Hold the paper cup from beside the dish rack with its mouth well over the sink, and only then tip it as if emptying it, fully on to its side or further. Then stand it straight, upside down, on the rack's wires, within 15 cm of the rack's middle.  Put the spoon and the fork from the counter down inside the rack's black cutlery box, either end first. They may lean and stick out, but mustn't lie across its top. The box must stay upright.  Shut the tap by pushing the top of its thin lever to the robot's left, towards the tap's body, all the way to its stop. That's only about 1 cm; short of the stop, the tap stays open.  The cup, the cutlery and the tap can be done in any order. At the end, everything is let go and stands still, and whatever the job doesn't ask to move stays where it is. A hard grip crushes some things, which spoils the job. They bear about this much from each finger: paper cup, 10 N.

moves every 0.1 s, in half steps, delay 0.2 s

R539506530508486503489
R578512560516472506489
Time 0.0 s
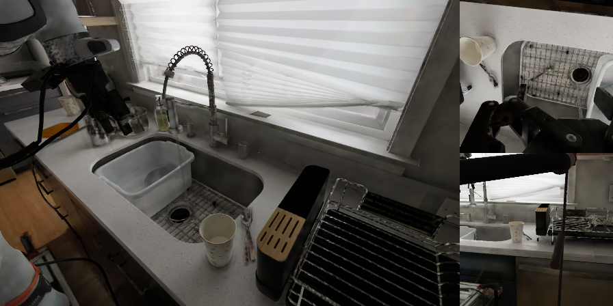C532 R433565372526597497421523557083e343517281

R611518582520460510480
R626524594522454514489
R630522603523452515479
R634516611523452515489
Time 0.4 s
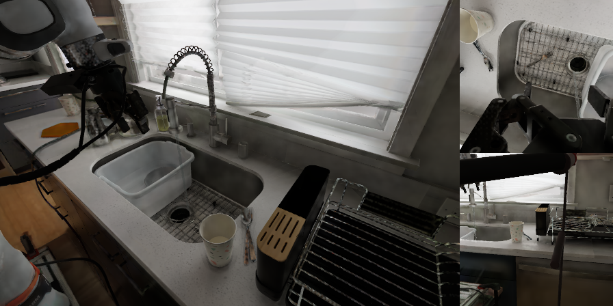C532 R443567379525596508414519548066e349513283

R634512615524454513479
R634512620525456510488
R630516626526462507480
R626518630527466505488
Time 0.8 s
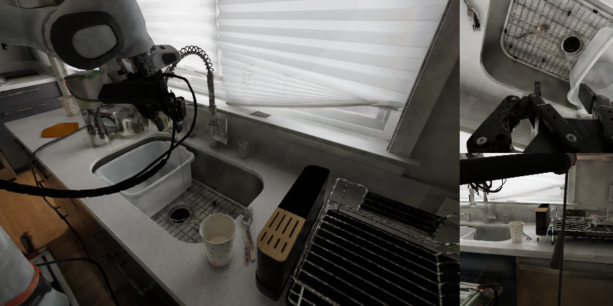C532 R461571394515595527404507528046e366506292

R620522637530472503482
R614524643533476499490
R607528648536482496484
R602532651537488493492
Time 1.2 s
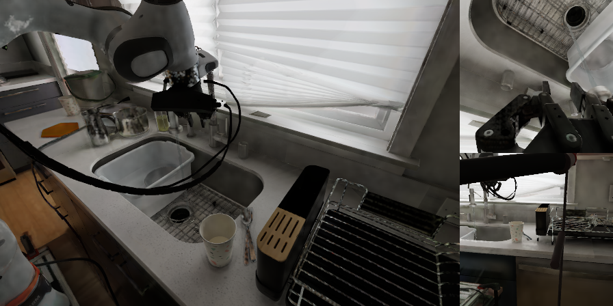C532 R476575411505590544401499513026e381503307

R597534653539492492486
R594536652539496492494
R594536652538498491488
R595536654538498491493
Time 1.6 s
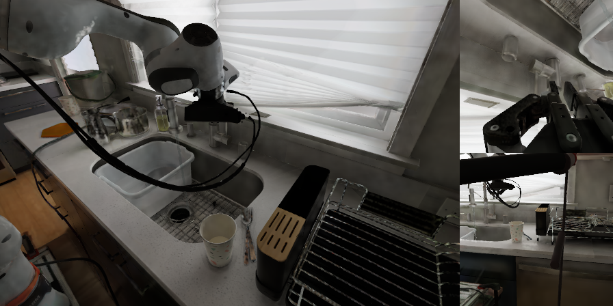C532 R488580433502578563400497507009e391505326

R575524613527498491493
R556514570514498493500
R539500534508498494500
R526484516506498495500
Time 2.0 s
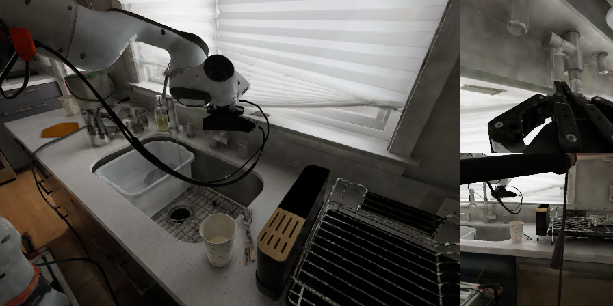C532 R497587451504566575400498507000e398511343

R518480509505498497500
R513482509
R508488507
R505498506
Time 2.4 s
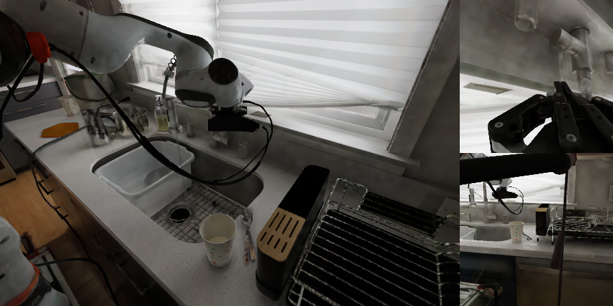C532 R500587454505565576400500507000e399513346

R502504504
R501506502
hold
hold
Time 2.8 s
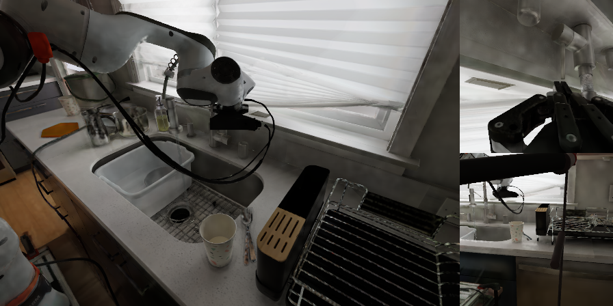C532 R501586454504564577400500506000e400513346

hold
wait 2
R500518522
R503538547
R506558568
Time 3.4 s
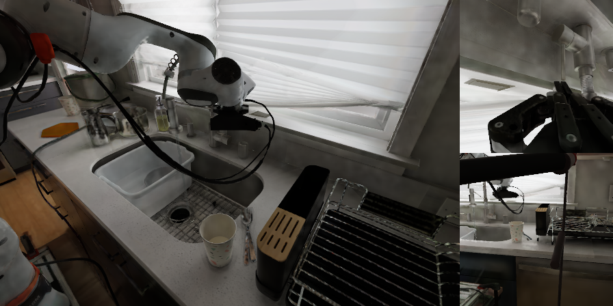C532 R501586455504564577400500506000e401514348

R513574581
R519578584
R524576586497504495500
R518556574499504494500
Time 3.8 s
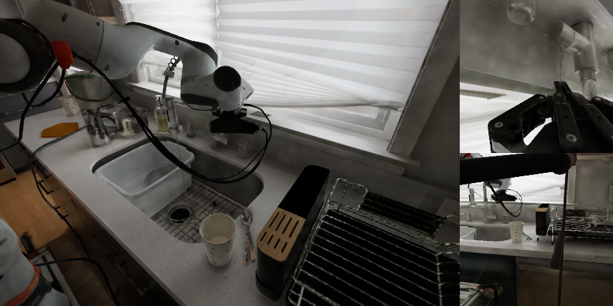C532 R499593463502564577400498504000e403518353

R511538559499504494500
R505516542500504496500
R499502530
R495494522
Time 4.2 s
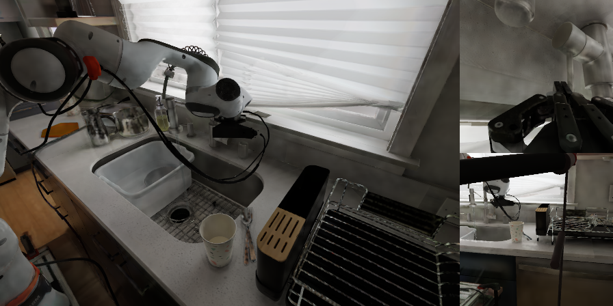C532 R500603473502564577400498504000e406524361

R488494521
R483494524
R476496525
R479498521
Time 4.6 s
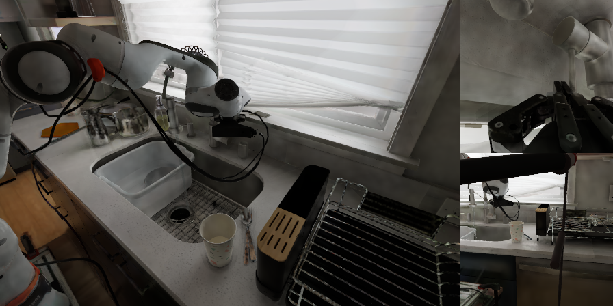C532 R499603476503564577400499504000e406526363

R484498517
R486498511
R486498511
R486498511
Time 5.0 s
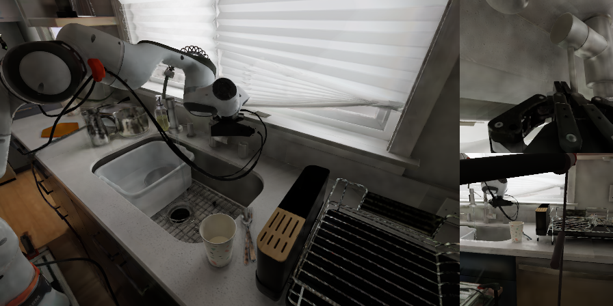C532 R498603478503564577400500504000e406526363

R486498511
R485498510
R486500507
R485500505
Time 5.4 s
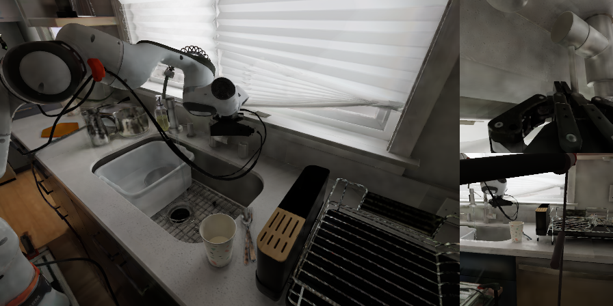C532 R498603478505564577400500506000e405526363

R486502503
R486502503
R486502503
R486502503
R486502503
R486502503
R486502503
R486502503
R499496489
R511490477
R519470442492498502500
R526450407483500502500
R529428368474502501500
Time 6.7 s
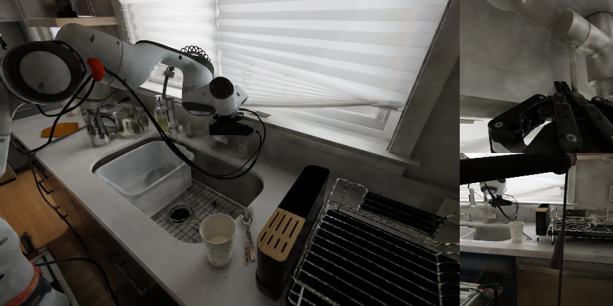C532 R498603479506564577400500507000e405525363

R525416341469504504500
R515422319462504505500
R506434306456502506500
R498458290447500506500
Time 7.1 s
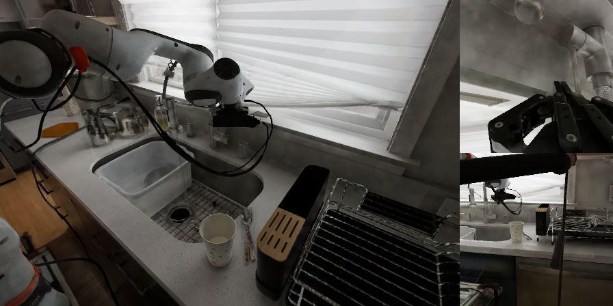C532 R503593465506573568400501507000e403520357

R494478281441498506500
R494494276436498505500
R496504277431498505500
R502514284429498505514
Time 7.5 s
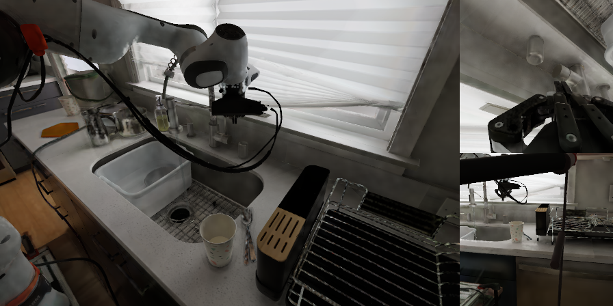C532 R504586438504589546400501506000e400513346

R507522290427498505510
R519534302424498504519
R530540314421500503511
R539550323420500501523
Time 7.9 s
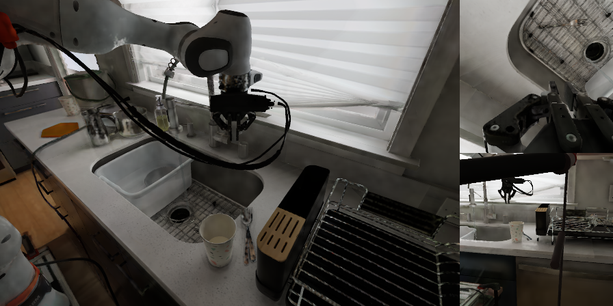C532 R503589407501599511400500503012e399510341

R548562328418500500515
R548574348430500498519
R544580365444502498511
R532590387464502500500
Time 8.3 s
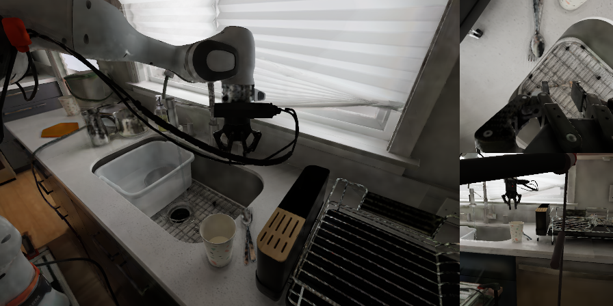C532 R505598383500596474400500500035e401513345

R522598398479502499500
R518568422490502498500
R514536442
R512506461
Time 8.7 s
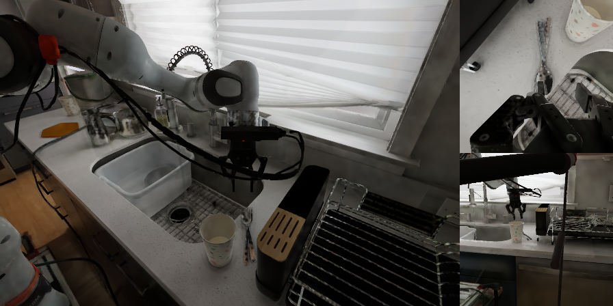C532 R508612370500590456400499500042e404517351

R512494470
R511492472
R511492472
R508494476
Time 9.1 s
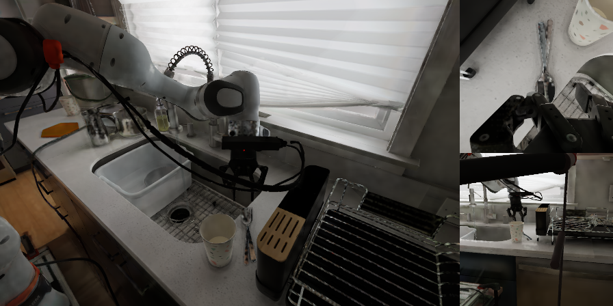C532 R509616368499589455400499500042e405518352

R503496483
R499498489
R496498497
R496498502
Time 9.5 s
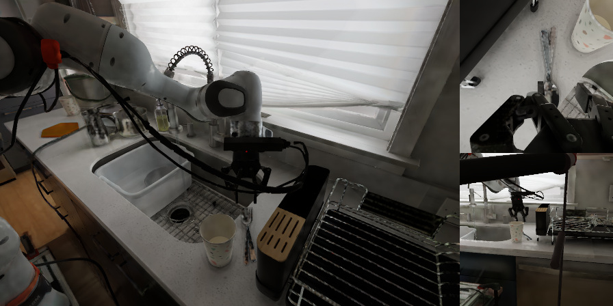C532 R510615364500589454400501501042e406517351

R496500502
hold
hold
R499502503
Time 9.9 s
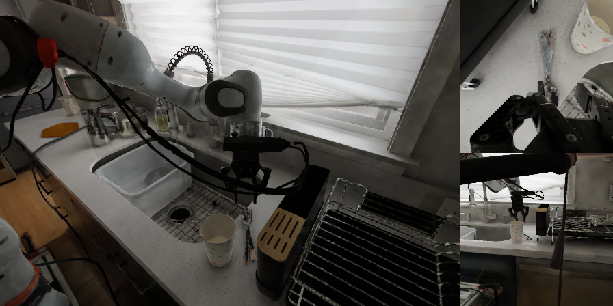C532 R510615364500589455400501501042e405517350

R500500504
hold
hold
hold
hold
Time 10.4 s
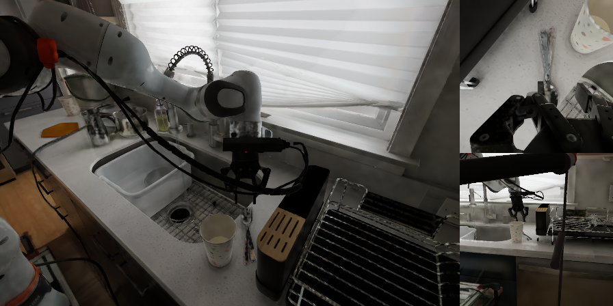C532 R510615364500589455400500501042e405517350

hold
R504522489
R508544476
R509564464
R512578456
R512580456
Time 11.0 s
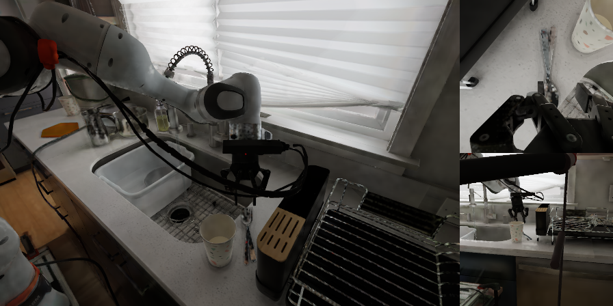C532 R510617363501589455400501500042e406517350

R511578459
R508562471
R507546479
R506532486
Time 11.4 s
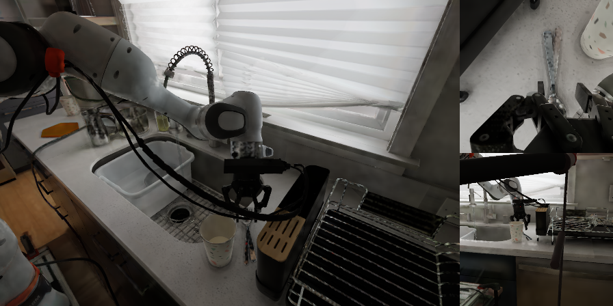C532 R511627357501589455400501501042e407518351

R507528488
R506522490
R507518492
R508514494
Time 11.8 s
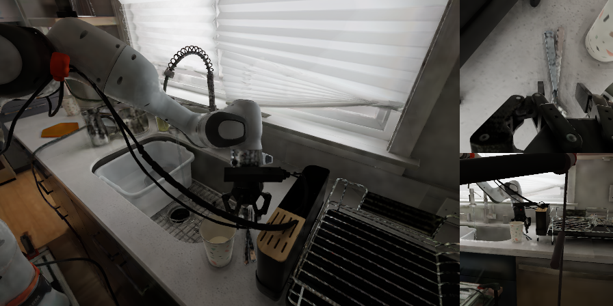C532 R511631356501589454400501501042e408519352

R508512494
R508512494
R506512495
R506510495
R505508497
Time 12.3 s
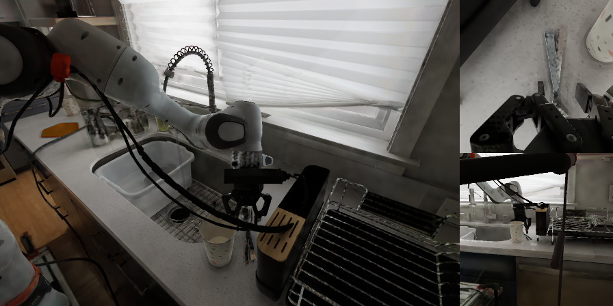C532 R511632355501589455400501501042e409519352

R504504503
R503500505
R503498505
R504496505
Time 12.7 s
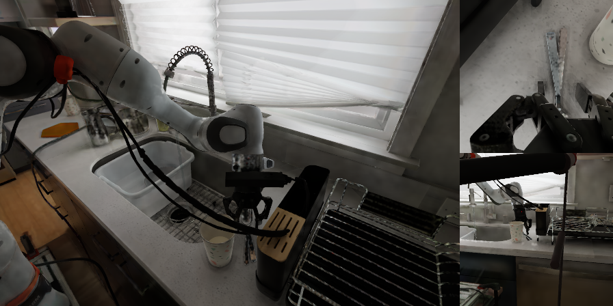C532 R511634354500589454400501501042e409520352

R504496503
hold
hold
hold
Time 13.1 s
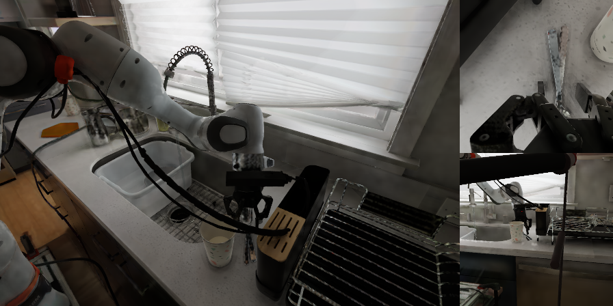C532 R512633355500589455400501501042e409520352

hold
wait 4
R497500499500498500460
R499500498500498500460
R499500498500498500462
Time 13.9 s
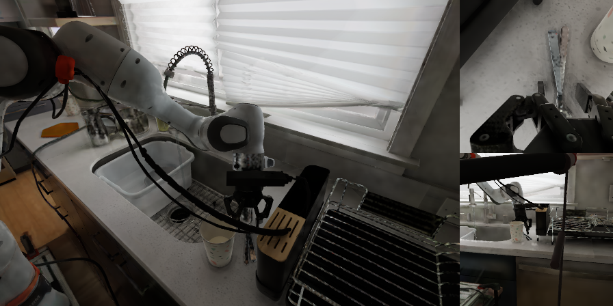C532 R512633355500589455400501501040e410520352

R499500498500500500471
R499500498500500500480
R499500498500500500490
R497500499500500500493
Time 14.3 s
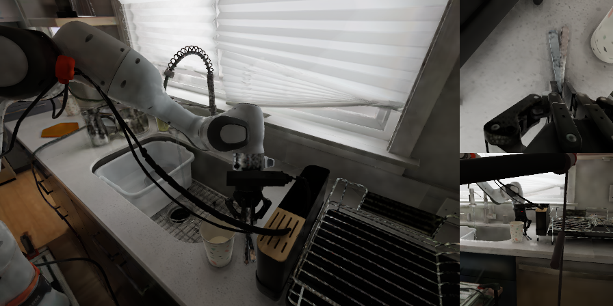C532 R512633355500589455400500500009e410520352

R497500499500500500493
R497500499500500500493
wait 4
R498480501
R498460505
R499414521
R501370535504498498493
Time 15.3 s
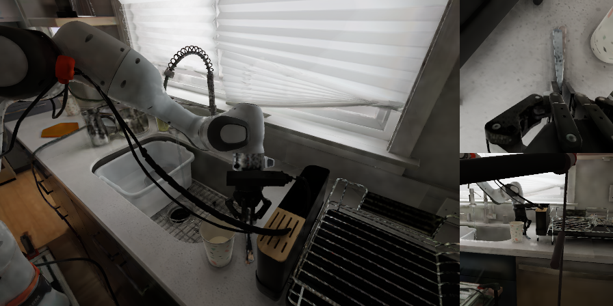C532 R512633355500589455400500500007e410520352

R502334550
R498316556506498499493
R497314548515520495493
R499320538523540489493
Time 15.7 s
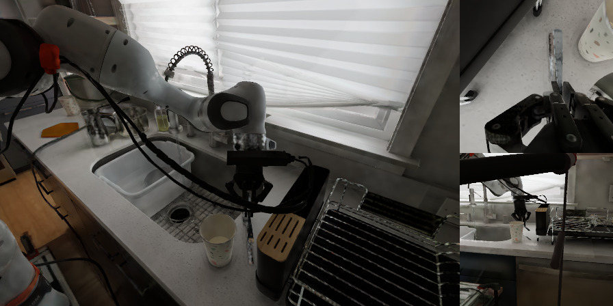C532 R512617359499590456400500501007e407517348

R498344523534566483493
R501364511543584479493
R505382496546594475493
R505394488547598473493
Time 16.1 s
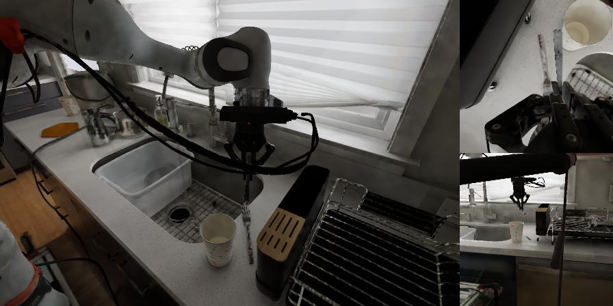C532 R511591365497595468402504521007e403512341

R508404480546598467493
R512412479546598458493
R516428470544594450493
R516440459540592445493
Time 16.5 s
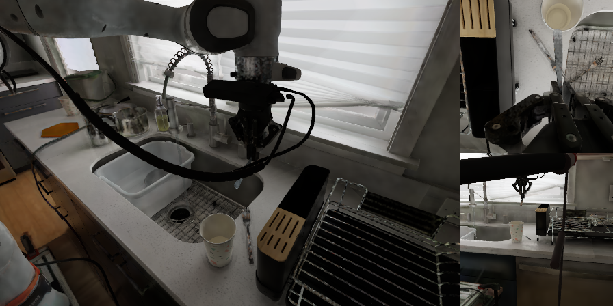C532 R514574362503599490425509565007e399507329

R516452455535588439493
R516458455530586434493
R521466452527584431493
R529472450526582430493
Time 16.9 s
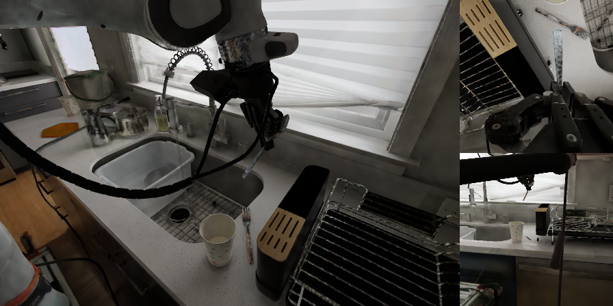C532 R521562353531595498468513594007e388503312

R538486455520570435493
R545500460516558441493
R566524466507546446493
R586540467501540446493
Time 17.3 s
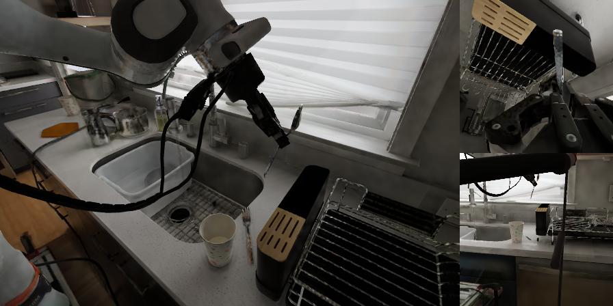C532 R528555343561578487512507599007e380503305

R570542484499526465493
R547540500500514482493
R526524512503504492493
R518504514502500495493
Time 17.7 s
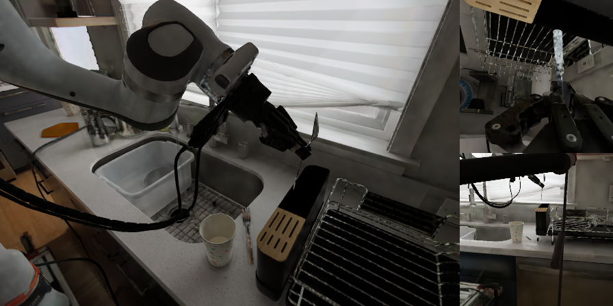C532 R536557337574562474532502595007e381502309

R514496511
R514498511
R512502510
R510506506
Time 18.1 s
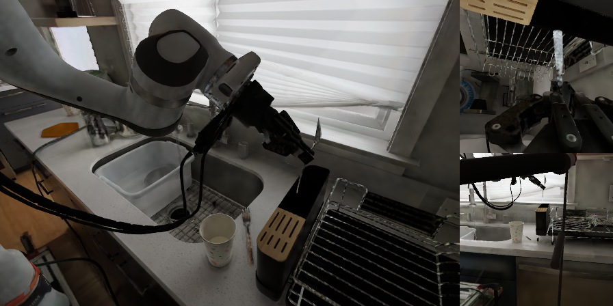C532 R538559337574561472534501594007e383503311

R506506504
R504502503
hold
hold
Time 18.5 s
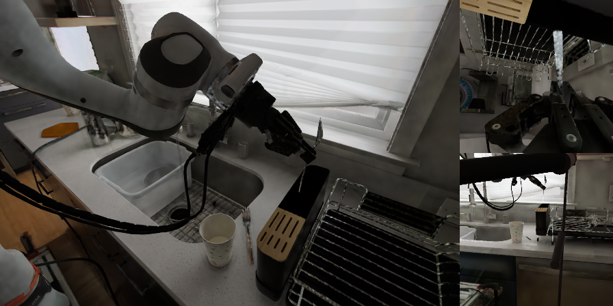C532 R539560338575560473534500594007e384503312

hold
hold
hold
hold
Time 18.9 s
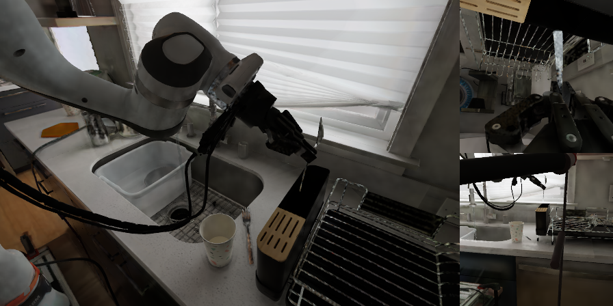C532 R539560338575560473534500594007e384503312

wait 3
R496528497
R496554495500496500493
R494584496
R494602496
R493610499
R494612501
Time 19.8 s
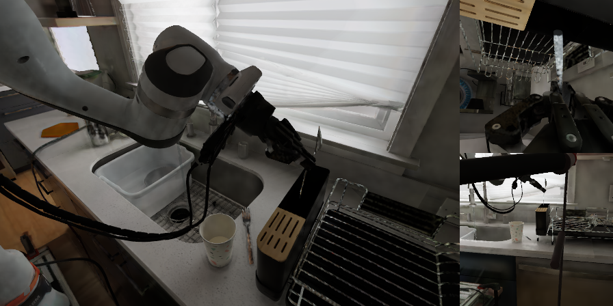C532 R540566338576559473533501594007e385503313

R495588503
R496562502
R496540502
R496530502
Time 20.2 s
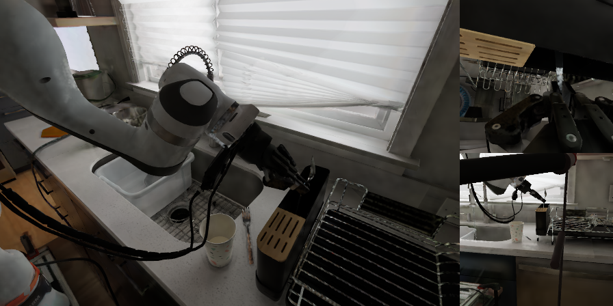C532 R539580338576560473533501595007e389503316

R494520501
R494516501
R494512501
R494510501
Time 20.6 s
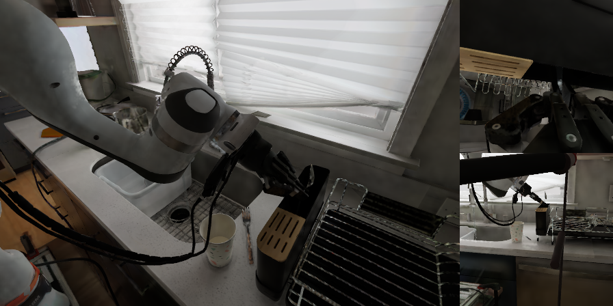C532 R540584338576560473533501595007e391504317

R494510501
R494510501
R493508499
R495504498
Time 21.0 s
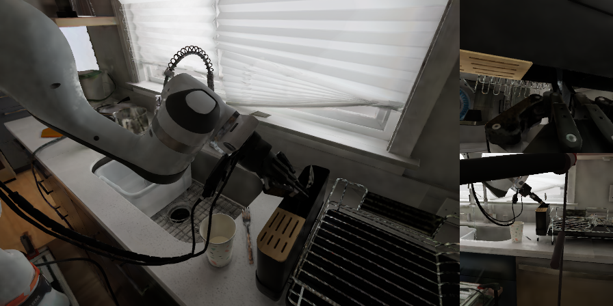C532 R539584338576560473532501595007e391504317

hold
hold
hold
hold
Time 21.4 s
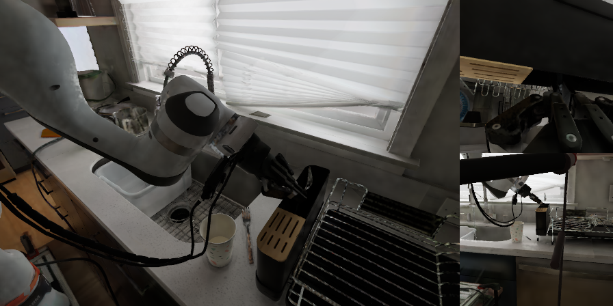C532 R539586338576560474532501595007e391504317

R499498498500498500514
R502498499500498500507
R502498499500498500513
R502498499
R504498498500500500511
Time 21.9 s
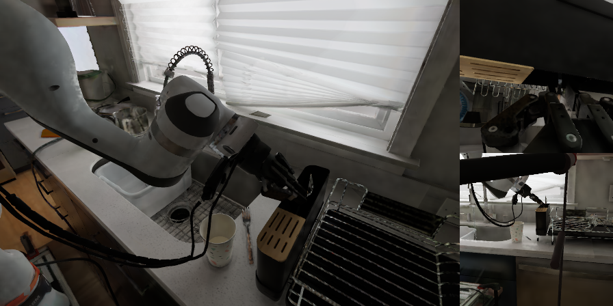C532 R539585338576560475532500595017e391504317

R504498500500500500505
R504498500500500500510
R506498499500500500505
R506498499500500500516
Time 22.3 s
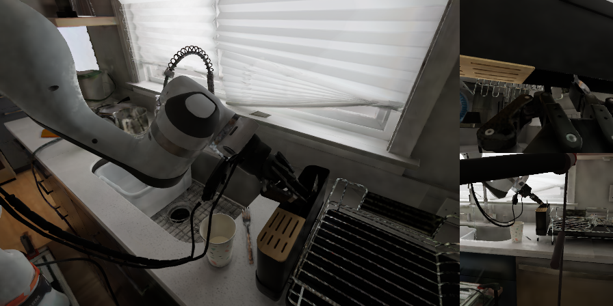C532 R539585337576560475532500595027e391504317

R509498500500500500511
R484486508498500501510
R460474517
R430460534499490507500
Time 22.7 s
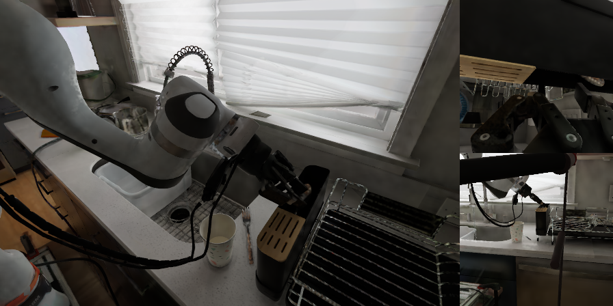C532 R539585337576560475532499595041e391504316

R404450549501482515500
R395454558496468529500
R412468543495470527500
R414480546491460536500
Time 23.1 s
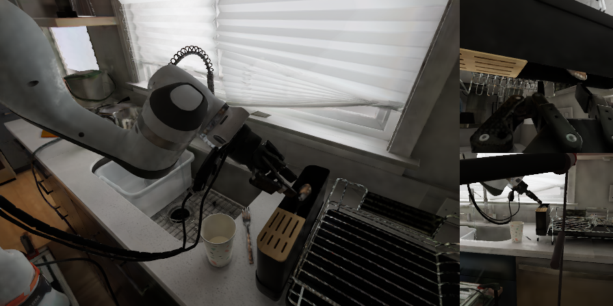C532 R533580343576563481526499597042e385503313

R435496531493468530500
R443510539484458541500
R456516533484466535500
R456524546476450547500
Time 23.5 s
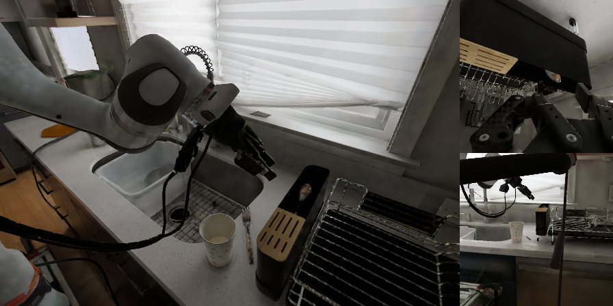C532 R523576349569572492509503600042e377503305

R460528555470438557500
R463532565462426568500
R471534572459420571500
R479536577455416573500
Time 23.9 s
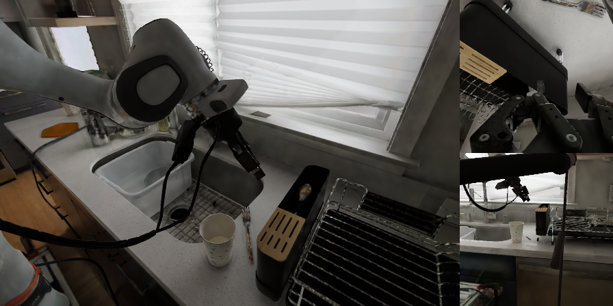C532 R516580354552585497483513598042e379503303

R487540579454416571500
R492542580454416569500
R496548575452414566500
R501554571451412564500
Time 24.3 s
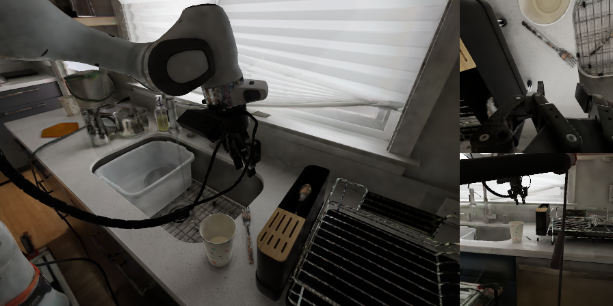C532 R509586362520598494440517578042e389504314

R508562554454416556500
R511568541457420550500
R520586515460420537500
R528602489465420528500
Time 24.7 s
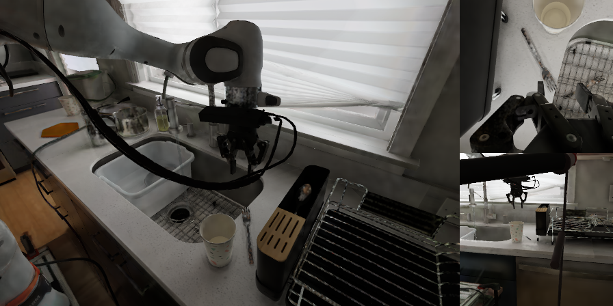C532 R507594368499597474410510543042e400509336

R525604468474440519500
R517602463486458511500
R506570475495476509500
R496538491499486507500
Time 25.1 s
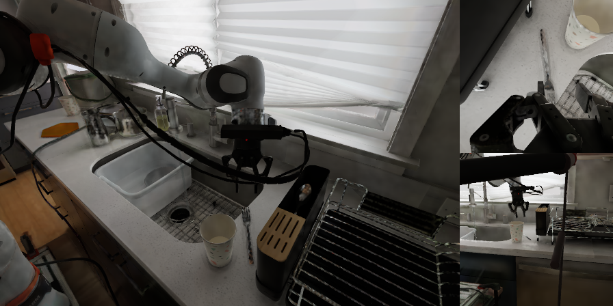C532 R511609365500590456400504508042e406516347

R492512506503492505500
R492502515502492504500
R493500517502494504500
R492500515503494505500
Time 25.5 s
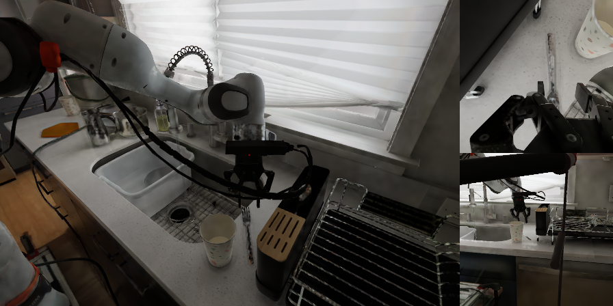C532 R512616361501589454400502503042e407517348

R493500512502496504500
R495498507
R496496502
R498496501
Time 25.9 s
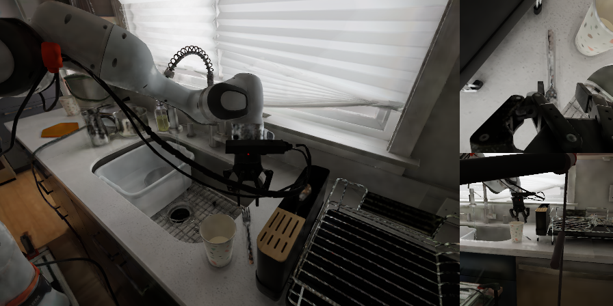C532 R512616363501589454400501500042e407517348

hold
hold
hold
hold
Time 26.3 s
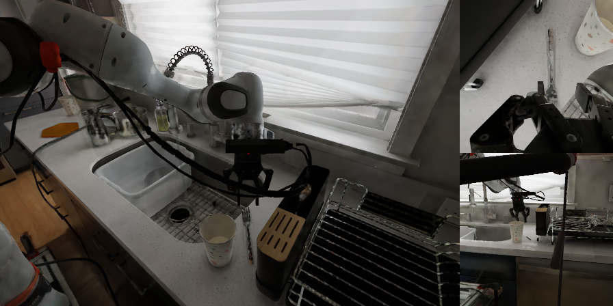C532 R512616363501589455400501500042e407517348

hold
hold
hold
hold
hold
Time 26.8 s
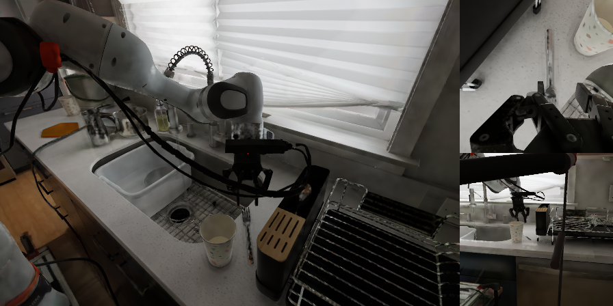C532 R511616363500589454400500500042e407517348

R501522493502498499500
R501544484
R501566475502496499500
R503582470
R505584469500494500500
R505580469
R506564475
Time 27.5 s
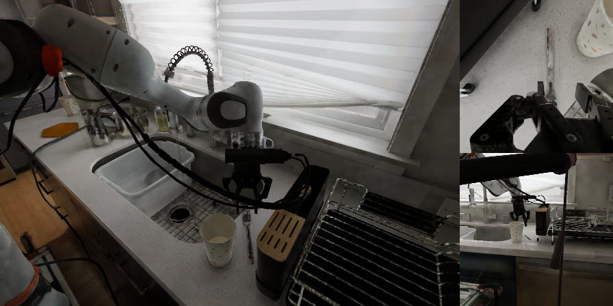C532 R511622360500589455400500500042e408517348

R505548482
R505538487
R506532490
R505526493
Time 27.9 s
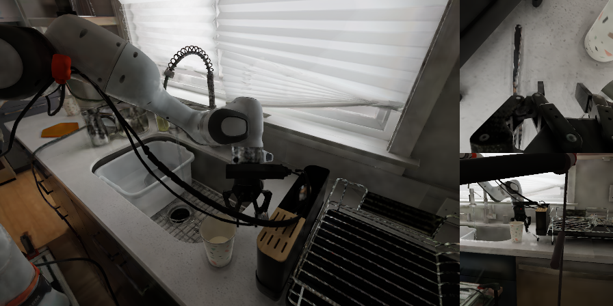C532 R511630356500589454400499499042e410519349

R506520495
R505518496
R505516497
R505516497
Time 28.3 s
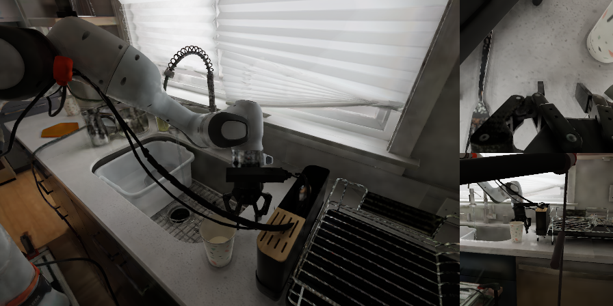C532 R511632356500589454400499499042e410519349

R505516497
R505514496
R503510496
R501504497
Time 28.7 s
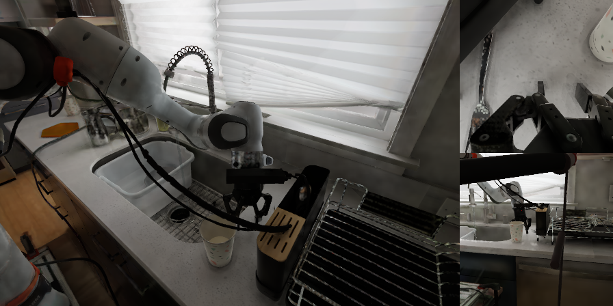C532 R511633356501589455400500498042e411519349

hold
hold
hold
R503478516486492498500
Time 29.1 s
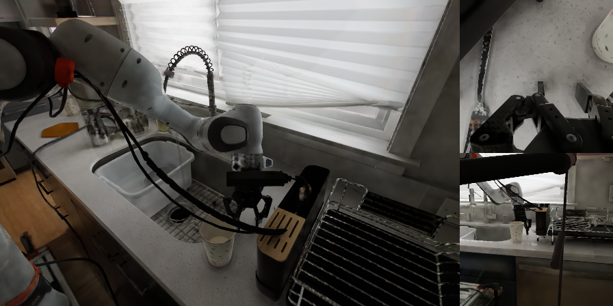C532 R512634355501589455400500497042e411519350

R506460530471482496500
R518448542459472493500
R530442548454468491500
R552450539451460486492
R572458525449456482492
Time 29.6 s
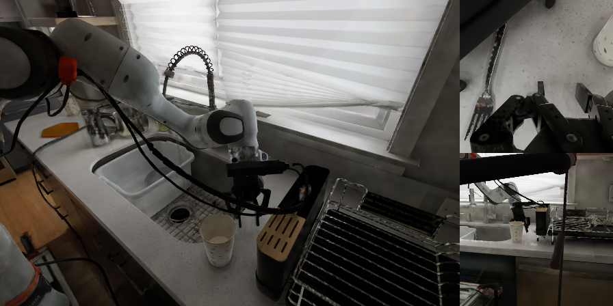C532 R513630359508584446401500485042e409520352

R586468512452454483491
R595476503456452483500
R594490492467462487500
R589500481477470489500
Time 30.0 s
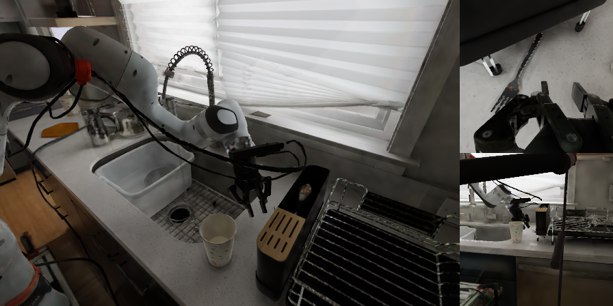C532 R521625363529568433408501461032e409523357

R564500485486484494500
R542494491491492495500
R526488499496496495500
R521484506496498495500
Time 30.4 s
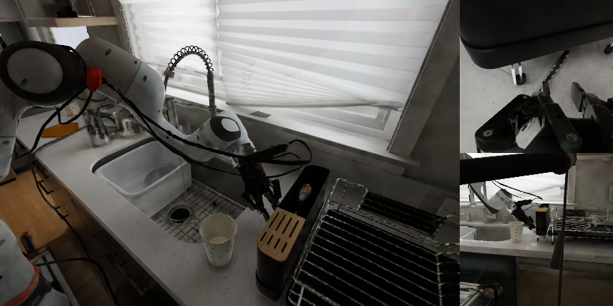C532 R531626360541560431415500448030e411527361

R518484505
R515484504
R512488503
R507492501
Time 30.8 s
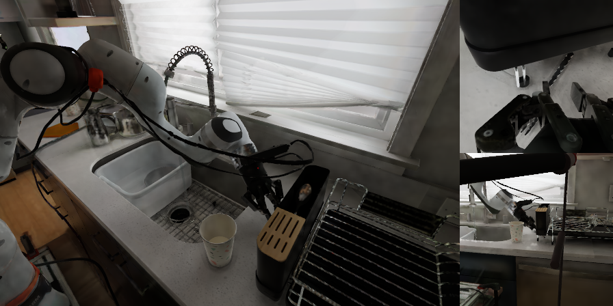C532 R533626360543559432415500447030e411527361

R503496501
hold
R496498500
R495498498
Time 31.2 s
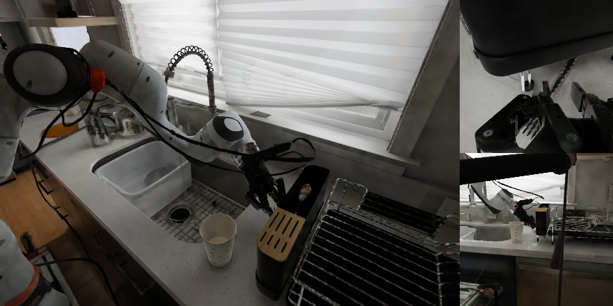C532 R534625361544558431415500447030e411528362

R496498497
R496498497
hold
hold
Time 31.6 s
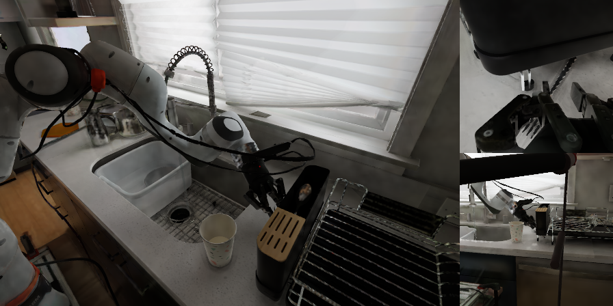C532 R534625361544557431415500447030e411528362

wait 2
R504512489
R508524480
R513534472
R517544467
R519544471
R516538479
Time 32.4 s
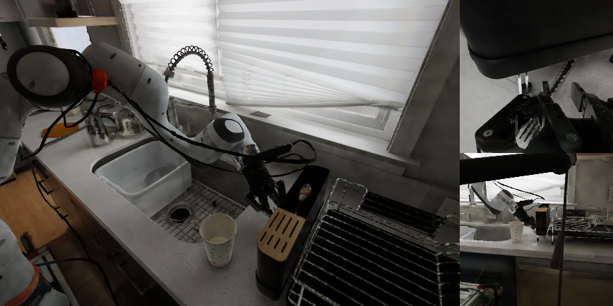C532 R535626358543557429415499448030e412529362

R514532484
R513528489505498497500
R510522493505498497500
R508518494505498497500
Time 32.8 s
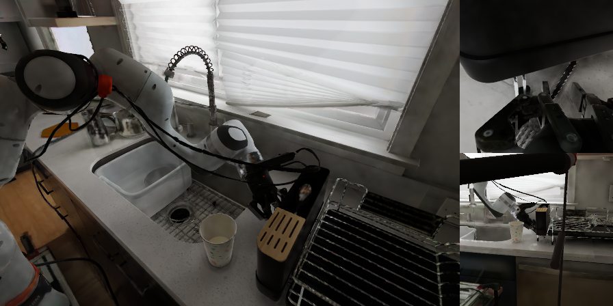C532 R536630355542557429415498448030e414531363

R507514497505498497500
R505514497505498497500
R505514497
R505514497
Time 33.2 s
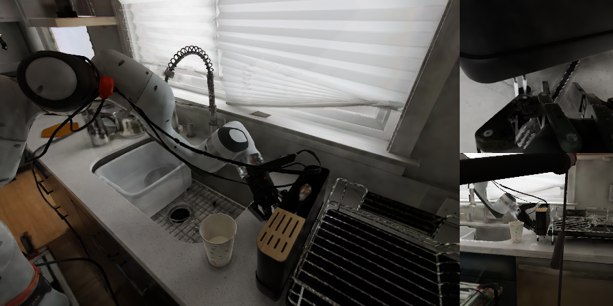C532 R537631354542557429415498448030e415531363

R503512496
R501510497
R497506499
R496502502
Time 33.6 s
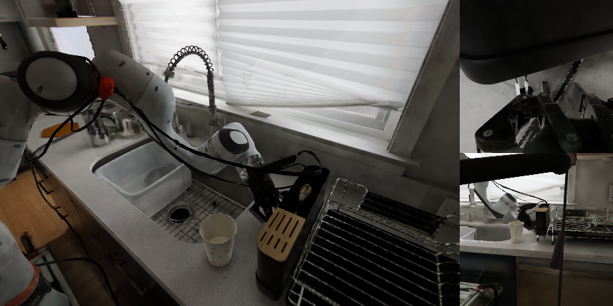C532 R538632354543557430415500447030e415532363

R497500504
R497500504
R497500504
hold
hold
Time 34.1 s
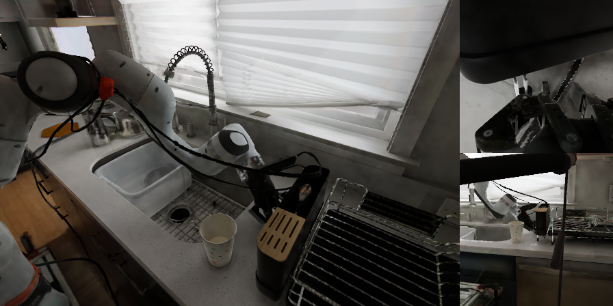C532 R538633354544558431415500447030e415532363

hold
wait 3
R499496498500500500469
R500496500500500500470
R498496501500500500473
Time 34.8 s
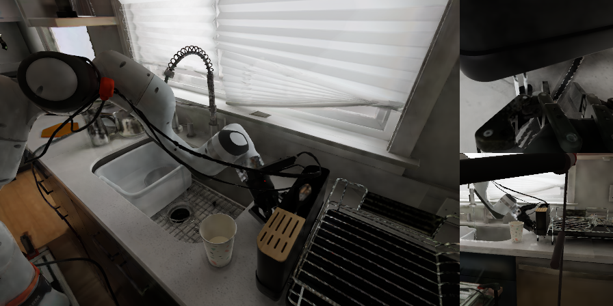C532 R538633354544558431415500447030e415532363

R498498501500500500483
R498498501500500500492
R497498499500500500494
R499498498500500500494
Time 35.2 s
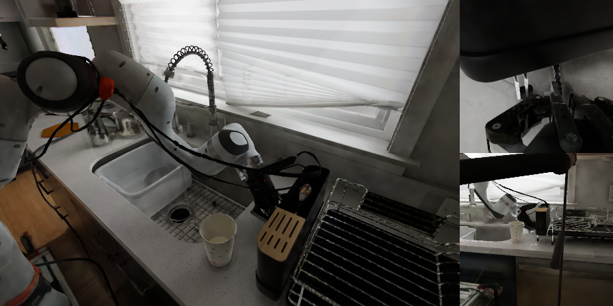C532 R538633354544558431415501447006e415531363

R499500498500500500494
R497500499
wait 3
R489494514
R481486529
R459480562
R443474588
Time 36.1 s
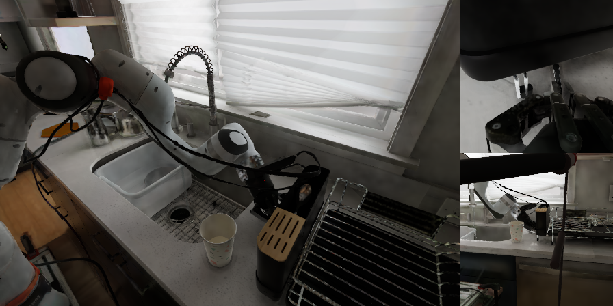C532 R537632355544558431416501446006e414531362

R429474610
R424476619
R427464615504506505494
R433452608512510507494
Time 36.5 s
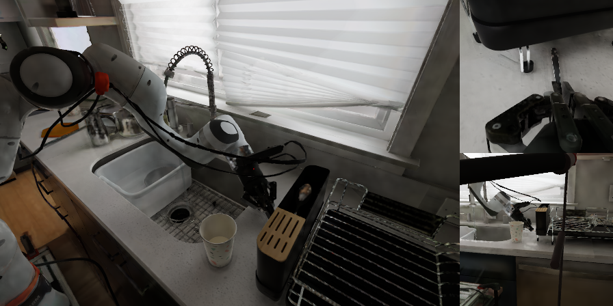C532 R529629367545558432416501446006e411529363

R458408569535520516494
R479370535552526526494
R496340506565530533494
R503326492574532538494
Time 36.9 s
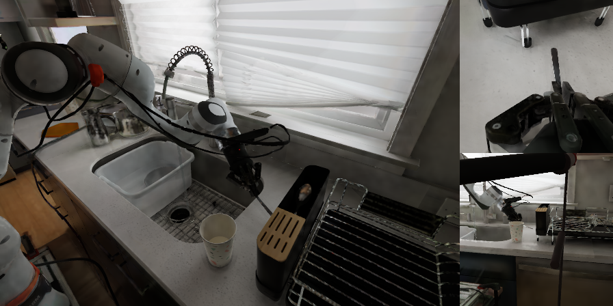C532 R519623382541562434414503449006e406526363

R510328488578532533494
R513338494579532530494
R527354496578534522494
R540364496575536517494
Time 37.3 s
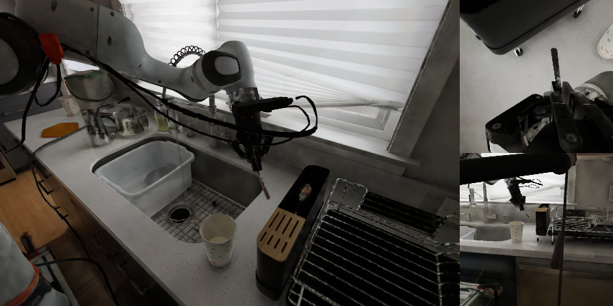C532 R519594379517590459405505470006e406516347

R555372493574538511494
R564376489572540507494
R578386482571540505494
R588394475571540503494
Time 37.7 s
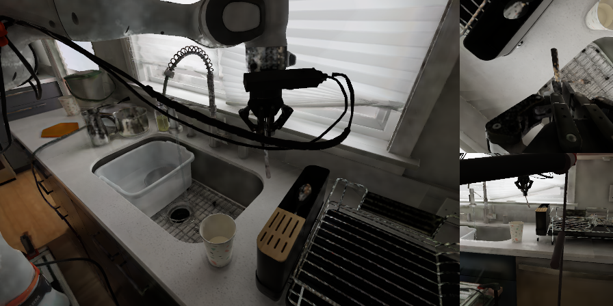C532 R522573374506599491400505492006e407512337

R601440466556532502494
R616484459544524499494
R626528461530516499494
R631552463525510497494
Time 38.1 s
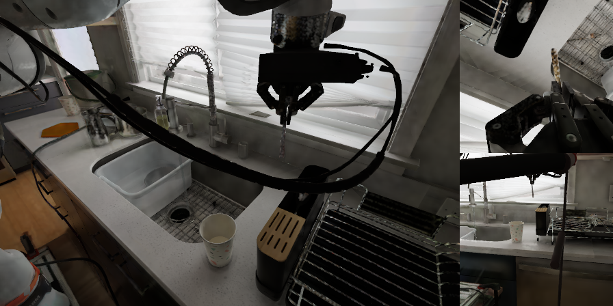C532 R533553365507595531402502518006e412513329

R605548482513504496494
R575536499506498495494
R551518518502494495494
R535508527502494495494
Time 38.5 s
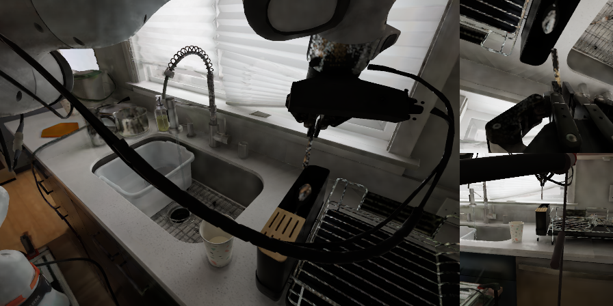C532 R545557357510590542404498527006e421517326

R529504524502494495494
R528508520502494495494
R525512515501494497494
R521510507
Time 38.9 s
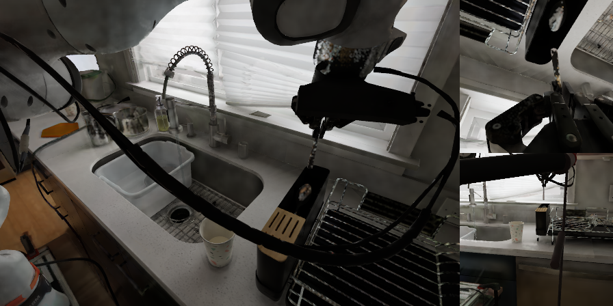C532 R548557358511590543404499527006e424520327

R514506502
R505500497
R498496496
R496494495
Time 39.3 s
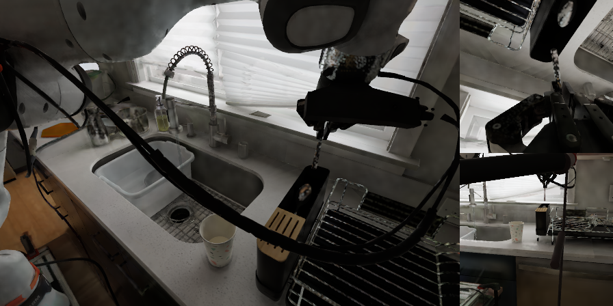C532 R551559360511590543403500525006e427522328

R495494498
R496498500
R496500500
R496502500
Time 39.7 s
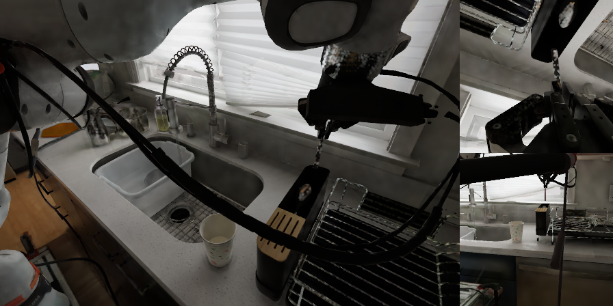C532 R551559359511590543403500524006e427523328

hold
hold
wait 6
R496498502
R498496501
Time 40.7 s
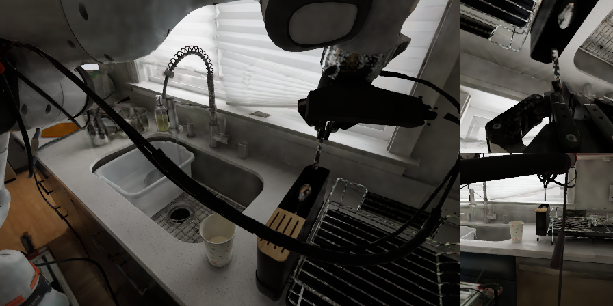C532 R551559359510590543403500524006e427523328

R499496503
hold
hold
hold
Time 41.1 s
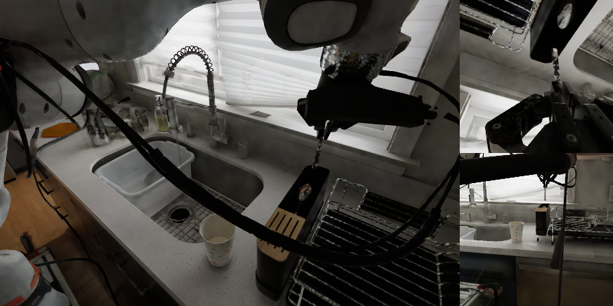C532 R551559359510590543403500524006e427522327

hold
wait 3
R503528501
R501556502
R501582502
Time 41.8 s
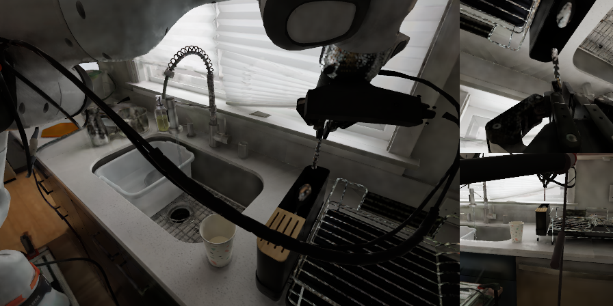C532 R551559359510590543403500524006e427522328

R496596502
R494602501
R491602500
R489576501
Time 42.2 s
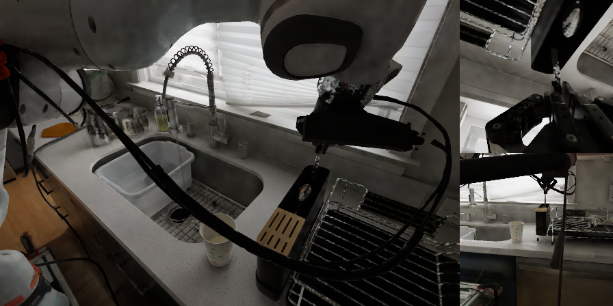C532 R552571360511590543403499525006e426522329

R489548501
R491526500
R494514501
R494506501
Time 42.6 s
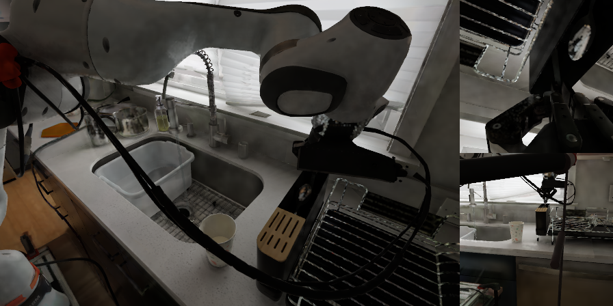C532 R551583360510590542403499525006e425521330

R496502502
hold
R499496503
R499496503
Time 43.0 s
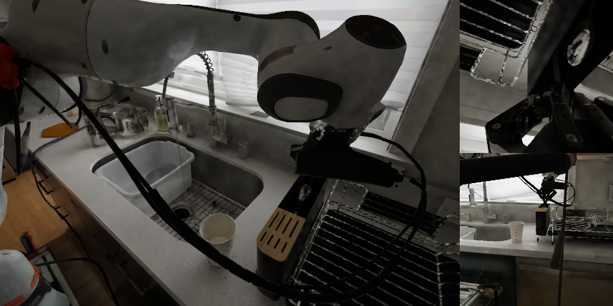C532 R551585360510590543403499525006e424521330

hold
hold
hold
hold
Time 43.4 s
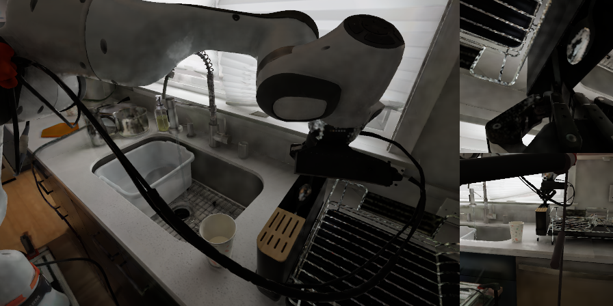C532 R551585360510590543403499525006e424520330

hold
R500502496
R501502497
R501500497
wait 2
R501500497497500499514
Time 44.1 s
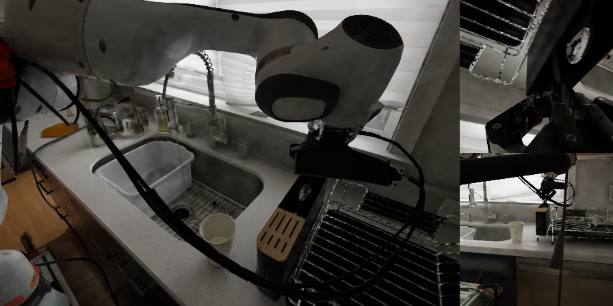C532 R550585360511590543403500524006e424520330

R501500497497500499507
R500500500500500500505
hold
hold
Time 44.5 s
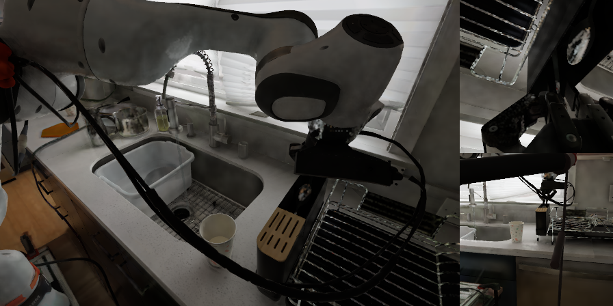C532 R551585360511590543403500524014e424520330

hold
hold
hold
hold
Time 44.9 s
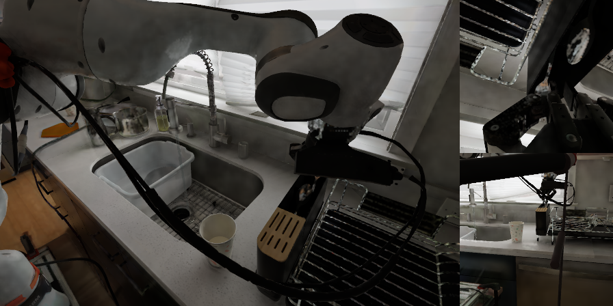C532 R551584360511590543403500524012e424520330

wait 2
R500500500500500500506
R501500502500500500506
R501500502500500500505
hold
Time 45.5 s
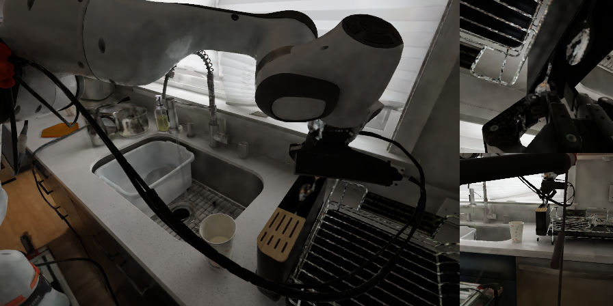C532 R550585360511590543403500524016e424520330

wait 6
R502500499500502500506
R502500499500502500506
hold
hold
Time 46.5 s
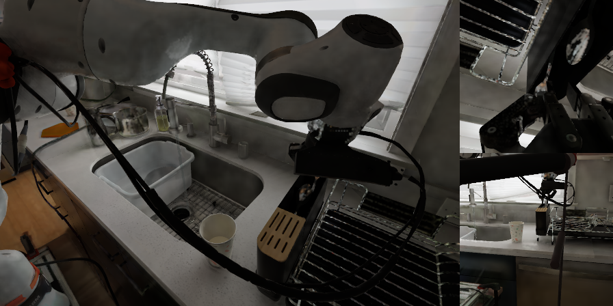C532 R550585360511590543403500524022e424520330

hold
hold
hold
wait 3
R500500500500500500506
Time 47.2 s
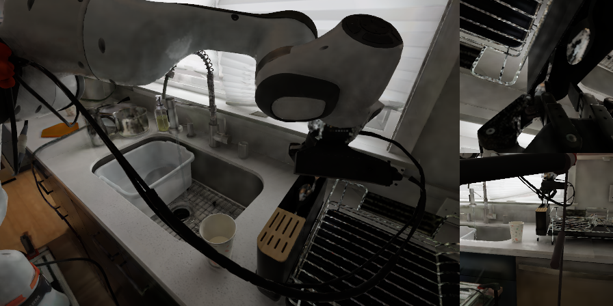C532 R551585360511590543403500525024e424520330

R500500500500500500506
hold
hold
hold
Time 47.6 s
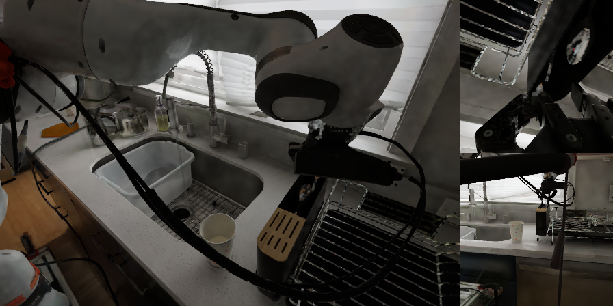C532 R551585360511590543403500525031e424520330

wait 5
R498500501500500500509
R500500500500500500509
R500500500500500500507
hold
hold
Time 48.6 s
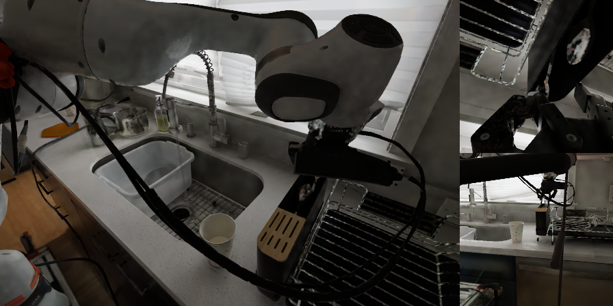C532 R551585360511590543403500525040e424520330

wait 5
R497474488500500500510
R494448478500500500510
R478426468493492499518
R461410466485484501510
R425420470461464501519
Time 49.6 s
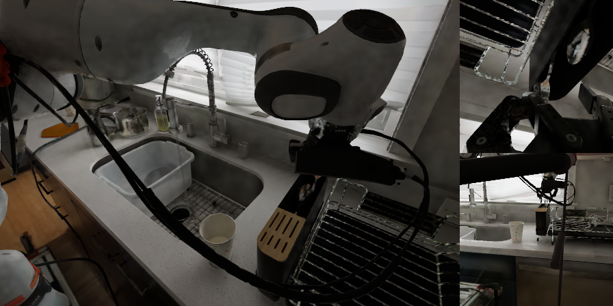C532 R551583359512590543403501526051e423520329

R397436475439448503510
R378456486426436498517
R368468493420430496509
R356494492419430488512
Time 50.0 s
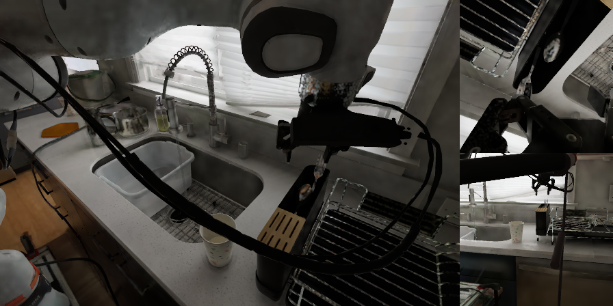C532 R540571354506596526400504509071e417515328

R343516487418430482500
R336544488423430469500
R331564491429432459500
R325578492433432453500
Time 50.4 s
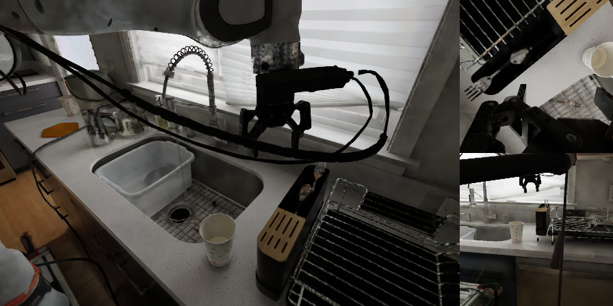C532 R523570354510598483404506474084e402508327

R315590490434432452500
R311604485434432452500
R318606482434432452500
R346604477438436446500
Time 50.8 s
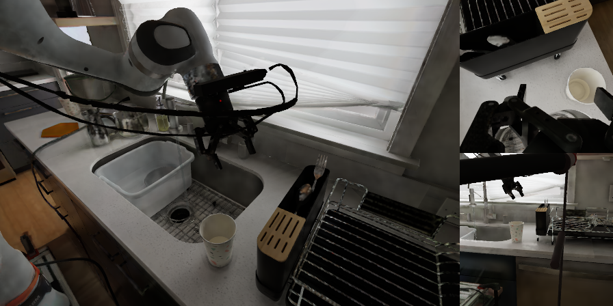C532 R502578355541580456419509441084e381503314

R374602470441440442500
R416610461451450440500
R451616455460458440500
R480610459470470448500
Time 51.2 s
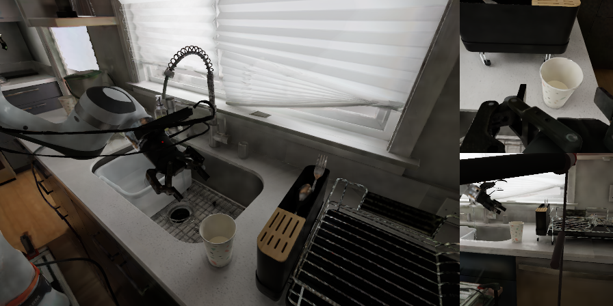C532 R480594353569553451441503419084e367503304

R499606471477478458500
R513594494484486472500
R518586509492492484500
R521558516496496491500
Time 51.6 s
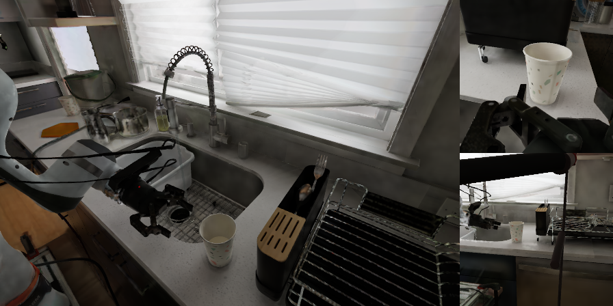C532 R472614344588522459457500409084e372502315

R524530522498496492500
R526508521499498494500
R523496520499498494500
R521496516
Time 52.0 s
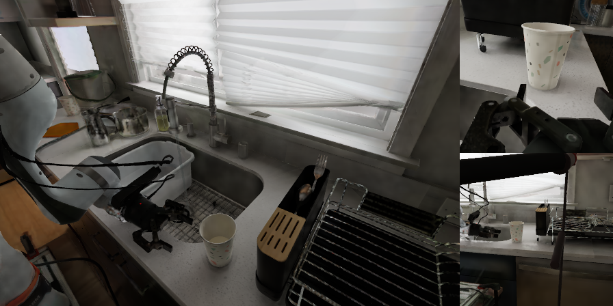C532 R471624344590518460459499409084e383504328

R518496514
R517498512
R500500500500500500500
hold
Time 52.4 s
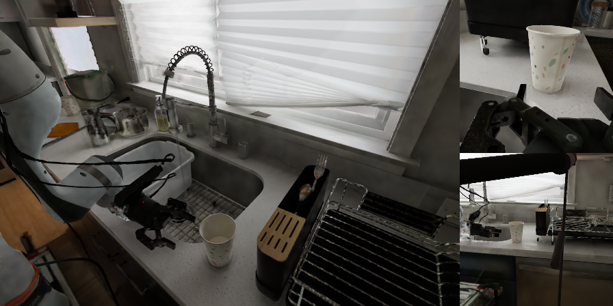C532 R473623345590517460459500409084e384504329

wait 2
R507500505500512500500
R515500513500524500500
R523500520499536498500
R529502528497540499500
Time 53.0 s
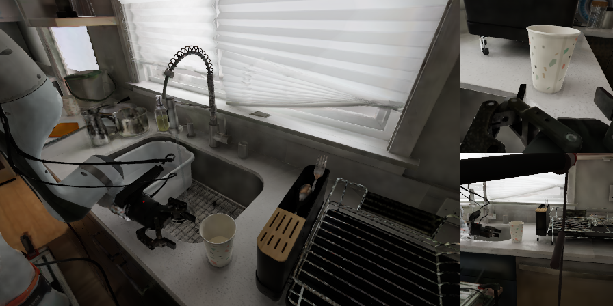C532 R473623345589517458457501409084e385504330

R534508528496540502500
R536514525495540503500
R540520505495530503500
R545524487495520503500
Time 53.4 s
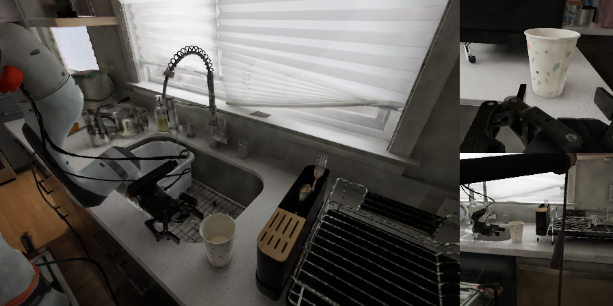C532 R477623347581516443442503419084e391507337

R546524471495512504500
R546518462496506502500
R550510465
R551508468
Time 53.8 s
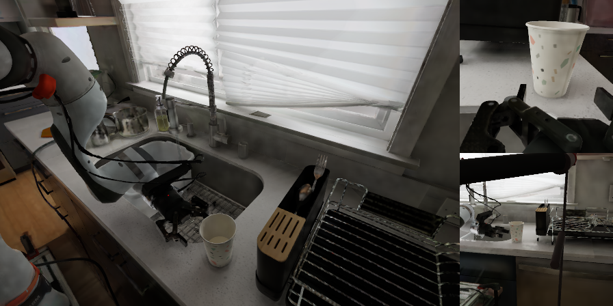C532 R482626346575516435434501425084e398511342

R550508469
R550508469
R542506477
R536504483
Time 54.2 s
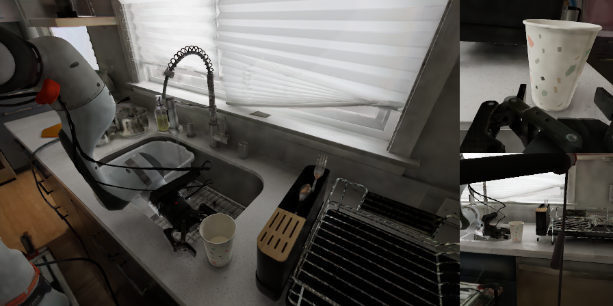C532 R489628339574515434434500425084e402512342

R531504490
R527502491
R521502497
R516502501
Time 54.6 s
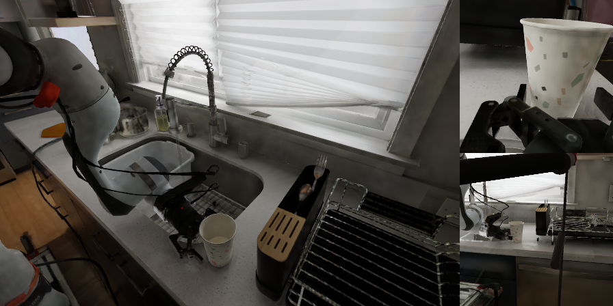C532 R493628335574515434433500425084e404512341

R513502505
R512502505
R512500505
R512500505
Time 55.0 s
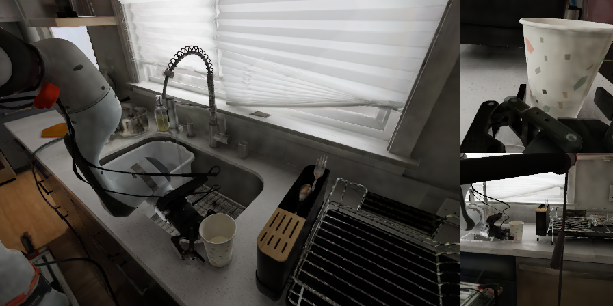C532 R494628334574515434433500425084e404512341

R509500505
R505500502
hold
hold
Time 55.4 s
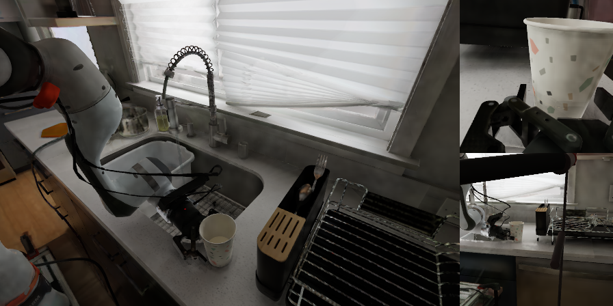C532 R495628335574516435434500425084e404512341

hold
hold
R498498501498500501485
R498498501498500501485
R498498501498500501488
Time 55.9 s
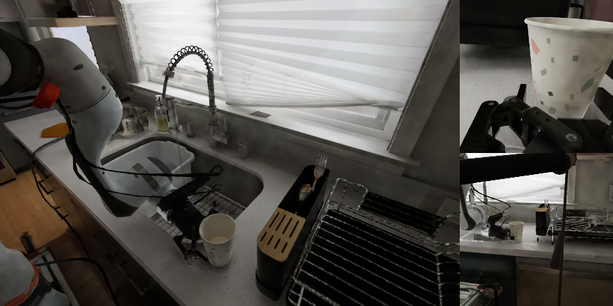C532 R495629335574516435434501425082e404512341

hold
hold
hold
hold
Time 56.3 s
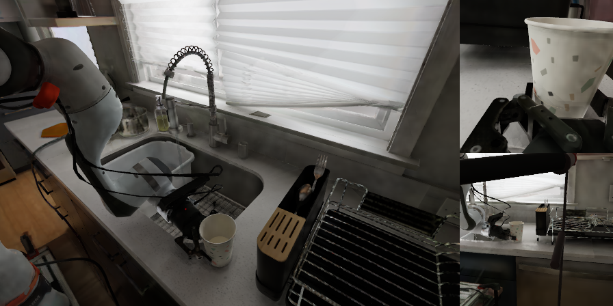C532 R495629335574516435434500425069e404512341

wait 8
R499492498
R499486498
R495474503
R489464505
R484454508
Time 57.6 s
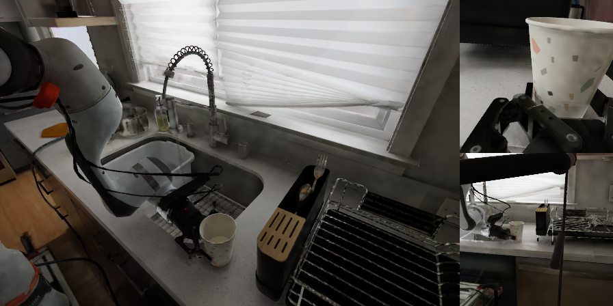C532 R495628335574516435434499425069e404512341

R478446509
R479456503
R481468498
R484480494
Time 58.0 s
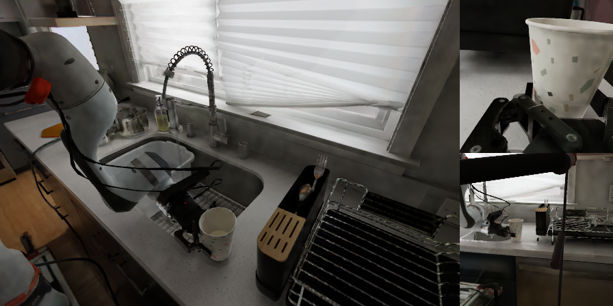C532 R495624337574516435434499425069e401511339

R486486494
R486488494
R489488496
R492490497
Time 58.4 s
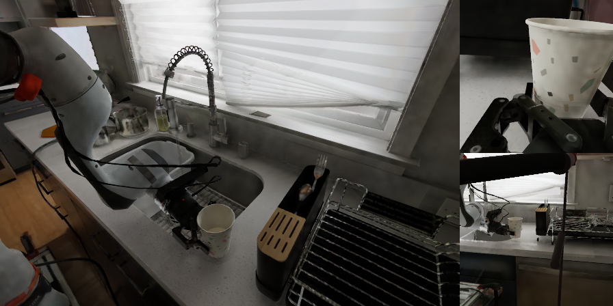C532 R494622337574516435434500425069e399509338

R496494500
hold
hold
hold
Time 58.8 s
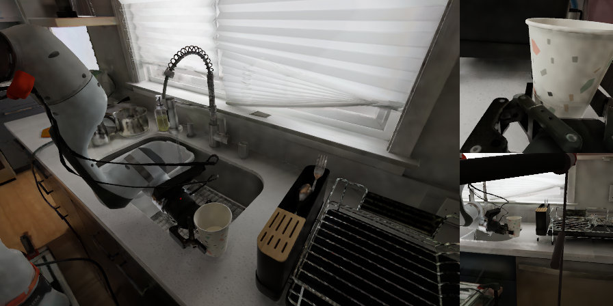C532 R493621337574515435434500425069e398509337

R504502498
R504502498
R504502498
R502502499
R503502501
R503502501
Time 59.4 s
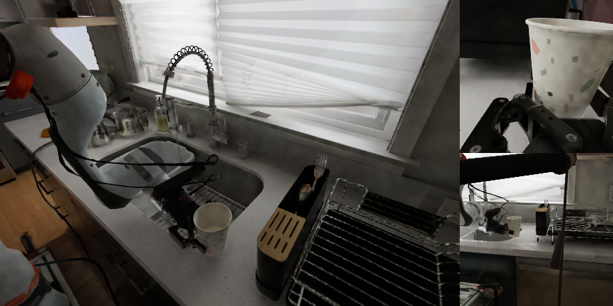C532 R492621336574515434434500425069e398509337

R503502501
R503514501
R502524504
R502536504
R504544503
R506542504
R509536505
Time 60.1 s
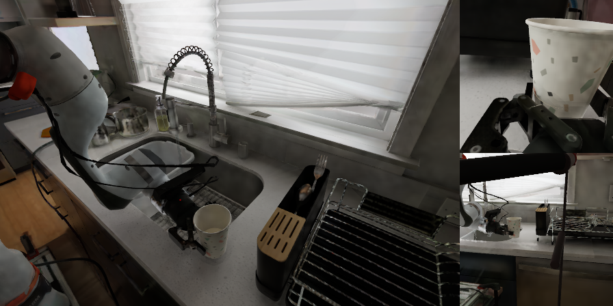C532 R492622336574516434434498425069e399509337

R510530506
R511526508
R511520508505500496500
R511516508505500496500
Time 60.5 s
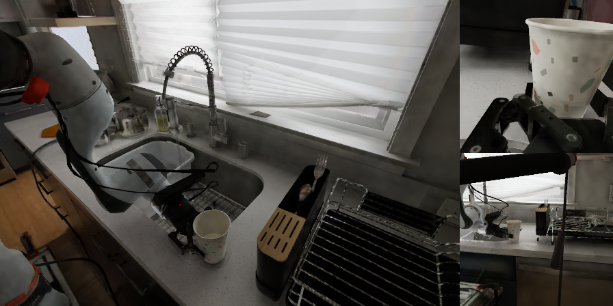C532 R491626336573516434433497425069e401511340

R511512508
R510510506
R510510506
R509510505
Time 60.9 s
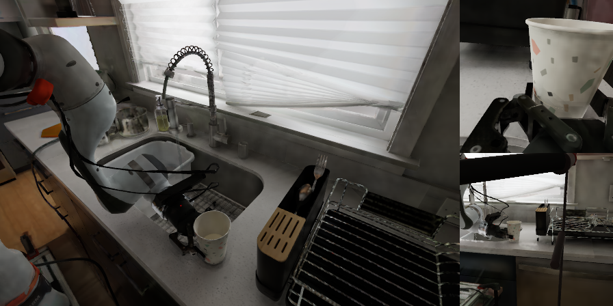C532 R492627336573516434433498425069e402511340

R506508504
R505506502
R504502500
hold
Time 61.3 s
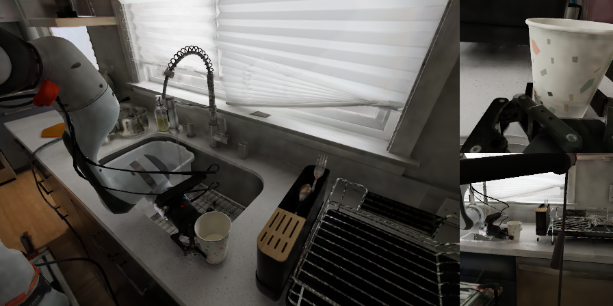C532 R492628337573516434433500426069e403512341

hold
hold
hold
R499500498500500500515
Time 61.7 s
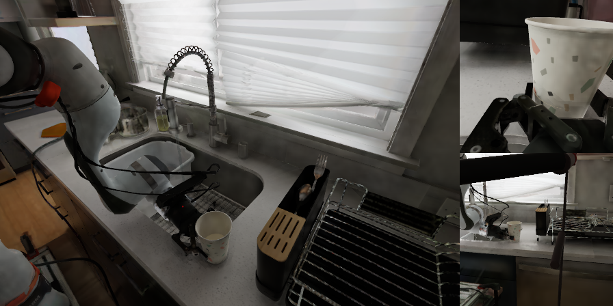C532 R493629337574516434433500425069e403512342

R499500498500500500515
R499500498500500500512
hold
hold
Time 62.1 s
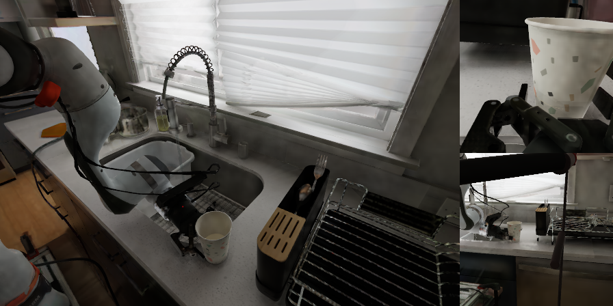C532 R493629337574516434433500425082e403512342

hold
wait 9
R498500501500500500485
R498500501500500500485
R498500501500500500488
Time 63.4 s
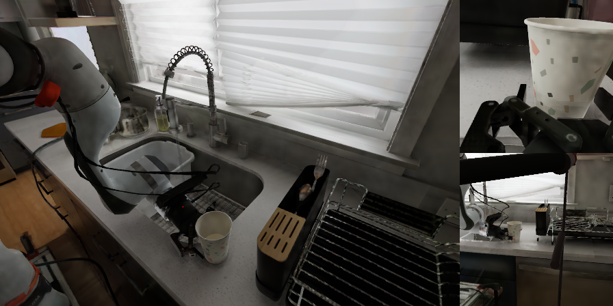C532 R493628337574516434433500425082e403512342

hold
hold
hold
hold
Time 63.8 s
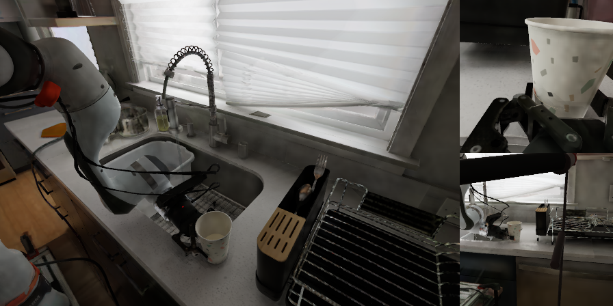C532 R493628337574516434433500425069e403512341

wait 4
R499494498
R499488498
R496476502
R495464503
R491452504
R488444503
R487452500
R488462497
R489472496
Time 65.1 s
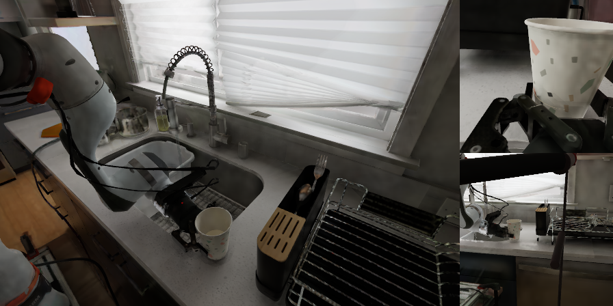C532 R493625338574516435434502425069e401511340

R491480495
R491482495
R492484497
R496488500
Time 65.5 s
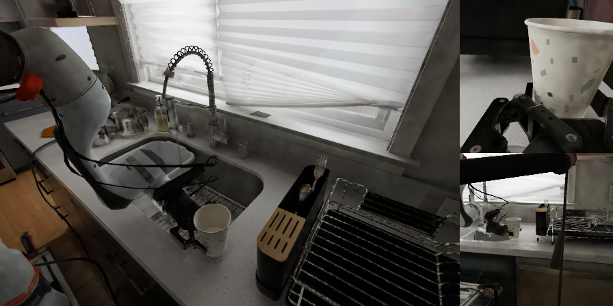C532 R492623338574516435434502425069e399509338

R496492502
hold
hold
hold
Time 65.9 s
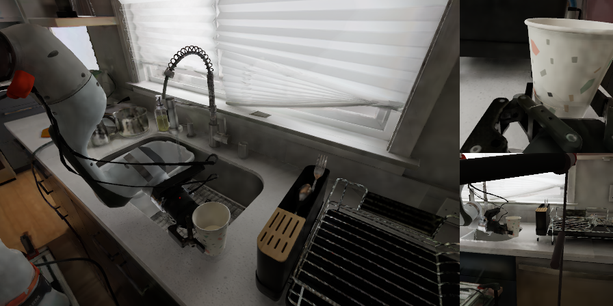C532 R492621337574516434433500426069e397509337

hold
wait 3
R496478542501484502500
R487452584501468502500
R482430624502452504500
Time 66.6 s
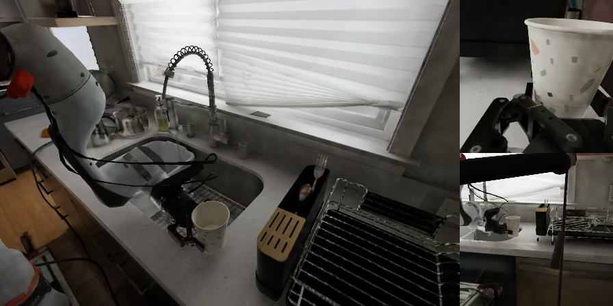C532 R491621338574516434433500425069e397508337

R476418643504444503500
R471422647504440505500
R470432648503440507500
R471442650502440508500
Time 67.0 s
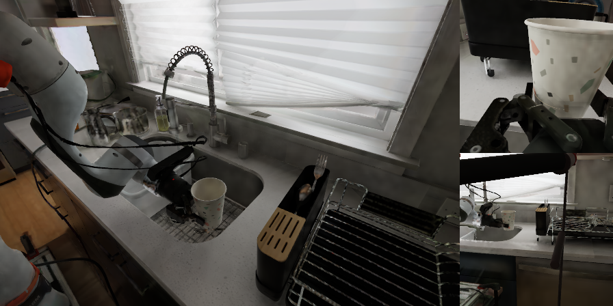C532 R489612356585517451450500413069e389505332

R471450652502440508500
R471456647508446512500
R471460641515452517500
R476462612531472532500
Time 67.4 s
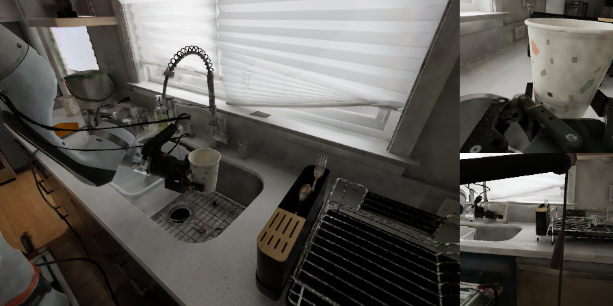C532 R485603379595521477477500403069e379503324

R482462591543490543500
R488462566555506558500
R491462555563516565500
R494464547566522568500
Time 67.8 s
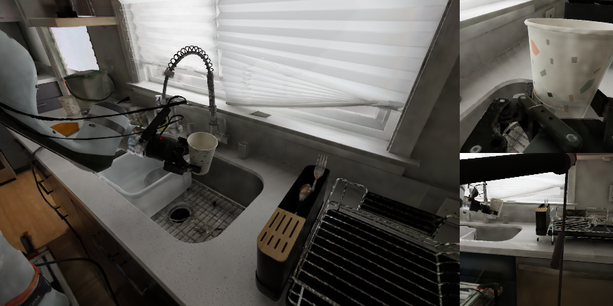C532 R480599394592538493487513402069e374502318

R494466543568524567500
R494470543570526566500
R493470541570528566500
R498468537570534562500
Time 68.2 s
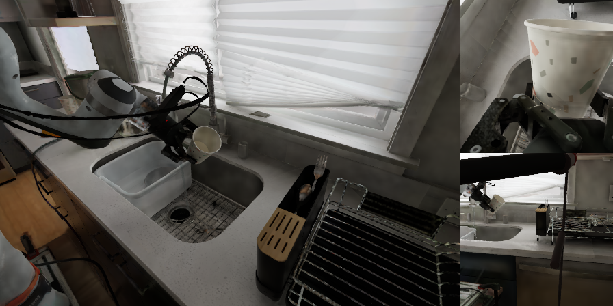C532 R477595399572569499465536414069e372502310

R501466530570538557500
R509464522570548548500
R513462514569554542500
R518462505567562537500
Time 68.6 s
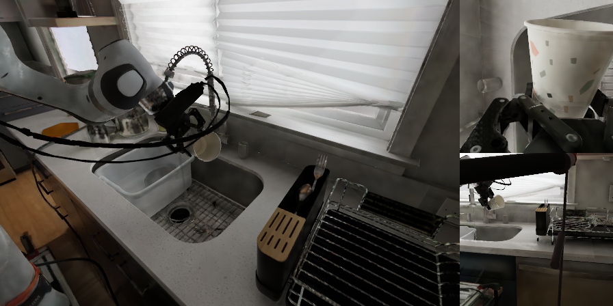C532 R475591403546587517435546439069e373503305

R520462499566568535500
R517464494566574535500
R515466490568574534500
R515466481568574534500
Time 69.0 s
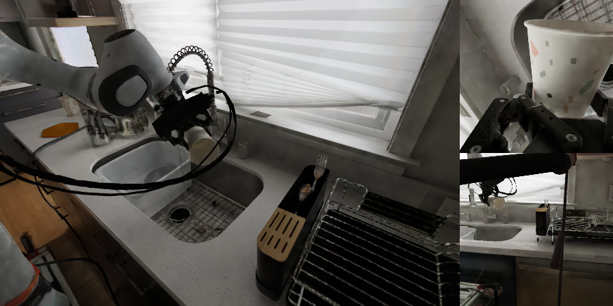C532 R476587403536588531415545473069e374503301

R518464473569574533500
R534454432566560526500
R549446394563546516500
R561440359558528505500
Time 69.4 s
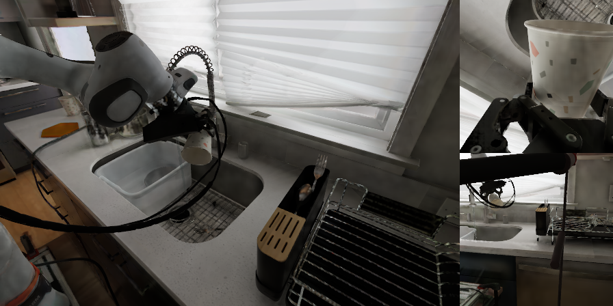C532 R479582401536580548407528524069e372505294

R563436341556516495500
R560434335553508490500
R558434336552502488500
R558432341552500488500
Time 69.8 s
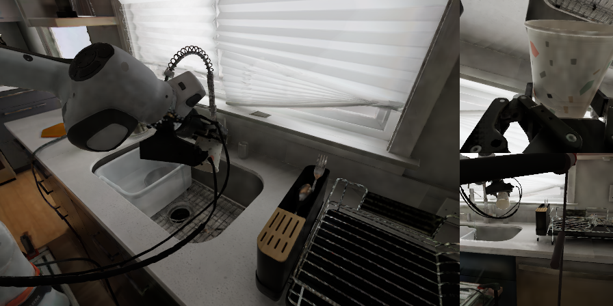C532 R490574380543567561412515546069e369512278

R560432344551498486500
R563432345551498486500
R571428343551498486500
R587434344548498485500
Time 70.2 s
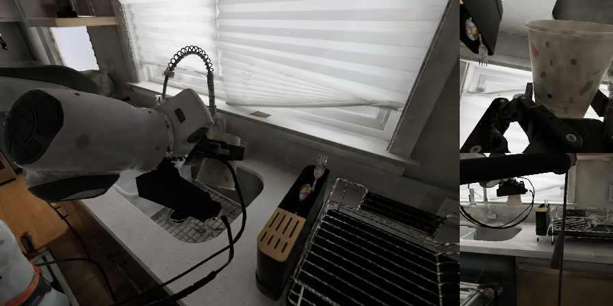C532 R500565354550548573415509552069e365527257

R601440346548498485500
R624456362544500485500
R640470376540500485500
R660490400532500484500
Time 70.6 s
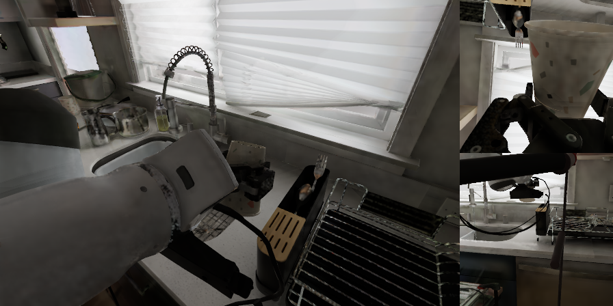C532 R511556329554526580416503555069e366545244

R674504415528500484500
R683514424524500486500
R687520427522500485500
R688530424520502486500
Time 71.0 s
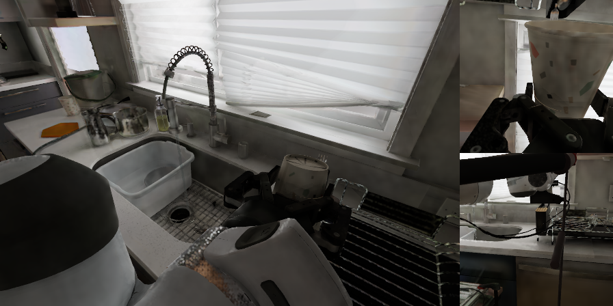C532 R531553313556508582418500557069e381560237

R686540421518502487500
R656560431513502489500e630562539
R627574441507502492500e605546538
R594588455
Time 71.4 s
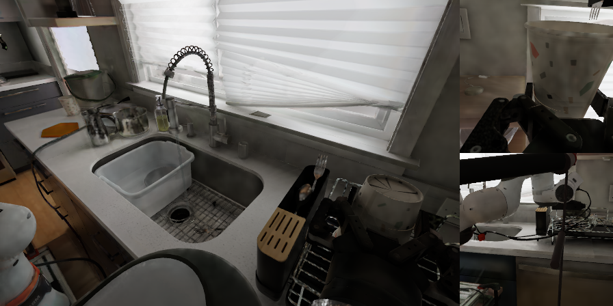C532 R555555303557494582418498557069e401571238

R570590461
R547580473
R532570482495500498500e527498514
R521546492493500499500e519486511
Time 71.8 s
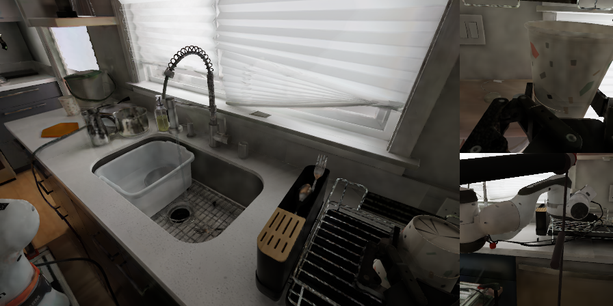C532 R568568297558489581418497558069e412579242

R518528496493500499500
R516514497489500501500
R514510497489500501500
R515510499489502501500
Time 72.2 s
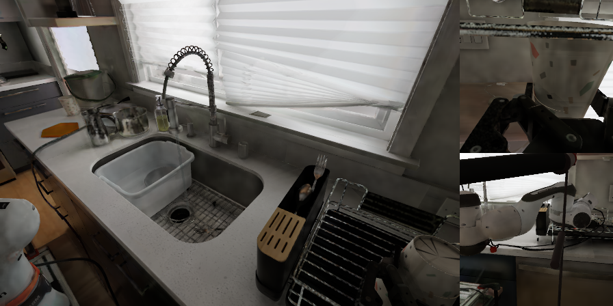C532 R569574295557487581418497557069e413581243

R515510499489502501500
R513510500490500503500
R511510499493500503500
R506506499
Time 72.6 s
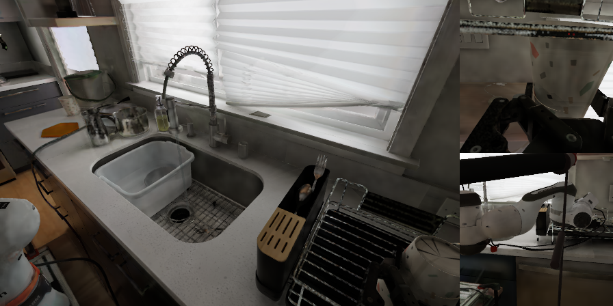C532 R570574295557488581418499558069e414581243

R502504499
hold
R497502499
hold
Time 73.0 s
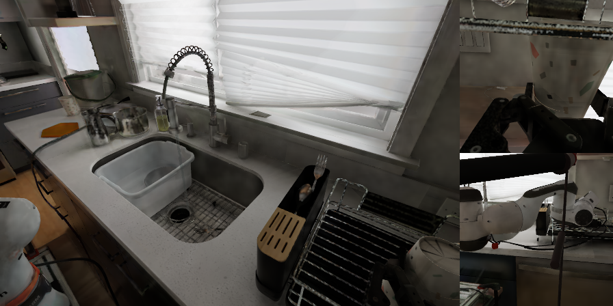C532 R571575295558491581418500558069e415578244

hold
hold
hold
hold
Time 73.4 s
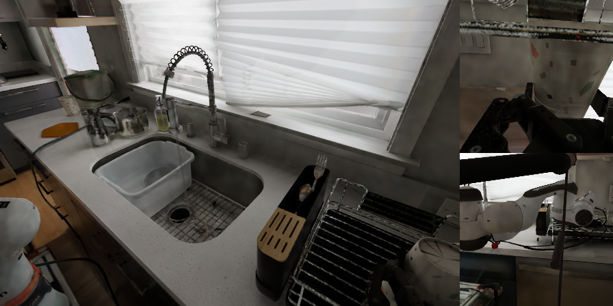C532 R571575295558492581418500558069e415578244

R495518498497500504500
R494538496494500505500
R493554495490500507500
R491564495486500509500e492476497
R489556496486500507500e493474499
R490544498488500503500
R491526500491500500500
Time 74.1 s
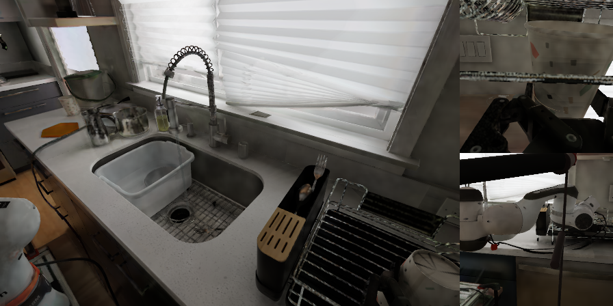C532 R571582294558496581419498558069e415578244

R492518502493500499500
R493510503e496480500
R493506503e496480500
R493504503
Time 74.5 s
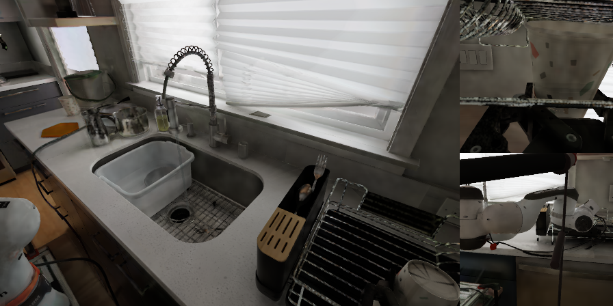C532 R571587294558498581419498558069e415577244

R494504505
R492504506
R494504505
R494504505
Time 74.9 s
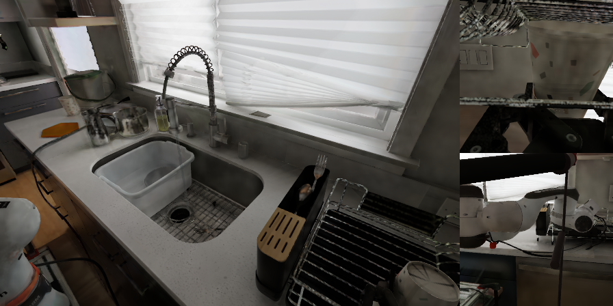C532 R571587294558499581419498558069e415576244

R495502503
R496502500
hold
hold
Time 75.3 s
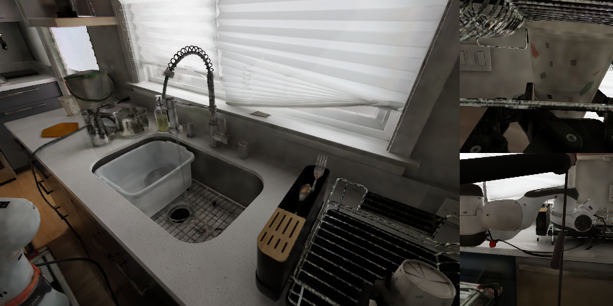C532 R570587295558500582418500558069e415575244

hold
hold
hold
hold
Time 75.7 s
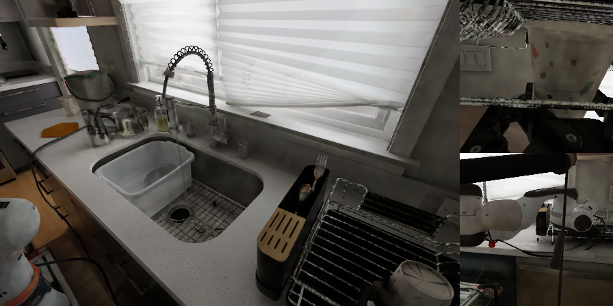C532 R570588294558500582418500558069e414575244

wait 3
R503498501502500499515
R503498501502500499515
R503498501500500500512
hold
hold
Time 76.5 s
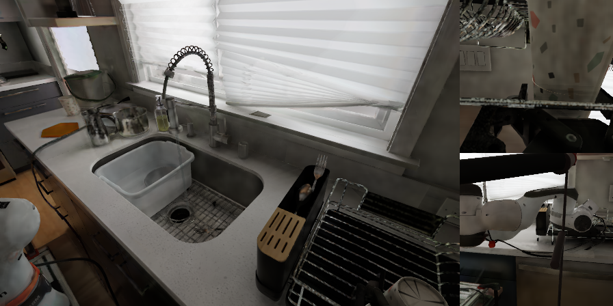C532 R570588294558500582418500558082e414575244

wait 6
R496498487
R489494477
R479490466
R471488459
R453482440
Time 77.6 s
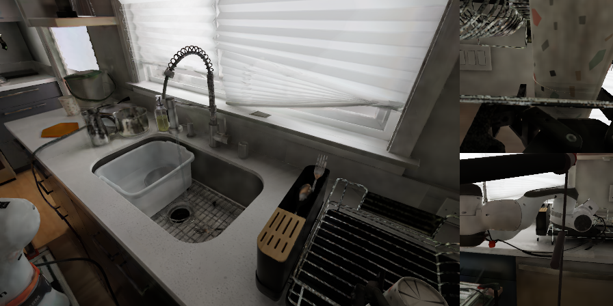C532 R570587294558500581419500558084e414574243

R436476427
R421472416
R414472410
R432482442500496504500
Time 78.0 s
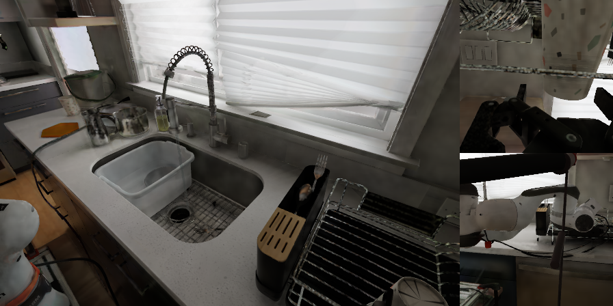C532 R566584284560499580420501560084e409573241

R452492474501494506500
R470500503501494506500e483482497
R484504517501494506500
R487504515501494506500
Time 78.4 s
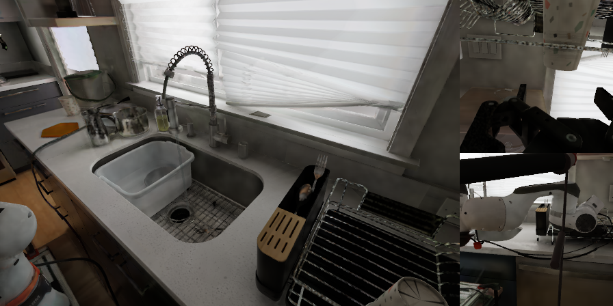C532 R558581273560499580420502560084e402572238

R487504511500496504500
R488506503
R491506500
R492506497
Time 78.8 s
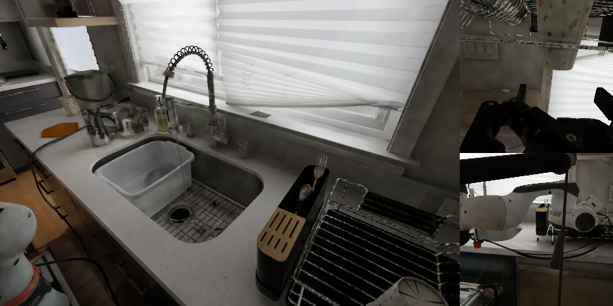C532 R557580275559499581419501559084e401571238

R494502496
R495500498
hold
hold
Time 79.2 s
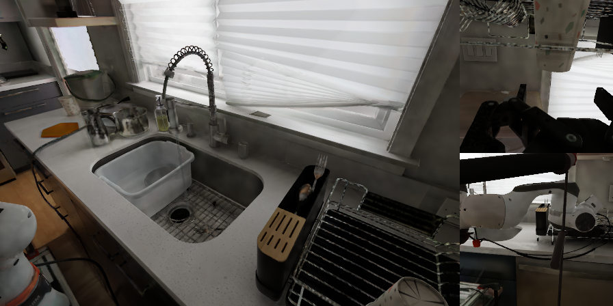C532 R557581275558500581419500558084e401570239

hold
hold
hold
hold
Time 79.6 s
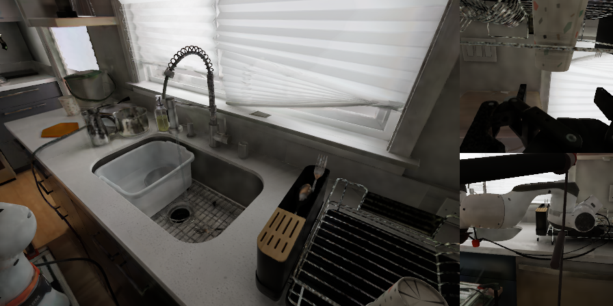C532 R556581275558500582418500558084e401570238

hold
hold
hold
hold
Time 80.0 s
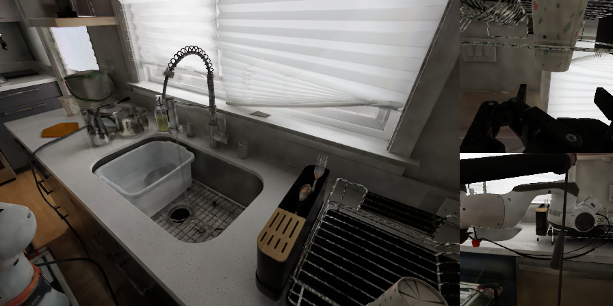C532 R556581275558500582418500558084e401570238

hold
hold
hold
hold
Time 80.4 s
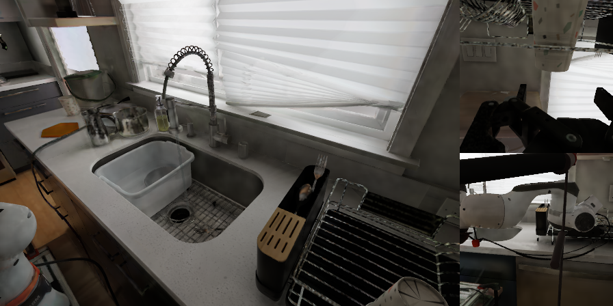C532 R556581275558500582418500558084e401570238

hold
hold
hold
hold
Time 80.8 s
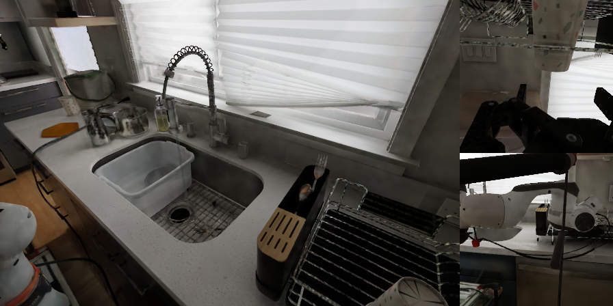C532 R556581275558500582418500558084e401570238

done
